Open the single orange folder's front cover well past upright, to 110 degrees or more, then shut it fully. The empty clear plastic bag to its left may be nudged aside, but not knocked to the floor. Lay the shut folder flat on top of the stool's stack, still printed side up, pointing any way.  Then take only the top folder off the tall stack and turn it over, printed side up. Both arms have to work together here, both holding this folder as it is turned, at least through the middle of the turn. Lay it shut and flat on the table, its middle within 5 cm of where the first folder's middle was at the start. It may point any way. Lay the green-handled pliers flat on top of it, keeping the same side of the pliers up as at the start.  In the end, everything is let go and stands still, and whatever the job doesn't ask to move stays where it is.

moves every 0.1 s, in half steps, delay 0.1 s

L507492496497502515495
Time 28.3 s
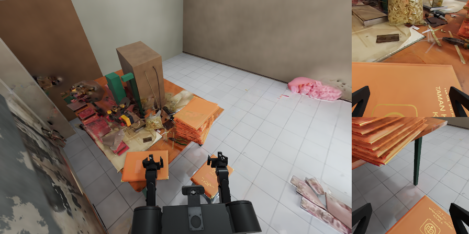C545 R574748391497538592600501503099e590771281 L457746385493536593600498508099e453771274

L515484494492504532495
L526472493495508537491
L518460495499506539494
L516460496496506539491
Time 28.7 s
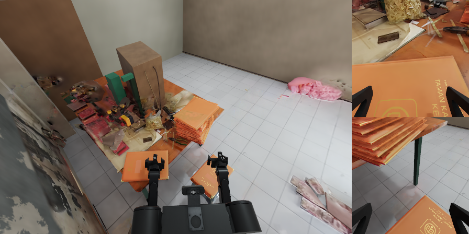C545 R574748391497538592600501503099e590771281 L459746383487540591598519506090e451771276

L520462496495508537495
L519460496498508538492
L518462495499506539495
L517464493497506540491
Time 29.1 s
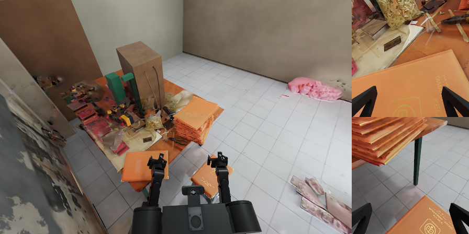C545 R574748391497538592600501503099e590771281 L463741381479541589590544501080e447769281

L519464494495508537494
L516462496496506539491
L516460496499506539495
L517466490498508538492e493492529
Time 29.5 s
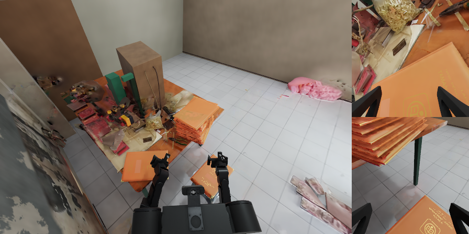C545 R574748391497538592600501503099e590771281 L466737380471540587575566495068e443767287

L512470484496508539494e499496519
L498484460494510531494
L490494441493514529500
L484502451496508521500
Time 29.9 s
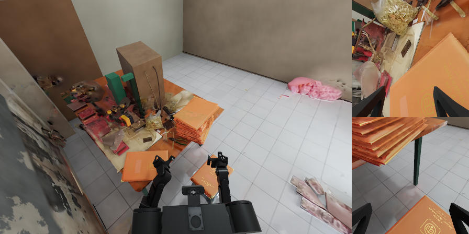C545 R574748391497538592600501503099e590771281 L468734375467536587555583487059e441766289

L482516448493508516500e480502440
L485520440491512517500e482502427
L469522423489510517500
L479512450494508515500
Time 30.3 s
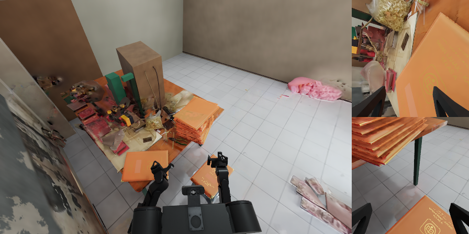C545 R574748391497538592600501503099e590771281 L465737364469538587543588478059e435765279

L475508452495506516500e468484442
L477514442492510518500e469482428
L470522425488510520500
L475510450494506515500
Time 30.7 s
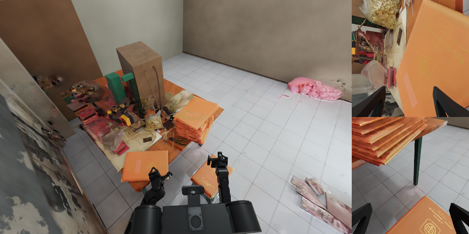C545 R574748391497538592600501503099e590771281 L461741354471539587532590470059e428762266

L479510454494508515495
L476518445491510521495
L470526434488510523500
L480534452488512520492
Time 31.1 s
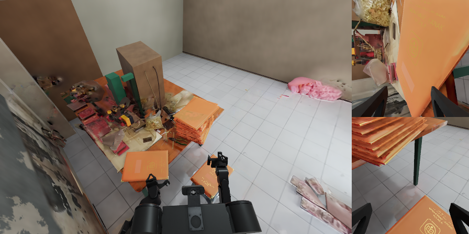C545 R574748391497538592600501503099e590771281 L457745344472541587519591463054e419754254

L484538468491512521491
L491532480492508514495
L495538496489504509500
L496534514493504508500e480490522
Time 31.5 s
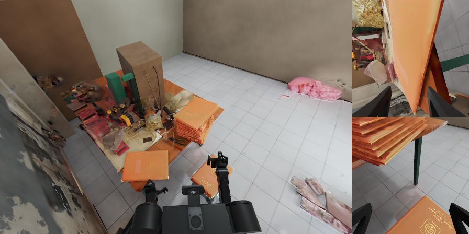C545 R574748391497538592600501503099e590771281 L455750339473541587507591459045e412747246

L495524512495502507500e479488523
L493512520497502506500
L495506524
L495508524
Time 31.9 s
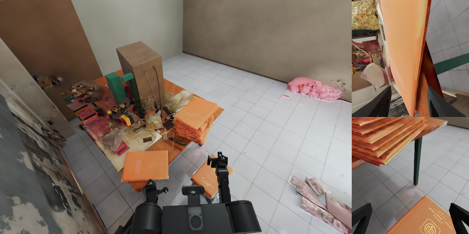C545 R574748391497538592600501503099e590771281 L454753341473543586505590457045e411746249

L496510518
L498508517
L499508519
L501506513e490496519
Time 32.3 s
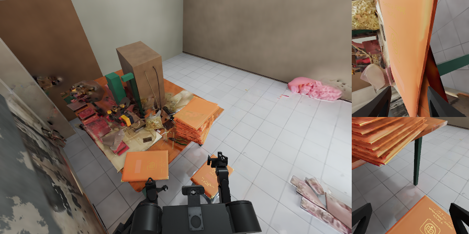C545 R574748391497538592600501503099e590771281 L453754344472543586504590457045e411747251

L500506512e489494517
L500506512
L493504513
L494502510
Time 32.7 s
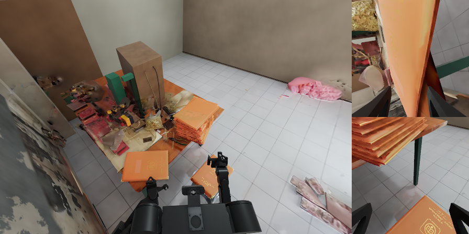C545 R574748391497538592600501503099e590771281 L454755346473543586505590456045e410747253

L497502506
L496502505
L496500505
L496500505
L496500505
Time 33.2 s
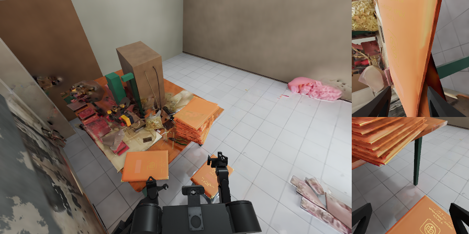C545 R574748391497538592600501503099e590771281 L454756347473543586505590456045e410747254

L497500502
hold
hold
hold
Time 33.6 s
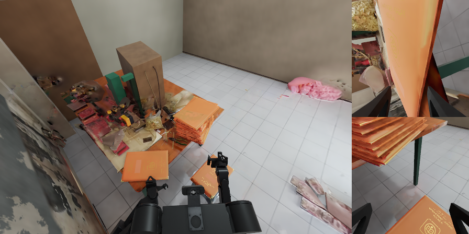C545 R574748391497538592600501503099e590771281 L454756347473543586504590456045e410747255

hold
L501500502501500502494
L499502503500500500494
L500502504
L497500506
L498500508
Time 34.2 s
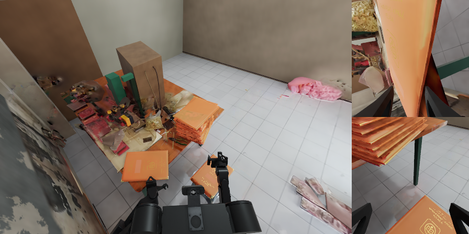C545 R574748391497538592600501503099e590771281 L454756347473543586504590456039e410747255

L498502508
L499502510
L500502509e493496513
L499502507e493496508
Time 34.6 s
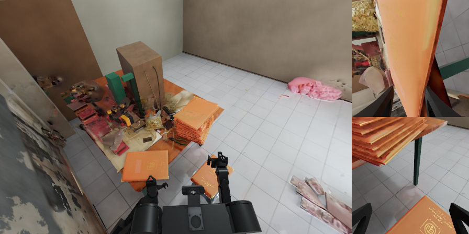C545 R574748391497538592600501503099e590771281 L454756349473543586504590456039e409747256

L499504503
hold
hold
hold
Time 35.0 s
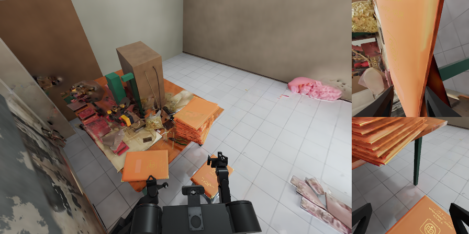C545 R574748391497538592600501503099e590771281 L454756349473543586504590456039e409747258

hold
L498500501
L497502504
L498498505
L498498508
L499496510
L499494510
L499492510
L499490510
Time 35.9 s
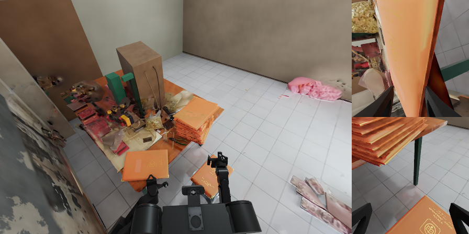C545 R574748391497538592600501503099e590771281 L454756351473544586503590456039e409747259

L499488510e493494516
L499488510e491494517
L499488510
L499490507
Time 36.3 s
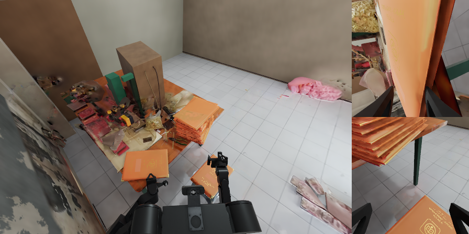C545 R574748391497538592600501503099e590771281 L453755352473544586504590456039e408747262

L500490504
L500492504
L501494502
L501494502
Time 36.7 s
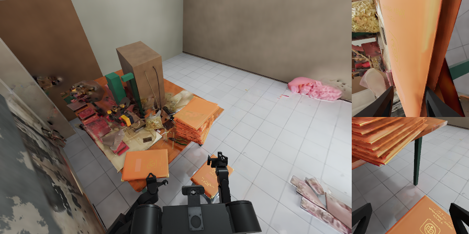C545 R574748391497538592600501503099e590771281 L453754353473544586504590456039e408747262

L501494502
L501494502
L500494500
L500496500
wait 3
L499486503507496501494
L498476505512494500494
L503468510519496501486
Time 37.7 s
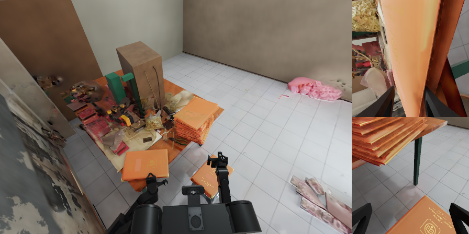C545 R574748391497538592600501503099e590771281 L453753353471542586504590457035e407747263

L507466512525498500490
L513480507520502498482
L512494500513502499488
L511502496503500498490
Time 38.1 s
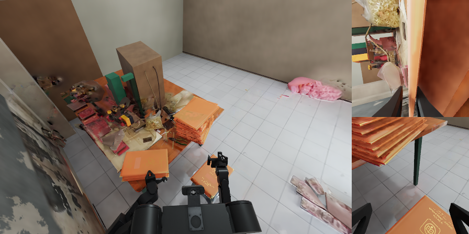C545 R574748391497538592600501503099e590771281 L452745357469525592502597474013e407747263

L513510490491500496500
L519496489487502493500e502504520
L522474495490504494500e502506533
L516454512492510493510
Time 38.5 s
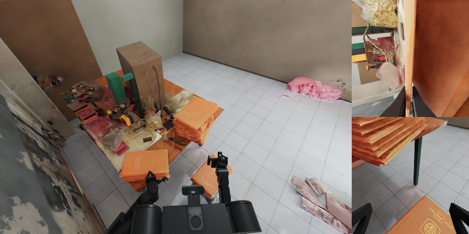C545 R574748391497538592600501503099e590771281 L453745356469531590503595468007e407746266

L510442522490512490510
L492418539496514493516
L485408552500518491510
L476410559497522490507
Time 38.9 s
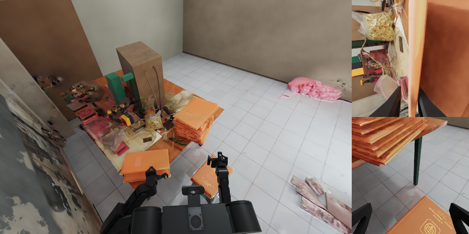C545 R574748391497538592600501503099e590771281 L456735360485543589506590457022e404742278

L473418570495524487500
L463430582492522486500
L465442586487520484500
L465456586485514485500
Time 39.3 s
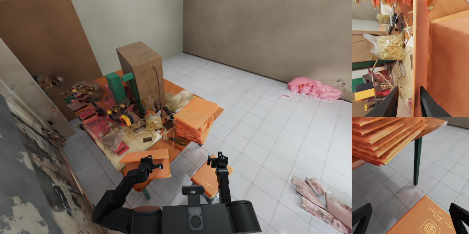C545 R574748391497538592600501503099e590771281 L455719372511548587505587451026e394727290

L468468582487512484500
L478486567485512485500
L478490567484508488507
L484490573482508487507
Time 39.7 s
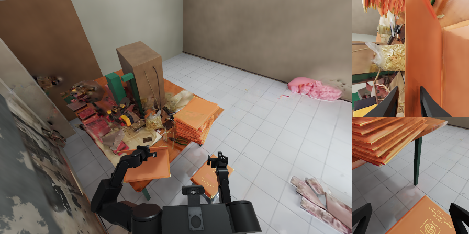C545 R574748391497538592600501503099e590771281 L451711386526554580506582443028e393718300

L489490579481506486505
L496500583481504486507
L498508583480504488506
L498510583478504489500
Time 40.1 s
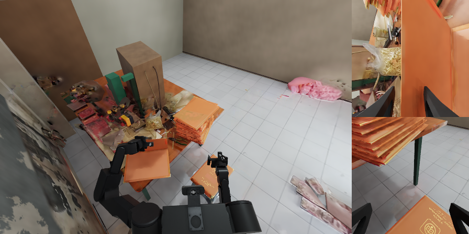C545 R574748391497538592600501503099e590771281 L448707399533560573507575435037e395712311

L502508556486502492500
L497516557485498494508
L499526564479502496508e522462552
L505520582477500492500e532446567
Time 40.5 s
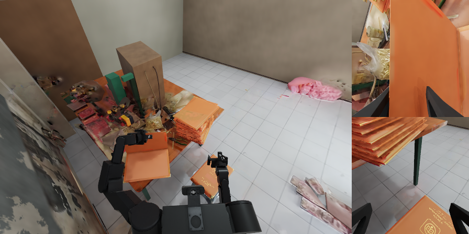C545 R574748391497538592600501503099e590771281 L447708410538566565508568427043e399707321

L501518555485498497500
L502526545485498497507
L505534543483502498507
L512528546484502495500e524456539
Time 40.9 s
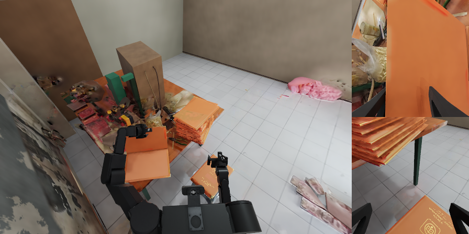C545 R574748391497538592600501503099e590771281 L444709420538571559509561421050e403699329

L514520538488500495500e517452530
L498524529488498502500
L497524523489498501500
L511522519491500500500
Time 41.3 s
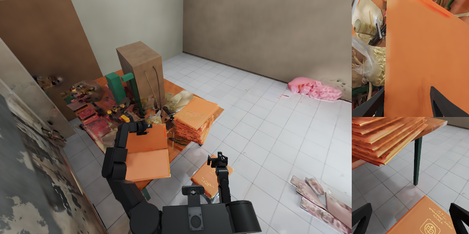C545 R574748391497538592600501503099e590771281 L444711427540573555511556418052e406691334

L517520518493504499500e515472519
L517520518493504499500e515466519
L503522517491500505500
L504524516492498502500
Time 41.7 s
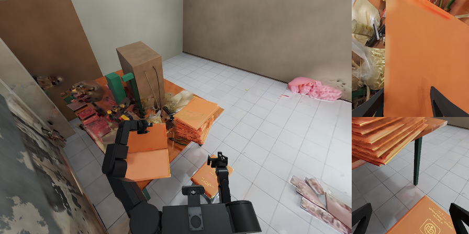C545 R574748391497538592600501503099e590771281 L444712429542575552510553416052e407686336

L514520513494500501500
L516518507e511488512
L516514505e509488509
L512514500
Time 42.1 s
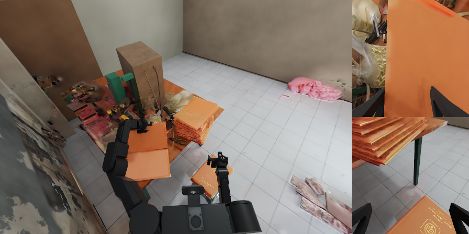C545 R574748391497538592600501503099e590771281 L444713432541576551511552415052e409684338

L509514500
L509514500
L509512500
L509510500
L509510500
L506508499
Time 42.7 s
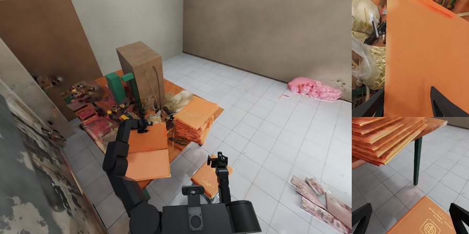C545 R574748391497538592600501503099e590771281 L445713432541576551511551415052e409683338

L504508500
L503506501
L500506500
hold
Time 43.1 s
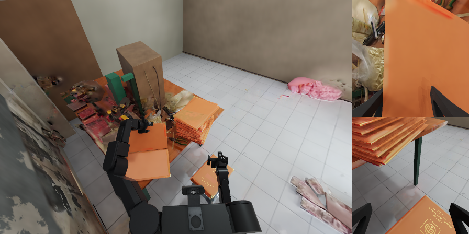C545 R574748391497538592600501503099e590771281 L445714432541576550511551414052e409683338

hold
hold
R489502492505492493500 L505492472508498502495
R478502485509486488500 L510484444515498503495
R476512474507484484500 L508478424523502503500
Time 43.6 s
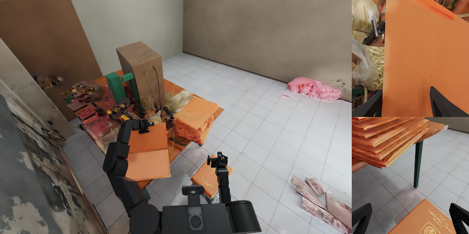C545 R573747391495535594600498506099e590771280 L448714430540575552512552416050e408686336

R471512473506482483492 L494474423524498507494
R469504474509480483492 L501478419523500508494
R472498474512482484500 L505478419522502506495
R471500473511482483500 L505484419522500506492
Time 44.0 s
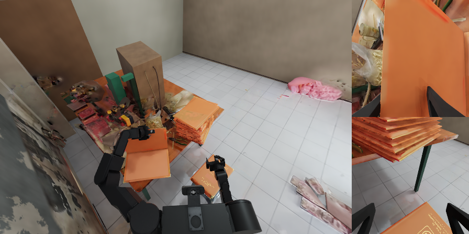C545 R569750387488530595598487517091e596770275 L449711416537568563512564424043e397694323

R467500470511480483500 L506488416520500507494
R470498471512482484500 L506490416519500510500
R470500471512482484492 L504496417519496510494
R466500471510480485492 L508498415520494512495
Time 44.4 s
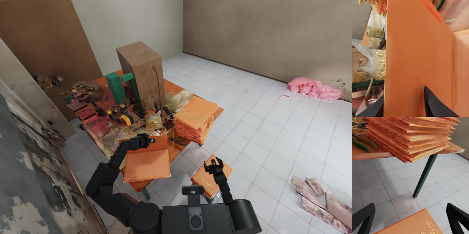C545 R563750383479524595593474527089e601768271 L451711402533562571511573432035e391698310

R468500472510480485495 L509502417518494513500
R500500500500500500500 L500500500500500500500
R500500500500500500500 L500500500500500500500
R493494499504496500500 L492482514507490496500
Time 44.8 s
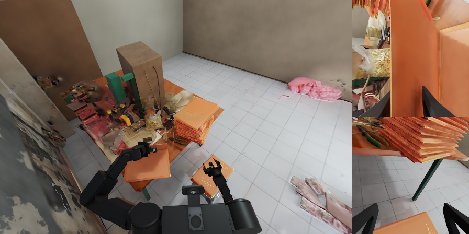C545 R560751381474523594589468533082e605766269 L452714393529560575509576436031e387699302

L498492485
L490490494
L486488496
L486488496
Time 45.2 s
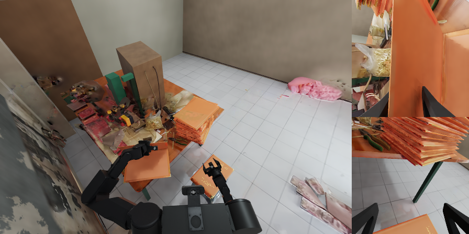C545 R560751381473521594589468533082e605766269 L454714394529558576511576437031e388700303

R488500491506492490500 L486488467512492509500
R476502481511484483500 L489490440518486515500
R471506477509484483500 L504500425516492516500
R468510472509482483492 L516510427516490516500
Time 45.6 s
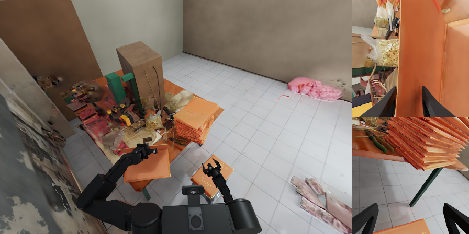C545 R558750380469518593584459536082e607765270 L450713387519555582511582443031e386699297

R462506469511480483492 L517520428514484517500
R468504472509484483500 L523524435510490513500
R467500470508482486500 L523532439509490511500
R464498468512480484500 L515542441510482513500
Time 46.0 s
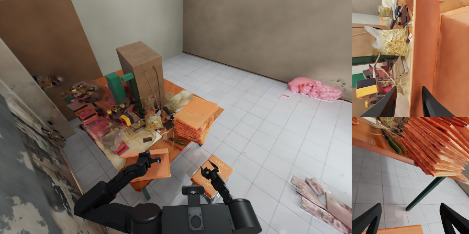C545 R552752376461516591574447541074e611763269 L451717376501547588508588453031e385702292

R469498469512482484500 L527548442503488510500
R465500469510482485492 L537550447503490505500
R464498468511480483492 L531550453508484507500
R465498469510482485495 L532558455502488503500
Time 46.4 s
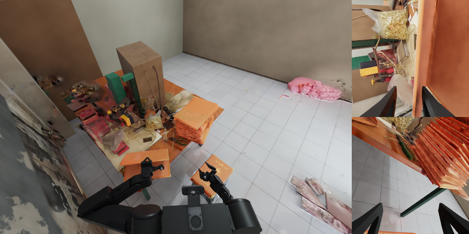C545 R547753372453515587561435545068e615761269 L451724366481539590505592461031e387710292

R466494471513482486500 L530562460499490503500
R462496469513478486500 L520560466503486505500
R466496471511482487500 L524564469498490501500e541588475
R458496473515482485493 L519568473500492500500e538584458
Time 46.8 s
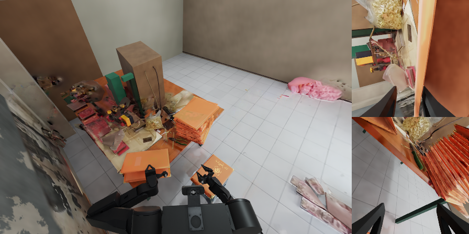C545 R541755367444515582547425546066e618760271 L454736358469535589503593465031e393724291

R441494471521476484493 L507568480506490499500
R454492480516482491500 L504556486497494499500
R453494485517484493500 L503552489496496500500e523538462
R437504482524480489500 L506542494e525542454
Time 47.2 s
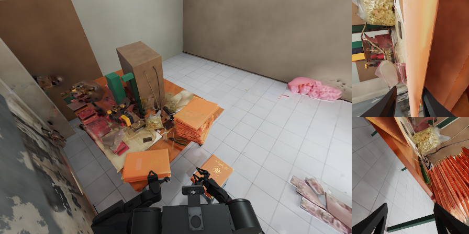C545 R533755362436512576533415542058e619759273 L455745354465531588503595468031e398734283

R448506485515484494500 L504542491
R449518491511488491495 L501530497
R439522488520482487495 L499520503
R447516491512486493500 L502522499e520528466
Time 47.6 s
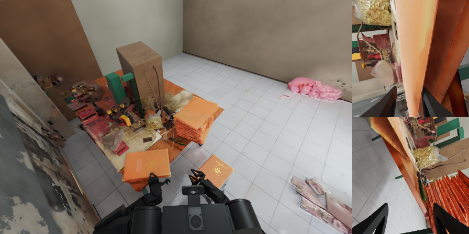C545 R523754359428506569522407531055e618760277 L456751353464531588504595468031e400739277

R450520493512486493500 L502520492e525532459
R439520488521482488500 L503514489502496495500
R448520492511486491500 L502510495
R449518491510488492495 L501506493
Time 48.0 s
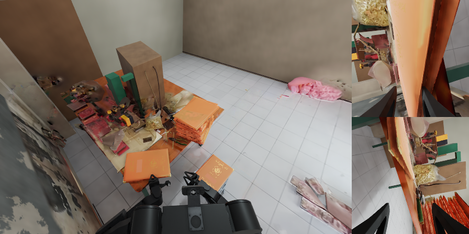C545 R513756356421502561513403520054e614762283 L456755351465532588504594467031e403742271

R449518490517486489495 L500506488e516518468
R446518489514484492500 L502506487e521522463
R455516493510488494500 L505498484502496495500
R463518495510490492500 L508484486
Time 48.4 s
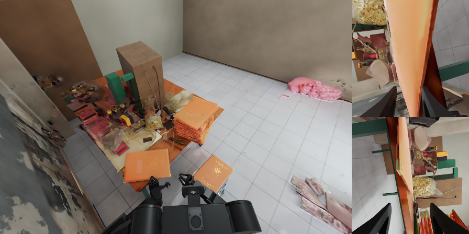C545 R504758354416500554506401510049e611763288 L456756349464532588503594467031e405744267

R466514496508490493500 L507486484
R471512498508494493500 L507488487e517514472
R477512499507496496500 L505492488e520518470
R480510497503496498500 L506492490
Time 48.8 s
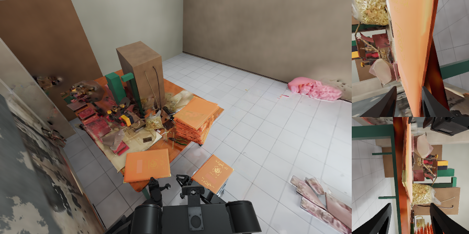C545 R499759352413500549502400504049e609764292 L456755346464532588503594467031e405745264

R481512499503494496500 L505490493
R479510500504494495500 L505488493
R478510501504496495500 L506488490e519514476
R481508499503496498500 L504490491e521516472
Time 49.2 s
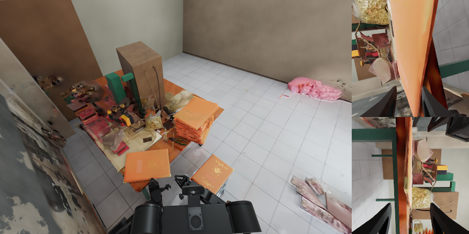C545 R497760352412501547500400501049e608764293 L457754345465532588503594467031e407746261

R487508501 L503494494502498495500
R492510502 L503494501
R492508502 L501494502
R492506502 L501494502
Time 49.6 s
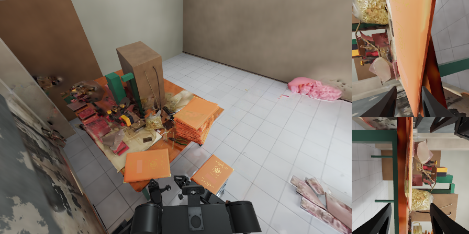C545 R495760351411500546499400499049e607764294 L457753343465532588504594467031e409747258

R492506502 L501494502
R497504502 L503494501
L503496501
hold
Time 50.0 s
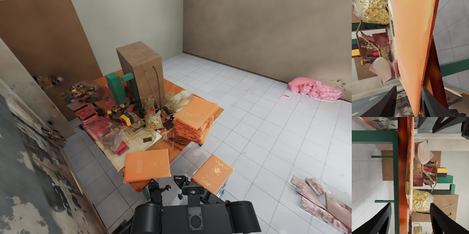C545 R495761352411501545499400499049e606764295 L457753344465532588505595468031e409747258

hold
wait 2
R474502515500500500493 L502484499
R447506527500500500493 L501470497
R436502533500500500488 L504458500
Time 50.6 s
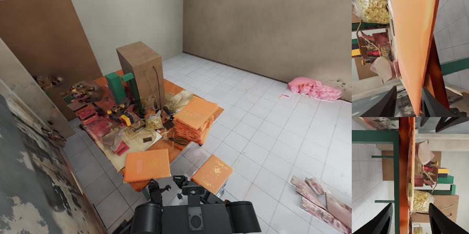C545 R492761353411500545499400499043e604765296 L457752343464532588504594467031e410748258

R445506528499500498492 L505452504e519518505
R465510519499500498491 L506450506e526524506
R476508514497500499495 L506450506506498494500
R490506506497500499469 L504444523511500496500
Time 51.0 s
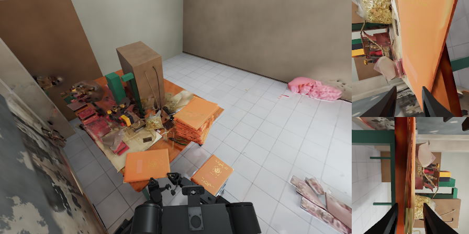C545 R482761358411500545499400499030e594767302 L458745342464533587504594466031e413751259

R497502504500500500472 L506442536513504495500
R501502502500500500487 L506440547514504497500e529528552
R501504502499500498488 L504438553517502497500e537532557
R504486500499500498488 L505438554518500492506
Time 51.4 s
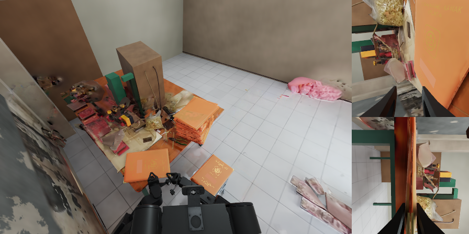C545 R481761359410500545499400499014e593767303 L458735349466527590504596472031e415754268

R510466497 L505440554516504496506
R511448491 L502444554515502498506
R516442491 L502452554512502498500e531514563
R518442492503500505490 L503470542508502498500e532516542
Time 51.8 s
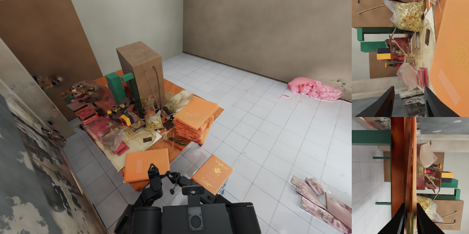C545 R481759358411504545496400501014e593766304 L460723358469518593506598483038e420757280

R517444493504500507490 L500480530506498494500
R510454494504500507490 L498492517
R510460497504500507490 L498496513
R509466500504500507490 L499502507
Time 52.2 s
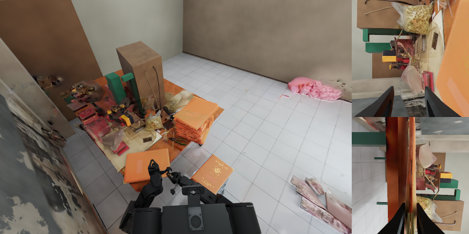C545 R482756357410506544495400502014e594766305 L460719362469515594508599487038e424759285

R509466500504500507490 L499502507
R509466500506502506490 L499502507
R509466500506502506490 L499502507
R507470501504500507490 L499500507
R503476501503500505490 L500500504
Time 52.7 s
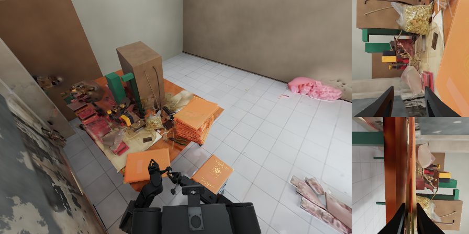C545 R483754357410504544496400501014e595766305 L460719363469515594508599487038e424758285

R503486501
R500492500
R500496500
hold
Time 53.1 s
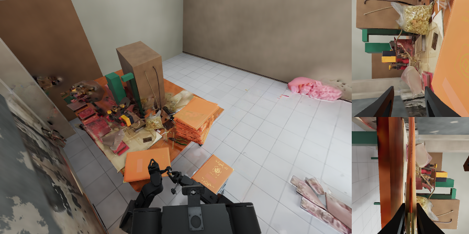C545 R483752357410503544497400500014e596765304 L460719363469515594508599487038e424758286

hold
R528496489501506502490
R555496476501510502490
R572500465500512500490
R543512467496508497490
R543504469497508499490 Le519512494
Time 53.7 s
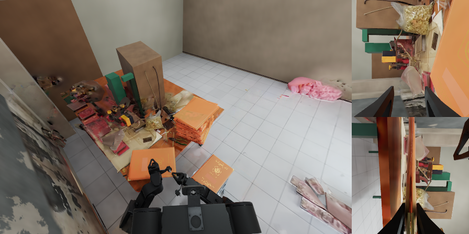C545 R493751354414502550497400499014e604764299 L460719363469515594508599487038e424759286

R553496468499510503490 Le524516494
R572498460498512501490 L496498497
R545512470496508497490 L495502496
R541506470497506499490 L495502496
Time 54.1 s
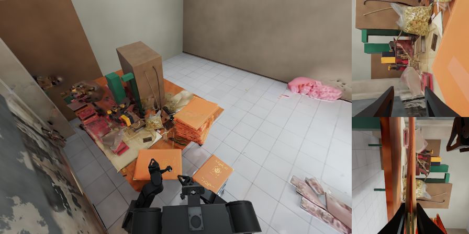C545 R503750349417501556498400499014e612762290 L461719363470516594509599486038e426760286

R552496471498510501490 L498504497
R572500460497512499490 L498504497e516510491
R546512468496508497490 Le518512492
R543508469497508499490 L514492522502508499500
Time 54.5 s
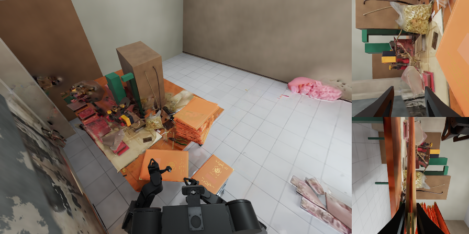C545 R514749345421501562498400500014e621758282 L460720363469515594507599486038e427760286

R554500470498510501490 L527482549503520505500
R573504462499512498490 L527476570505522509500
R545514470495508496490 L510484551502512508500
R543514474496508497490 L508492548500510509500
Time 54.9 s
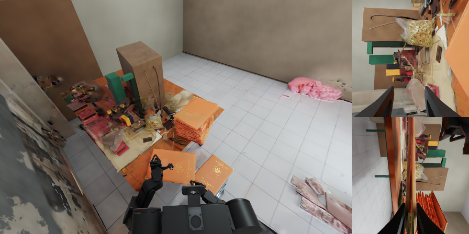C545 R525749340426501567498400499014e630751273 L465716371480513597505599488038e426758292

R553508473498510501490 L517484559502518508500
R573520466495514496490 L518478573502520512500e461452561
R544528473494508494490 L503486551501510511500e468462541
R543522478498508497490 L507492549500510509505
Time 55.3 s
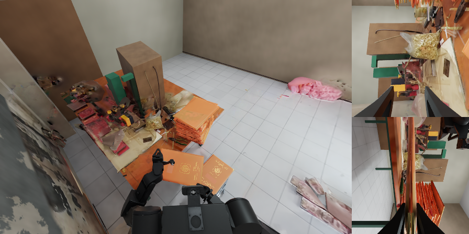C545 R535749336431500573499400499014e637743266 L469713380491510599499600490038e422753300

R557520480499512498490 L520490557500518509505
R576542472493516492490 L518478573502518512500
R548548475491508491490 L500482553503508510500
R549548482492508490490 L506490547501508506500
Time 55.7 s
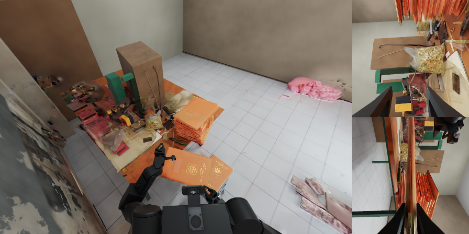C545 R545747332437497578502400497014e643735260 L474710390504508600495600492042e419747308

R565548482494514494490 L523494554499516507500
R580558471492516490490 L524484567503518510500
R552560478489510488490 L507488549502508508500
R553556480491510489490 L513500541498508505500
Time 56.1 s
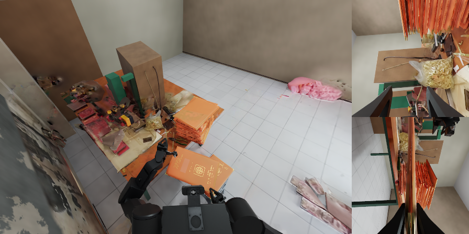C545 R556749329444496583503400497014e647727256 L480708399516506599492600495042e418743314

R566546479494512494490 L536500544500516500500
R580556471491514489490 L546494554502516499500
R573574480489512488490 L555496554501516497500
R566580491490512490490 L568500549501520497500
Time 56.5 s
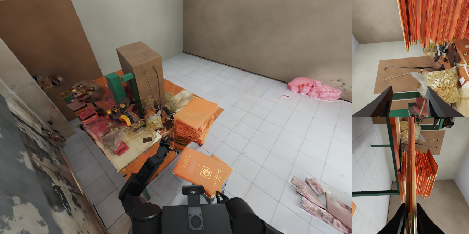C545 R567752326451495587503400496014e650721253 L487708406526505597492600497042e420740319

R561580498492512490490 L565502546499518498500
R552586508492512490490 L559502548498516497500
R545598516491510491490 L563498547500518496500
R540598523493510492490 L566500548501518497500
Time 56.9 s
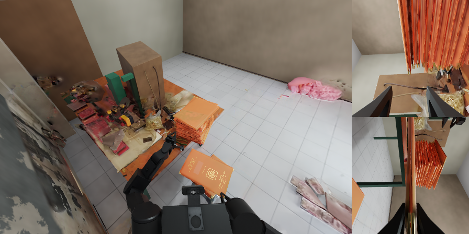C545 R576762328456497590502400498014e649721252 L500708413539503592496600499042e425738327

R537596525493508492490 L560500547499516498500
R534600520492508493490 L557502544499516498500
R533602518489508492490 L554498543501516497500
R525580509490506494490 L534502532498508501500
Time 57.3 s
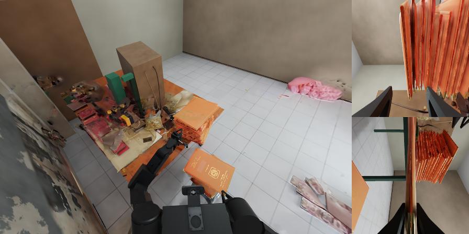C545 R581774335461498592501400498014e645729253 L511708420551500586499600500042e431736333

R525576509492506493490 L522500522498504501500
R528584514493506495490 L521494518500506500500
R533596523493508495490 L527494519500506500500
R528580509492506493490 L522492515
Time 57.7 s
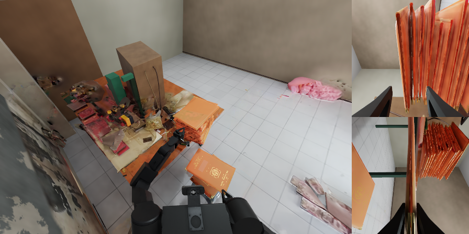C545 R585784340464498593501400498014e642735256 L515709424554500584501600499042e434735336

R526580506489506492490 L512494509
R526586510490506494490 L506494506
R532596521493508495490 L507492505
R527576508492506493490 L507492505
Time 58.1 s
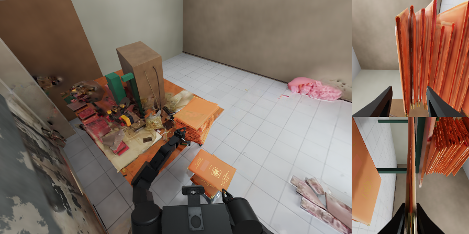C545 R589794345467499595500400499014e637742259 L517709424555500584501600499042e436735337

R527580503489506492490 L506492503
R526586506491506496490 L504498503
R531598519491508496490
R529602516492506493490
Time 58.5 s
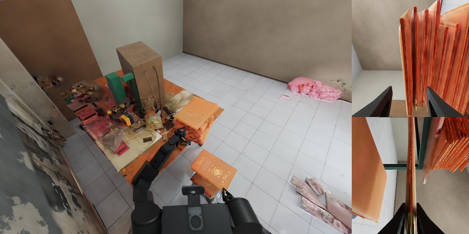C545 R592804349471499596501400499014e631749264 L517708425555500583501600500042e436734337

R527600508491506491490
R523592501487506493490
R517580493487502493490
R512568489492500493490
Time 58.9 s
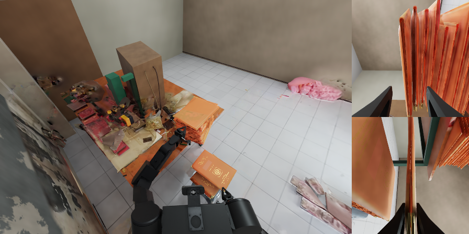C545 R595816354473500596500400500014e623757271 L517708425555500583501600500042e436734338

R511562491492502493490
R509556491490502494490
R508548486491502496490
R510544485493502495490
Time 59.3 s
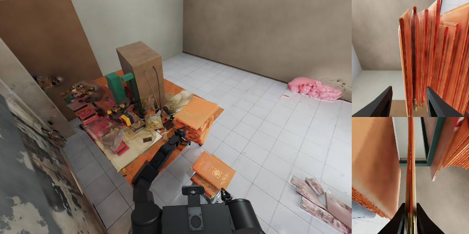C545 R595822355473501596500400501014e618760275 L517708425555500583501600500042e436734338

R506542485493500495490
R508542486491500496490
R510534485493502495490
R510532485493502495490
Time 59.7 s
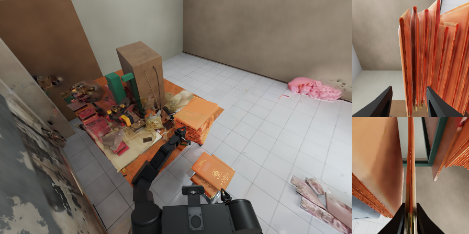C545 R595826355473501596500400501014e614762278 L517708425555500583501600500042e436734338

R507532484494500497490
R507528487494502497490
R507526487493502495490
R507522484493498495490
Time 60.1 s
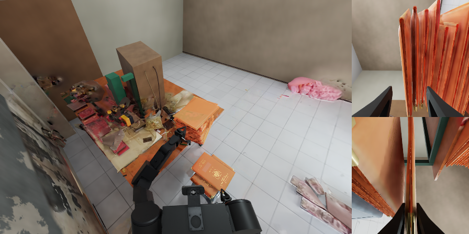C545 R595827355474501597500400501014e612764280 L517708425555500583501600500042e436734338

R506522485493498495490
R508520486494500497490
R508520486494500497490
R505516488494500497490
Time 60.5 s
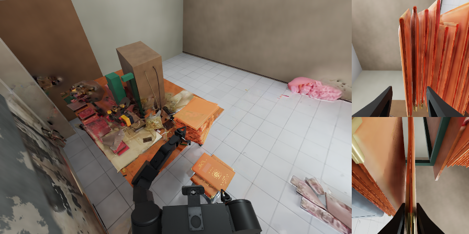C545 R596828354474502596499400502014e612764280 L517708425555500583501600500042e436734338

R502508495
R497502495
R496504493
R498506492
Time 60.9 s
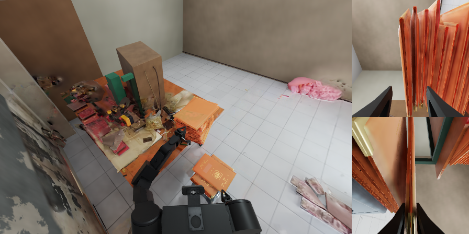C545 R597829354475504597498400503014e612764280 L517708425555500583501600500042e436734338

R498504492
R499504494
R501502497
R503502496
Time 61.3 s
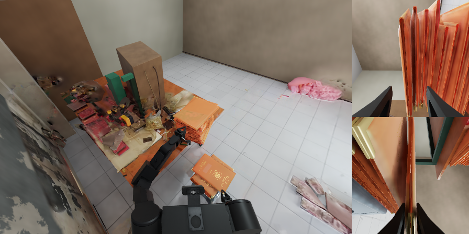C545 R596830354475504597498400504014e612764280 L517708425555500583501600500042e437734338

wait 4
R501500497500500500518 L514496517
R501500497500500500518 L528494537
R501502497500500500540 L534494545500498500496
R501500502500500500530 L529498543
R507498480500502500519 L519506538498498501491
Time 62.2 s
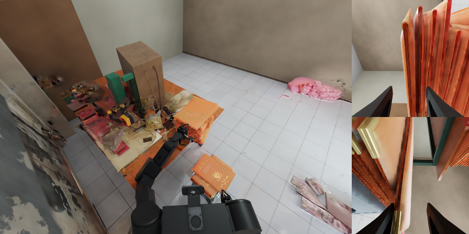C545 R596830353474505596498400504048e612763279 L523707431555499583500600501040e442731342

R513498458503502501505 L511508533498498501494
R514498439 L508504523498498501494
R518502442 L507504517
R515478457 L505502509500500500468
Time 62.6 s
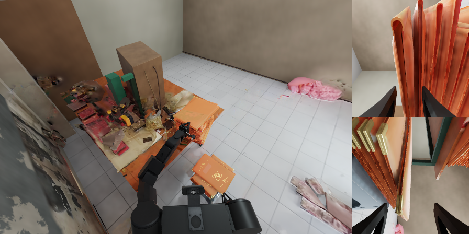C545 R598830345473504596498400504059e614762274 L525707437554500584499600500031e446729345

R513450474 L502502503499500498470
R501420493505496502500 L498504501498498501484
R491410505505496504500 L498504501498500501485
R488424511508498507500 L502504499500500500485
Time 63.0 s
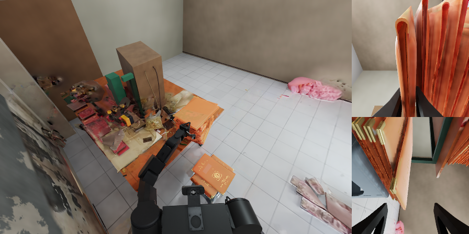C545 R601823337475509596495400508059e624755265 L526706437555499584500600501016e447728346

R492422518510492506500 L498496497
R498422522506488503500 L498490492501500497490
R500418516506484503500 L497484490
R503418521506482503500 L498480488
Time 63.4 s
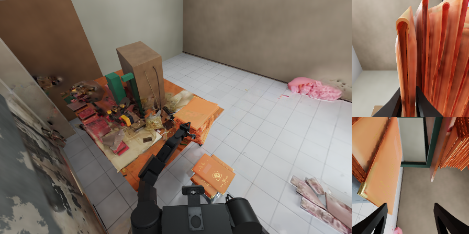C545 R600811339468506595496400505059e633747261 L526706437554500584500600500016e447728346

R496418525505478504500e549446509 L497472486504500495490
R494422522505478504500 L495468487504502495490
R501420522505480504500 L495472487504502495490
R499422523504478503500 L493468488506500494490
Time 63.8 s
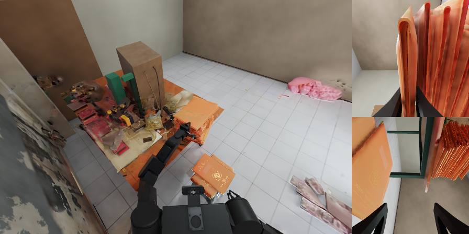C545 R601798342454505589497400504059e643736263 L526705436554501584499600500016e447728346

R498426522505478502500 L493468488506500494490
R496452514504488503500 L492470490506502494490
R494464510502490503500 L491474491504502495490
R493464508503490505500 L490476494504500495490
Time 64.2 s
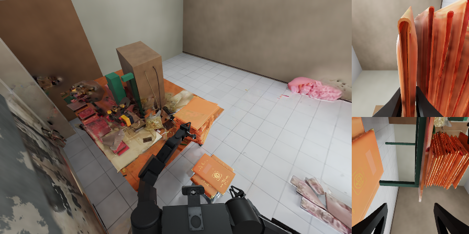C545 R602786345444504583496400502059e650726268 L527704435554500584499600500016e447728346

R497462511503490501500 L490474494506500494490
R497468511501492502500 L492474493506500494490
R493470508502492503500 L490476494505500497490
R495476507502492503500 L493484495
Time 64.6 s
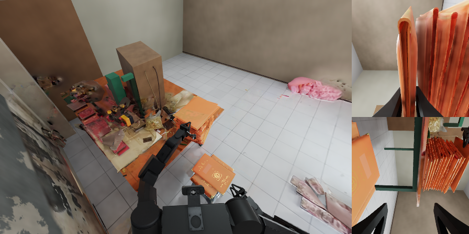C545 R602781346439503579496400501059e653722270 L527703435554499584501600501016e447728346

R495478507502494503500 L490490499
R496478509501496502500 L494494501
R493476508502494503500 L497494499
R493480508502494503500
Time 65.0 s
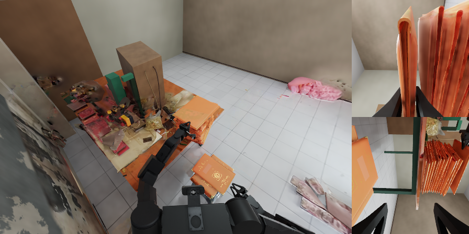C545 R602778346436504577496400502059e654719271 L526702434554498584501600502016e446728346

R495488507
R495488507
R495490507
R495490507
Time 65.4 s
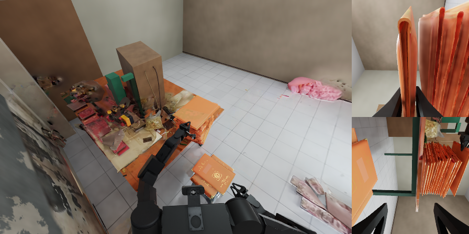C545 R602778346435504576497400502059e655718272 L526701434555498584501600502016e446728346

R495490507
R495492507
R497494506
R497496504
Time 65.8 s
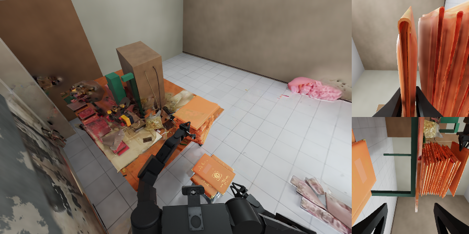C545 R602777347435503576498400501059e655718272 L526701434554498584501600502016e446728346

hold
hold
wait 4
R501472506500490500500 L488498475500506500490
R502442512502480499500 L477494446500510500490
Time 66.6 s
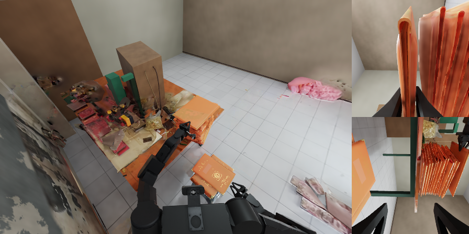C545 R601776347434502575498400502059e655717273 L526701434555498583501600502016e445728345

R507422521505474497500 L466492430502510499490
R504448516504484500500 L482506451500508500490
R498452513503486501500 L488514450498508501490
R494444510499480503500 L485512440496510500490
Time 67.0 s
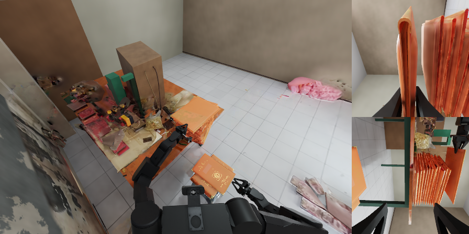C545 R602765350424502565498400500059e659706279 L520697424560497580501600503016e436729341

R496426518503474498500 L472504424498512501490
R500448516505484497500 L478508453498508501490
R490456510503486501500 L481506453500508500490
R480450509501480502500 L481510442497510499490
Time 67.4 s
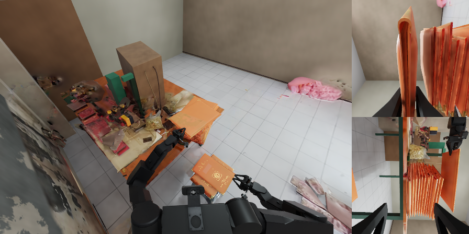C545 R601755352416502554498400500059e661698283 L516696413565498576500600503016e429730336

R475430516504474500500 L473508426498512501490
R485450515504484500500 L477512455496506500490
R480452513505486502500 L480508456497506499490
R472448511501480502500 L480508443497510499490
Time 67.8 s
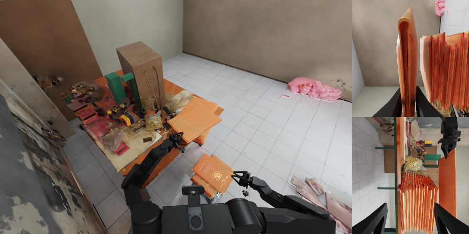C545 R597746353409502542499400501059e661693286 L512695402570498571500600502016e421731330

R464430518506476503500 L469508428498512501490
R478446514507486501500 L478512457497506502490
R478450514505486502500 L479512459497508502490
R471450509503478501500 L476512445496514500490
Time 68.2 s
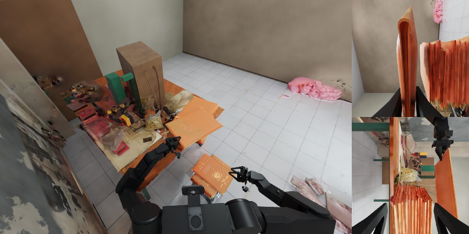C545 R591738355404501528499400502059e661691287 L507694392576499565500600502016e414730323

R465428519509478504500 L462512432497514502490
R477448515506488503500 L472516463497506502490
R474454510505486504500 L475516463498510501490
R468450509502478503500 L470518450496518500490
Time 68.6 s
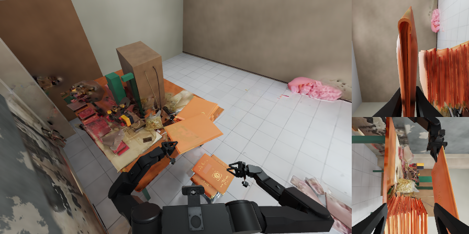C545 R586729357401501515499400502059e661692288 L502693381582500558499600502016e406728315

R461428517508476507500 L454524441495518503490
R476450514507488505500 L467522470495508503490
R477452513506488503500 L471520468494510501490
R471452509501480502500 L467520452495518498490
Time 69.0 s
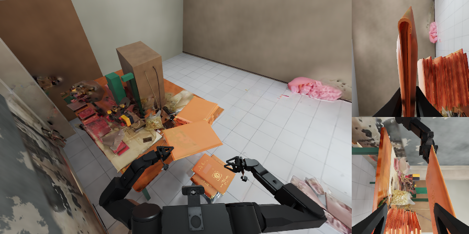C545 R580720358400500502500400502059e660696291 L496694371588501547498600502016e398724305

R462432514508478507500 L449526446495518503490
R475456509506486506500 L465526474493508504490e469474449
R477466508504490503500 L470520471494510501490
R470470508500488500500 L465520453493520499490
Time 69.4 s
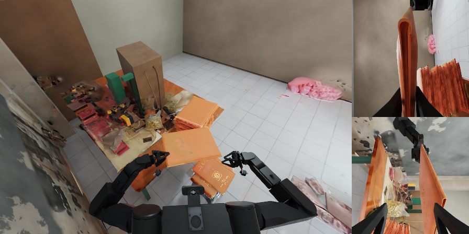C545 R575711360401499490501400500059e658701296 L490694361594502535497600503016e391719294

R464462509504488503500 L455530452490516503490
R473476506502492503500 L464526477492506502490
R479488503 L473518481494508501490
R479492503 L477516476493510499490
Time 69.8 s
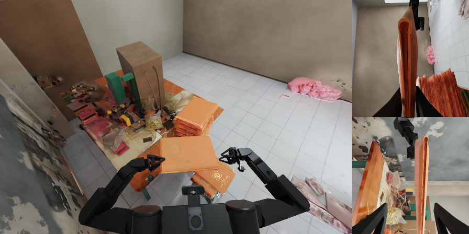C545 R569705362401498484502400500059e656704301 L484696352597503523496600503016e387713285

R476490502501496502500 L472520483491506500490
R480492502 L476520486492504502490
R484494504 L479518491493502499490
R488496502 L482516496493502499490
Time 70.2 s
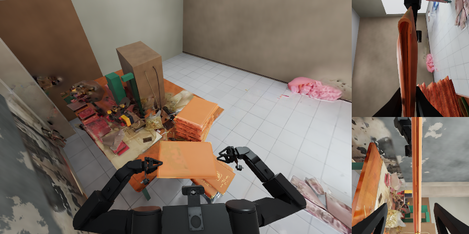C545 R566703363402497483503400500059e655705304 L480696346599504516495600503016e385709280

R489496501501500502496 L485518497493502499490
R488498500 L486516499493500499490
R489498501 L483518498493500499490
R488496500 L485516497493502499490
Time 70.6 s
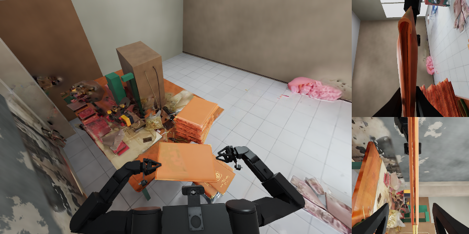C545 R564702363401497483503400500055e655706305 L479697343599505512495600503016e384707277

R491498500 L486516503493500499490
R493500499 L488514507492498498490
R496502500 L490516510492496498490
L491516512493494499490
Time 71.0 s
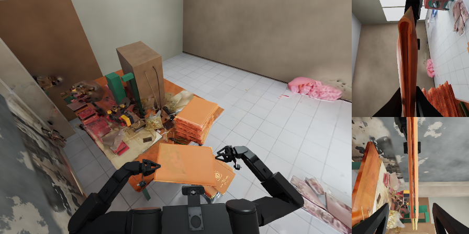C545 R563702363402497483503400500055e654706306 L478697342599505510495600503016e383706276

L491516512493494499490
L490516510493496499490
L491512509495498498490
L495506507
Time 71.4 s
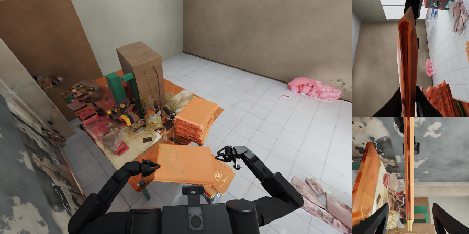C545 R563702363402497483504400500055e654707306 L477698343599505511495600501016e383706275

L499504503
hold
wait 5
R477502497500500500494
R456504490500500500494
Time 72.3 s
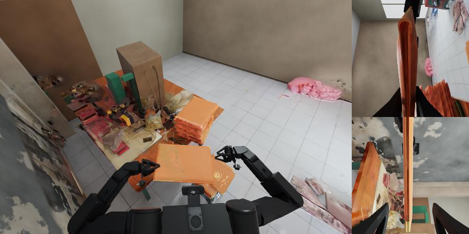C545 R562702363401497484503400500054e654707306 L477699343599505511495600500016e383706275

R445500483500496500490
R449496483502498499494
R461494487503498501489
R468496488501496502492
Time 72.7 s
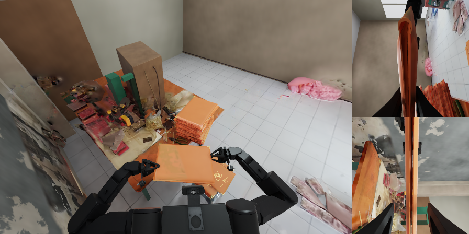C545 R553703362401497484503400500041e651711310 L477699343599505511495600500016e383706275

R476498495500500500491
R484496495
R491496496502498499468
R496496497503498501470
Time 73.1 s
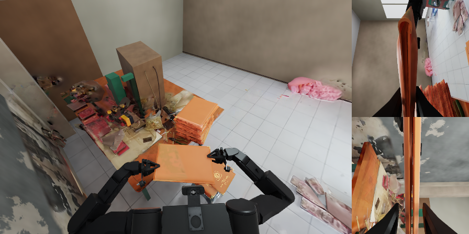C545 R548703360401497483503400500023e650712312 L477699343599505511495600500016e383706275

R500498500501500502485
R500500500500500500486
R500500500500500500486
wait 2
R499506498493500499490 L499500498494500501490
R498512497485500502490 L498500497485500502490
R497522490473500501490 L497500495474500503490
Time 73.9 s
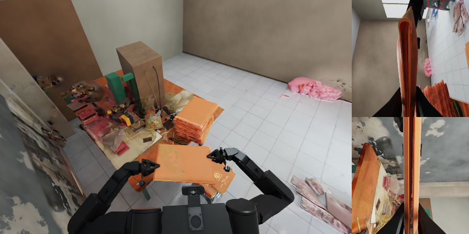C545 R548703360401497484503400503015e650712312 L477699343599504511496600496016e383705275

R495530487466498501490 L495500491468500504490
R495534482464498502490 L495502491469500506490
R495532482464498502490 L493504492469500506490
R494534481462498501490 L494502494468498504490
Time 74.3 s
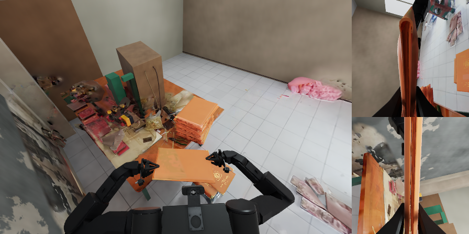C545 R547708359402492484504403525015e650713311 L476700342599507511496596472016e382701275

R494530481464498502490 L494504494467498507490
R494530481464496502490 L494504494467500507490
R494530481463496500490 L493504495468498504490
R494532481463496500490 L493508495468498504490
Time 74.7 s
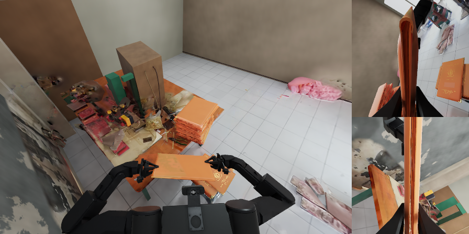C545 R545713356402487486504413550015e650715310 L475700341599511510496585448016e381697275

R493534479462496501490 L494510494466498505490
R494532481462496501490 L494508497468496504490
R492530482463496500490 L493512495468498504490
R492530482463496500490 L493514495465498503490
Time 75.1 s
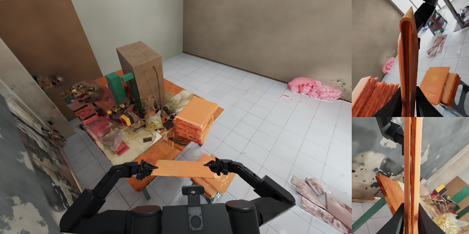C545 R544719352402483488503429570015e650716308 L474702340599514508497569428016e381694276

R493530483462496501490 L492512498467496502490
R493530483462496501490e495518491 L491516496465496503490
R492528482463496500490e495520491 L493516495465496503490
R491528484464496502490 L490516499468496504490
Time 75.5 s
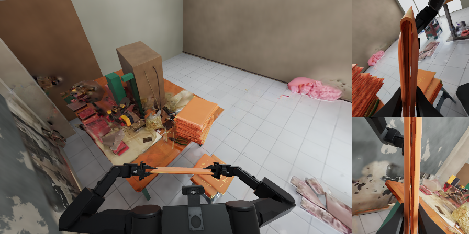C545 R543724348402481490501450587015e650717308 L473705339599516507499548412016e381692277

R491526484463496500490 L490518499467496502490
R489528485463496500490 L489520497464494502490
R491526484463496500490 L490522494465494503490
R491524484462494498490 L488524495467494502490
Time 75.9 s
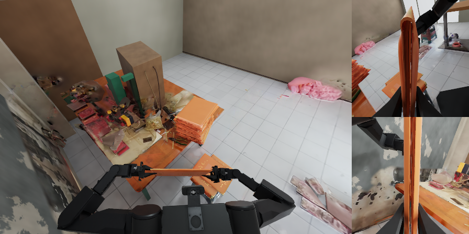C545 R542729345403479492498474597015e649719307 L472708339598517506502524403016e381690278

R492524486462494498490 L489524497466496501490
R493526488462496498490 L490526494466494501490
R492526486462496498490 L490526494466494501490
R494524485462494498490 L490528490463494500490
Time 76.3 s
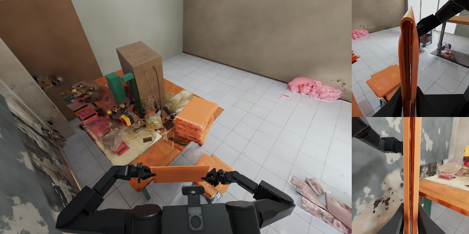C545 R540733342402479495494500600015e649719307 L470712338598516505506498400016e381688279

R495524487464494497490 L489532492465494499490
R495522487463494495490 L490532490465494499490
R495520487463494495490 L490532490465494499490
R496520489465492494490 L490536487464494497490
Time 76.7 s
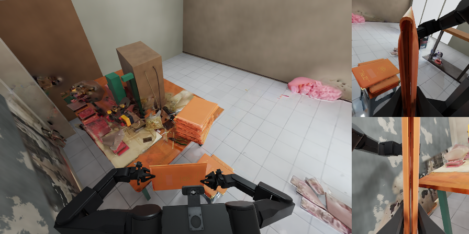C545 R539736338402480496491527596015e648719308 L468716337599515505509473404016e381687279

R497518490465492494490 L489536488464494497490
R495518491464492493490 L489536485464494497490
R497516490464492493490 L489536483463494495490
R497516490467494493490e498500505 L489538481465494494490
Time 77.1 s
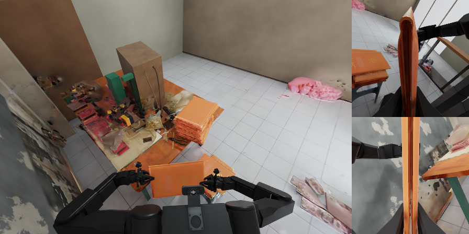C545 R538740336401483496488552585015e648719310 L466722336599513507512448415016e381687279

R495518491466494492490e497500504 L489538481465494494490
R496516493466494492490 L488538479463494495490
R495514491468492492490 L490538478468494495490
R498504497481496495490 L493522483480496497490
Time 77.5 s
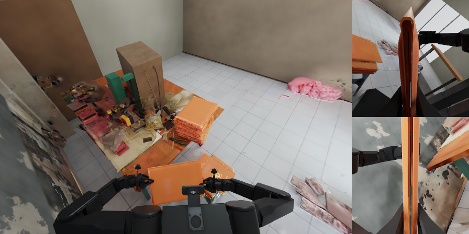C545 R537743334401487495487572568015e647718311 L464730334599509509513428432016e381687280

R499502498485498494490 L494518485485498497490
R499500498484496495490 L494516485482498496490
R499500498485496497490 L494518485483498498490
R499500498486498496490 L495516487487498498490
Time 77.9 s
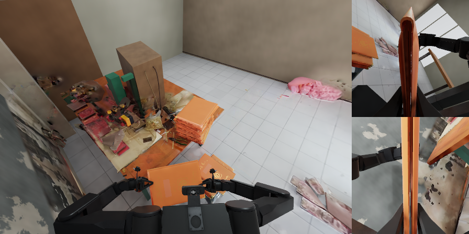C545 R536744333401490494489581558015e647717313 L464734332599507511513419442016e381688280

R500498500492498498490 L496512489490498499490
R500496500492498498490 L496512489490498499490
R499496503489498497490 L496510489489498497490
R498498501489498497490 L495514487487500498490
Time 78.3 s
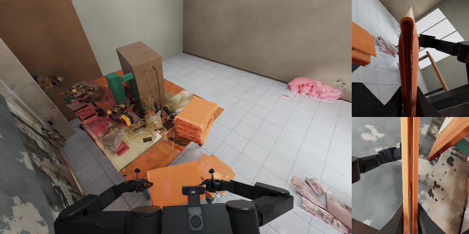C545 R536745333401492493490585552015e647717314 L463736331599506513512415449016e381689280

R500496500495500498490 L497510490493500499490
R501496502 L499504494
R502494503 L500502491
R502494503 L501502493
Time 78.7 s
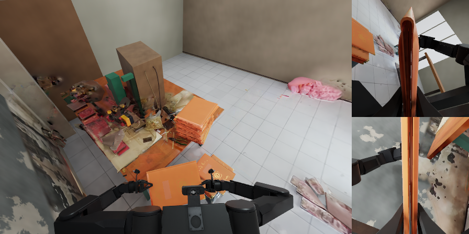C545 R535746332401493492490587548015e647717314 L462737331599506513511413452016e381689280

R502494503 L499500494
R502494503 L499500494
R502494503 L501502493
R502494503 L499502494
R502494503 L499500494500502500515
R502494503 L500500496498502501515
R501494502 L500502496498500501513
R503494501
R503496501 L500498496
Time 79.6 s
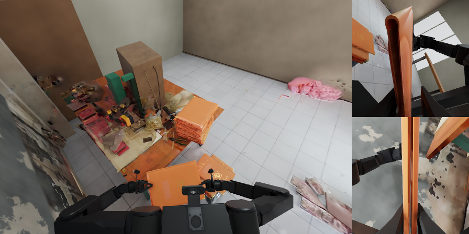C545 R535746332400494492491587548015e647717314 L462737331599505513511413453029e381689280

R501496502
hold
L497500499500500500516
L497500499500500500516
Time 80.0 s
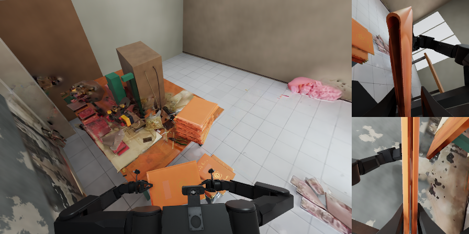C545 R535746332400494492491587548015e647716314 L463737330599505513511413453032e381689280

L498502501500500500509
hold
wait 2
L478500498
L459498496
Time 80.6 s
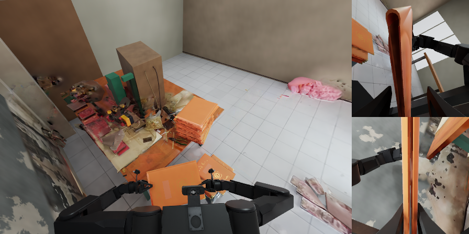C545 R535746332400494492491587548015e647716314 L463737329599504512509413452044e381689280

L442504503497496504500
L439506502498496505500
R514502504 L450506500500496504506
R525504509 L455506502499496503506
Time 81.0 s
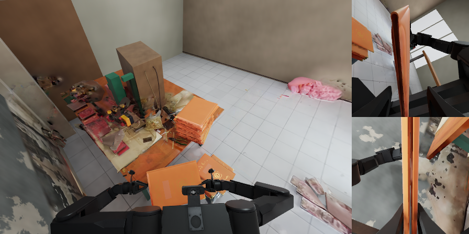C545 R535745332401493492490587548015e647716314 L453736328599505511509413452045e380685278

R523516517495504496490 L457484517506484494500
R516526528490510494490 L454466532514472488500
R491528533482516492490 L453458531516472487500
R473534538472520491490 L454456532517472486500
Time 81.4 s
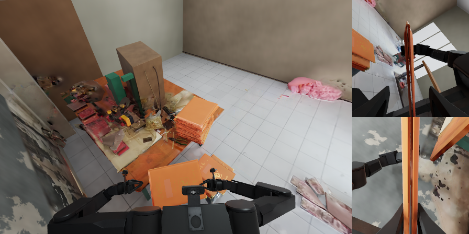C545 R537744334400491496490589544015e648715314 L446731331597495524509415449049e380682277

R457526531470518496490 L456458532518472488500
R446516523472516499490 L454458532518470488500
R443508516472514499490 L455456539517470486500
R442504514473514501490 L457458542517472486500
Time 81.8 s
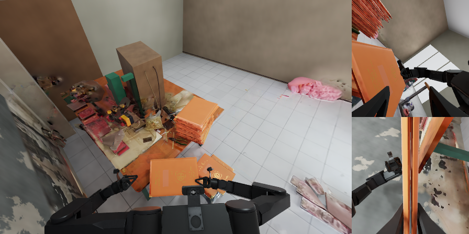C545 R531751343401498514502597524015e644720316 L437721338588479543510420441049e380679275

R431498511481514504490 L469468547518476488500
R422498504489512504490e451564511 L476476555517476489500
R435492498493506504490e458558503 L489484545515482489500
R436490499495510507490 L495486544514486488500
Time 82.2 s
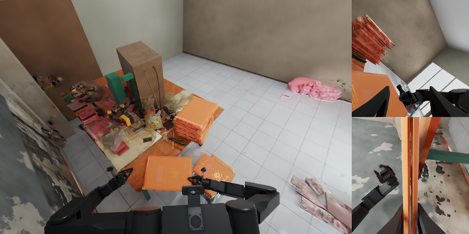C545 R518753347403502525505599510015e636729321 L430714346576467555515425435049e380680275

R434496505496514505490 L492482548514484488500
R421498503496512505490 L489480554516482487500
R419498499497512504490e428574494 L494480542515488489500
R423502502497512504490e425576485 L498482533512490493500
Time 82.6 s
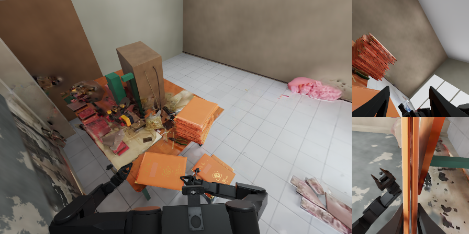C545 R505753349406502535505600507015e625739323 L428712354567458561517428432049e380685277

R425500505495514507490 L498484529511492496500
R424506512497516502490 L499484519509496495500
R426516519497518499490 L502490512507498496500
R426520519497516499490e411558476 L503492510
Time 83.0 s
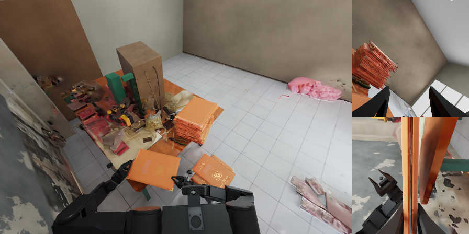C545 R489750348410499543501600504015e610751322 L427711358562454563518430431049e380687278

R429528517495516498490e411556467 L505492509
R437530514491518500490 L504492507
R447530516495514496490 L502492508
R463528516495510496490 L504494507
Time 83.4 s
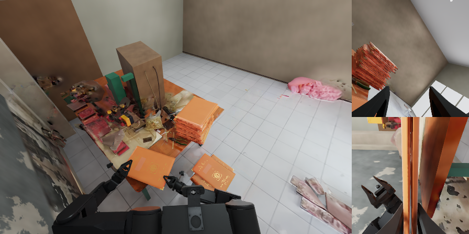C545 R476751350414499551500600502015e595759320 L427711358562453563518431430049e380688278

R473534513498508497490 L500496504
R481540511498506497490
R483548507497506495490
R488544502496504493490e482516476
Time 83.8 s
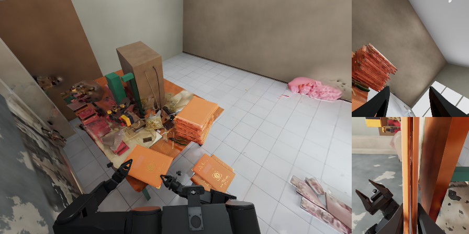C545 R471753352416499555500600502015e589761319 L427710359562452563518431430049e381688278

R491540500497502495490e486514476
R495536503
R499536510
R500534509498504497490
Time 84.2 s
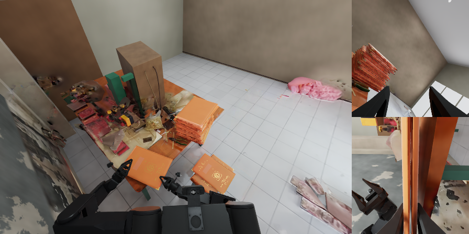C545 R470757351416499555500600502015e587762317 L427710359562452562518431429049e381688278

R498532505
R497530504
R498526505
R497522504
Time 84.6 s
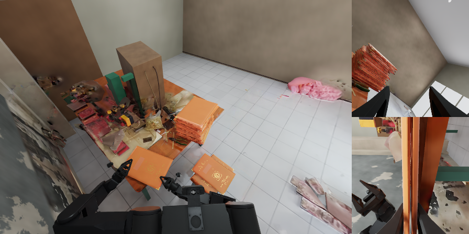C545 R470759352417500555500600501015e587763316 L427710359562452562518431429049e381688278

R497520504
R497518504
R497520502
R499516503
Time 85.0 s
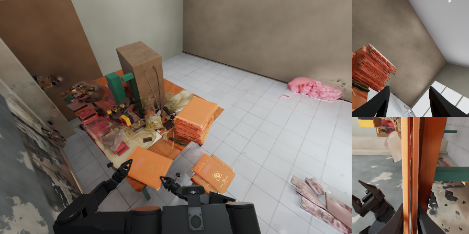C545 R470760352417500556501600501015e587763316 L427710359562452562518431429049e381688278

R501514502
R502512503
R501512502
R501512502
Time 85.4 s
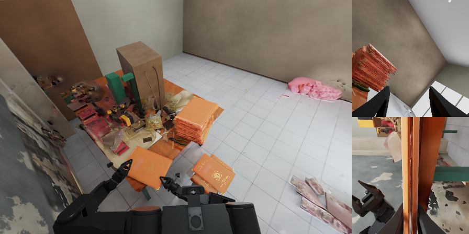C545 R470760352417500556500600501015e586763315 L427710359562452562518431429049e381688278

R503508501
R503508501
R503508501
R503508501
R503506501
R501506502
R500504500
R500504500
R501504502
hold
R500502500499500498514
R500502500499500498511
R500498500500500500509
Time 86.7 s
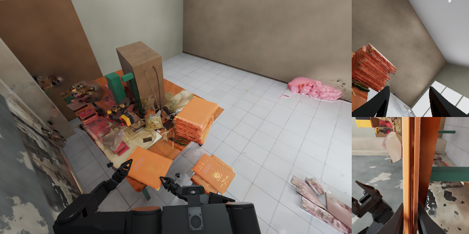C545 R470762352417502556502600501020e586763315 L427710359562452562518431429049e381688278

R499488498
R499490498
R499490498
R499492498501498502517
R499492498501498502517
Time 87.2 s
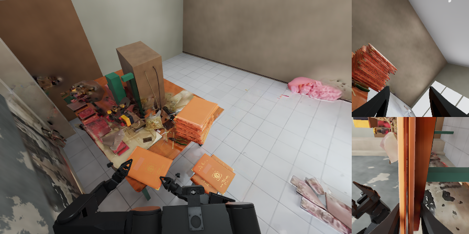C545 R470762352417502556503600500028e586763315 L427710359562452562518431429049e381688278

R499492498501500502510
R499492498
R499494498
hold
R521496484
R544496468
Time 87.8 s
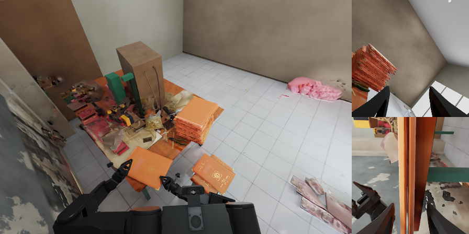C545 R470762352418502557503600500041e588763315 L427710359562452562518432429049e381688278

R558492461502496499500
R556490462503496496500
R545476491510492490500
R538470511515486482500
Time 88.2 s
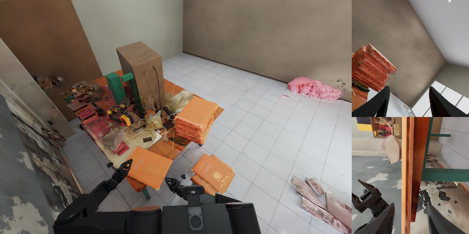C545 R481762349418505556507600502041e597761314 L427710359562452562518432429049e381688278

R539462538521484477500
R537452550525486475500e543448561
R536456549525486475500e537448555
R536456549523486476500
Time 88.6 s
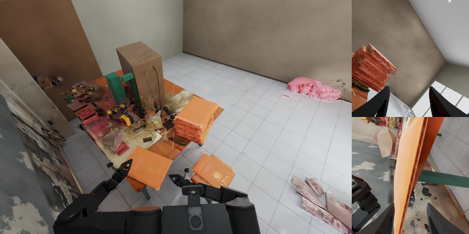C545 R488760355414516548525596514041e606752323 L427710359562452562518432429049e381688278

R541456557526486472500
R540454556527486474500
R538460548525486475500
R537466546524486473500
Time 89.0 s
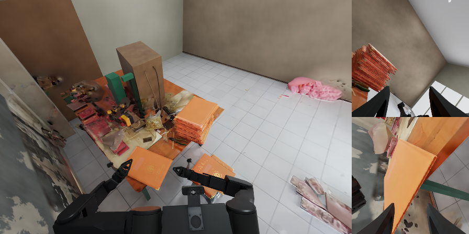C545 R496754368414526544541585531041e613740334 L427710359562452562518432429049e381688278

R536472544522484469496
R537472546522486469500e524434535
R534480552525488470500e518438531
R530488554520488470500
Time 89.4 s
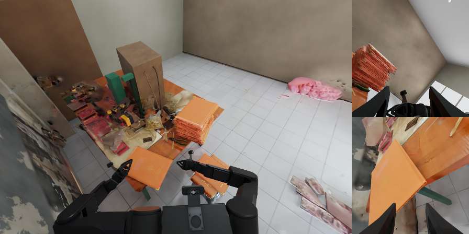C545 R503748376416537539553569549037e618726342 L427710359562452562518432429049e381688278

R522498564521488468500
R520508578523492467500
R517518575520492466500
R512516576520492466500
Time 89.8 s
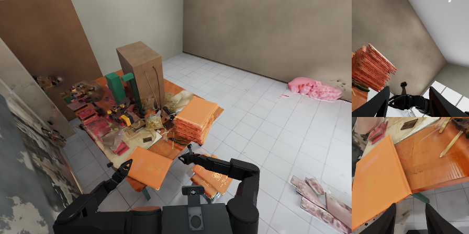C545 R507745386421548537559549564037e618714348 L427710359562452562518432429049e381688278

R507512574521492468500e470462533
R507510574521490468500e469464531
R509514573516492468495
R512510580520492466495
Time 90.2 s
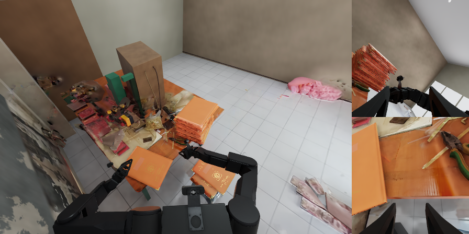C545 R507747398429559537561526575036e613706354 L427710359562452562518432429049e381688278

R512506578521492468500
R513510577521492468500
R511512574519492469500
R513510568518494471500
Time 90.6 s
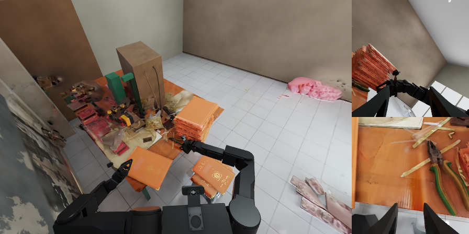C545 R508747410438568540556502583032e607697360 L427710359562452562518432429049e381688278

R512506555513498479500e473484513
R511510544509500483500e478494510
R505514538506500490500
R502514533504500491500
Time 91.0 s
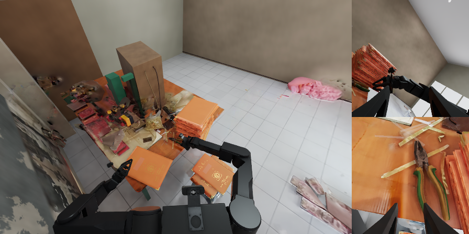C545 R509748418446572543551487585032e602694362 L427710359562452562518432429049e381688278

R505508534507500492500
R508506530507500492500
R507510526503502494500
R503512521
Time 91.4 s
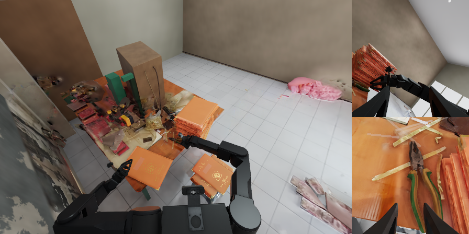C545 R509750422448573544550484585032e599693363 L427710359562452562518432429049e381688278

R502514520
R504512516
R507512512
R508510510
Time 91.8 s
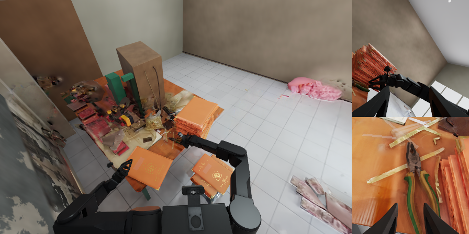C545 R508750424448572545550483585032e597694364 L427710359562452562518432429049e381688278

R505508509
R506508506
R504508507
R503504505
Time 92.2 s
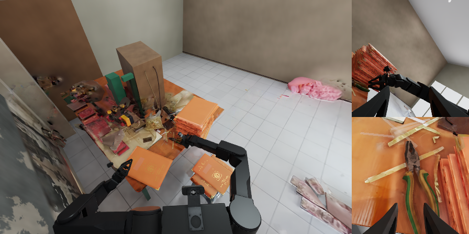C545 R509751425448573545550483585032e597694364 L427710359562452562518432429049e381688278

R502502503
hold
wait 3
R494512506
R488524511
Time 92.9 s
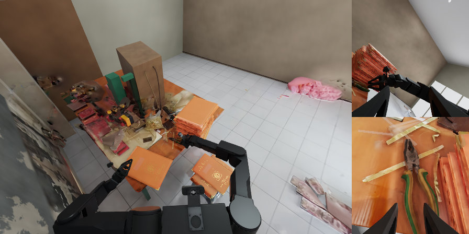C545 R509752425449573546550482585032e596694364 L427710359562452562518432429049e381688278

R485534511
R490536508
R498540501
R503540498
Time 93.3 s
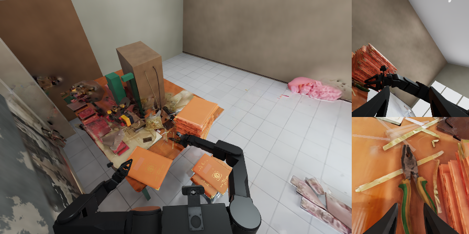C545 R506754428449572547550481585032e592695365 L427710359562452562518432429049e381688278

R501536497
R498534497
R497530495
R501528493
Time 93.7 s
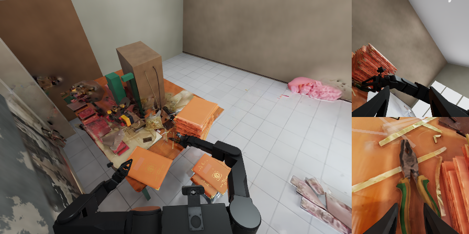C545 R505758429449572547550481584032e590696365 L427710359562452562518432429049e381688278

R502522492497500499468
R502518492497498499468
R501516493497498499483
R503516494497500499488
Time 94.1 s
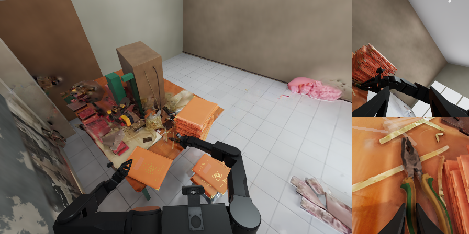C545 R505759429449572546549481585013e590697365 L427710359562452562518432429049e381688278

R502516495497502499488
R501516493497500499488
R501516493
R503516494
R499496489
R496478484
R492462477
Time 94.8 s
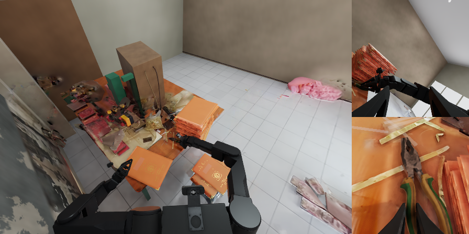C545 R505759429449573547550480585013e590697365 L427710359562452562518432429049e381688278

R490446478e521488497
R487442480e521490497
R481444483502496508490
R479452487504496507490
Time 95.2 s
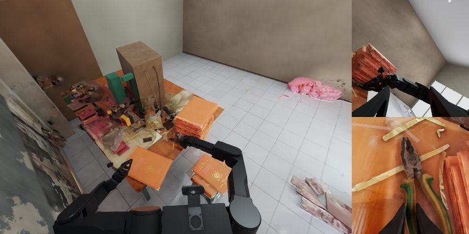C545 R506757426453576545550481584013e591696365 L427710359562452562518432429049e381688278

R484460493504496507490
R486462496504496507490
R489462497504498507490
R487462498504498507490
R487462498504496507490
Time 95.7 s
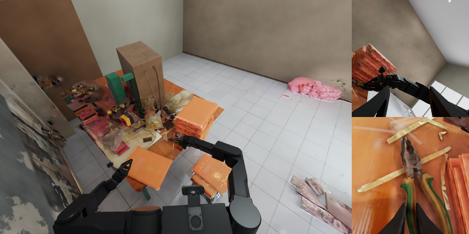C545 R505755425452576545550482585013e592696365 L427710359562452562518432429049e381688278

R490470499503496505490
R495476503
R497484504
R498494501
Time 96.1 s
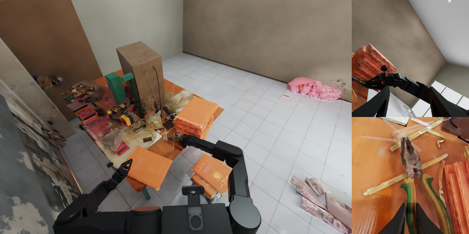C545 R504752425450574545549481585013e592695365 L427710359562452562518432429049e381688278

hold
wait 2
R482496476500494500490
R462492452500488500490
R445490434500482500490
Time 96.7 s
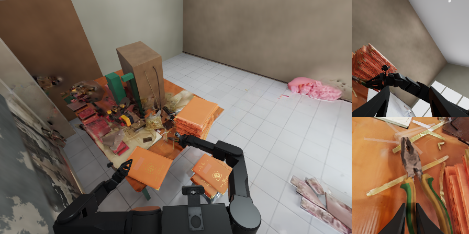C545 R503751423449574544548482586013e592695365 L427710359562452562518432429049e381688278

R462496457500486500490
R460498456500486500490
R454496450501486497490
R442496434501480497490
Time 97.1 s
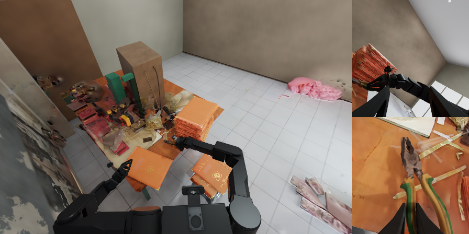C545 R496749415445573540541482589013e592695365 L427710359562452562518432429049e381688278

R453498448502484499490e480512502
R459502452501486497490e480514502
R456504446497486499490
R445506434497482499490
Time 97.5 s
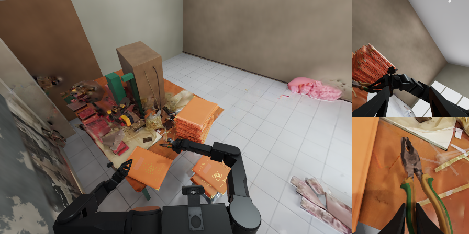C545 R489746407442573536533480592013e588695366 L427710359562452562518432429049e381688278

R437508423498480501490
R438516422497480499490
R451522433496482497490
R453528432496484497490
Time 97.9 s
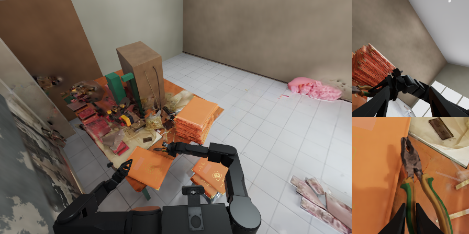C545 R478744396438572529522480595013e583696367 L427710359562452562518432429049e381688278

R454530430496484497490e464532497
R458532432496484497490e466534496
R454534430495482498490
R450524431497482499490
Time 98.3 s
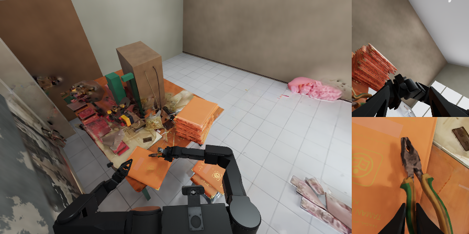C545 R471747386436573523513481597013e578699367 L427710359562452562518432429049e381688278

R455522440499484498490
R460526440498486497490
R466532448498488497490
R470534450496488497490
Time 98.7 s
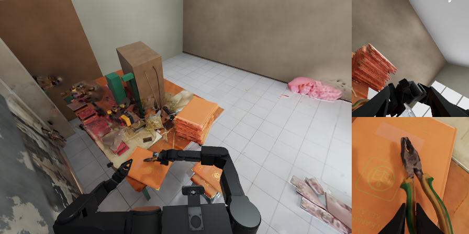C545 R463746378433572518505480598013e572700367 L427710359562452562518432429049e381688278

R481532462496492497490
R489538476
R493542483
R493544483
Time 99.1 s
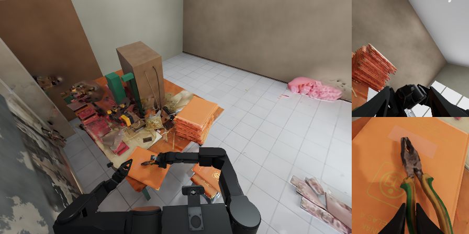C545 R460749373432572515500480598013e569701366 L427710359562452562518432429049e381688278

R495542487
R498540492
R499540494
R499540494
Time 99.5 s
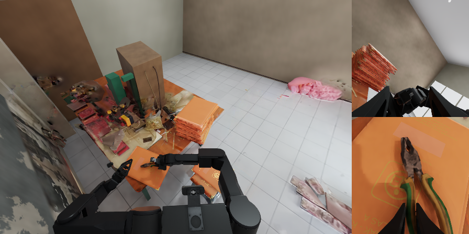C545 R459751371432572514499481598013e568703366 L427710359562452562518432429049e381688278

R498540497e493528492
R499538498e493528492
R500534500495502496490
R498522505
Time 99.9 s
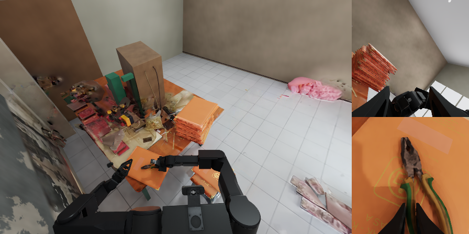C545 R459755370432573513498481598013e568706365 L427710359562452562518432429049e381688278

R498520508
R498520508
R498520508
R498520505
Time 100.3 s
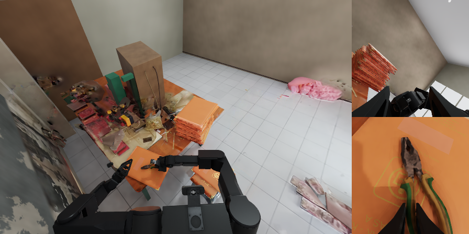C545 R459755370432573512498481598013e568706365 L427710359562452562518432429049e381688278

R500518504
R502518503
R504518503
R504518503498502497516
R503518501498502497516
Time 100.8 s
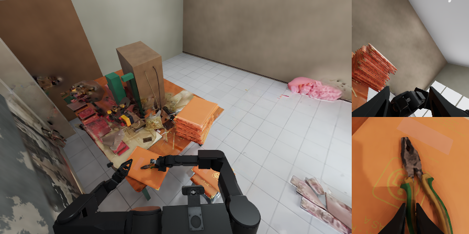C545 R458755370432573512498481598013e568706365 L427710359562452562518432429049e381688278

R502518503498502497514
R501508497
hold
hold
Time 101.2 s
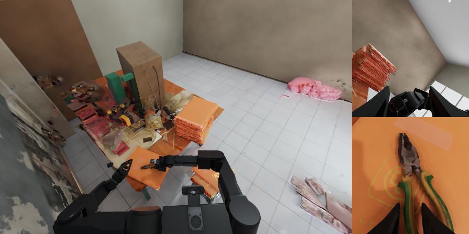C545 R459757371433573513499482598027e567707365 L427710359562452562518432429049e381688278

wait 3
R503486498
R507474496
R510464497
R510456494
R516436491
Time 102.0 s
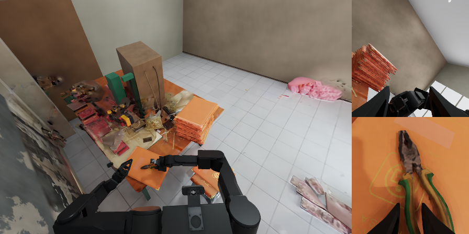C545 R460756371435575513499483598027e568706365 L427710359562452562518432429049e381688278

R520424487503496505500
R524412477503496505506
R527408474503496505506e540476505
R521418472503494505506e533482502
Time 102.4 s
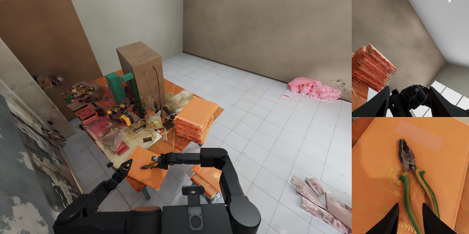C545 R464745370436575514500482598030e572702366 L427710359562452562518432429049e381688278

R517434477501496506500
R512460484500496504500
R506472490502496503500
R504484495
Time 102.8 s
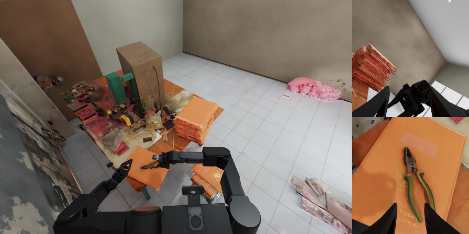C545 R466737367435574513500483598034e575700367 L427710359562452562518432429049e381688278

R503484494
R503484494
R503484494
R504486495
R502492499
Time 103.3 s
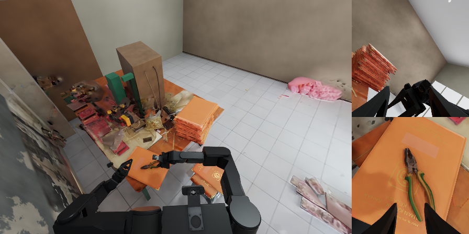C545 R466736366434574513499482598034e576699367 L427710359562452562518432429049e381688278

R502496499
hold
hold
hold
hold
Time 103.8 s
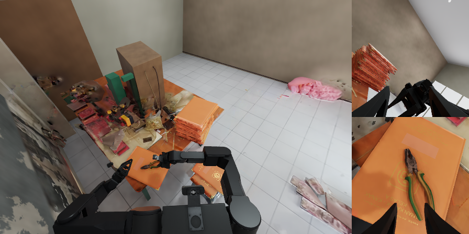C545 R467735366434574513499482598034e576699367 L427710359562452562518432429049e381688278

hold
hold
hold
hold
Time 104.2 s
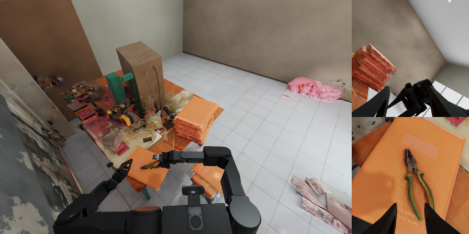C545 R467735366434574513499482598034e576699367 L427710359562452562518432429049e381688278

hold
hold
hold
hold
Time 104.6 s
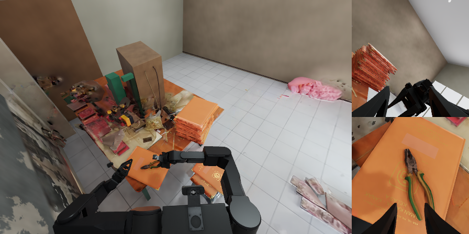C545 R467735366434574513499482598034e576699367 L427710359562452562518432429049e381688278

hold
hold
hold
hold
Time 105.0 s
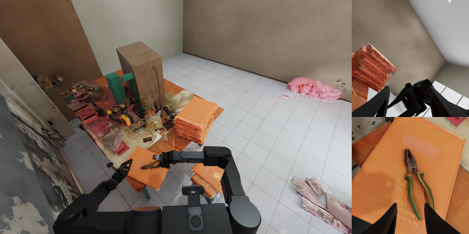C545 R467735366434574513499482598034e576699367 L427710359562452562518432429049e381688278

done
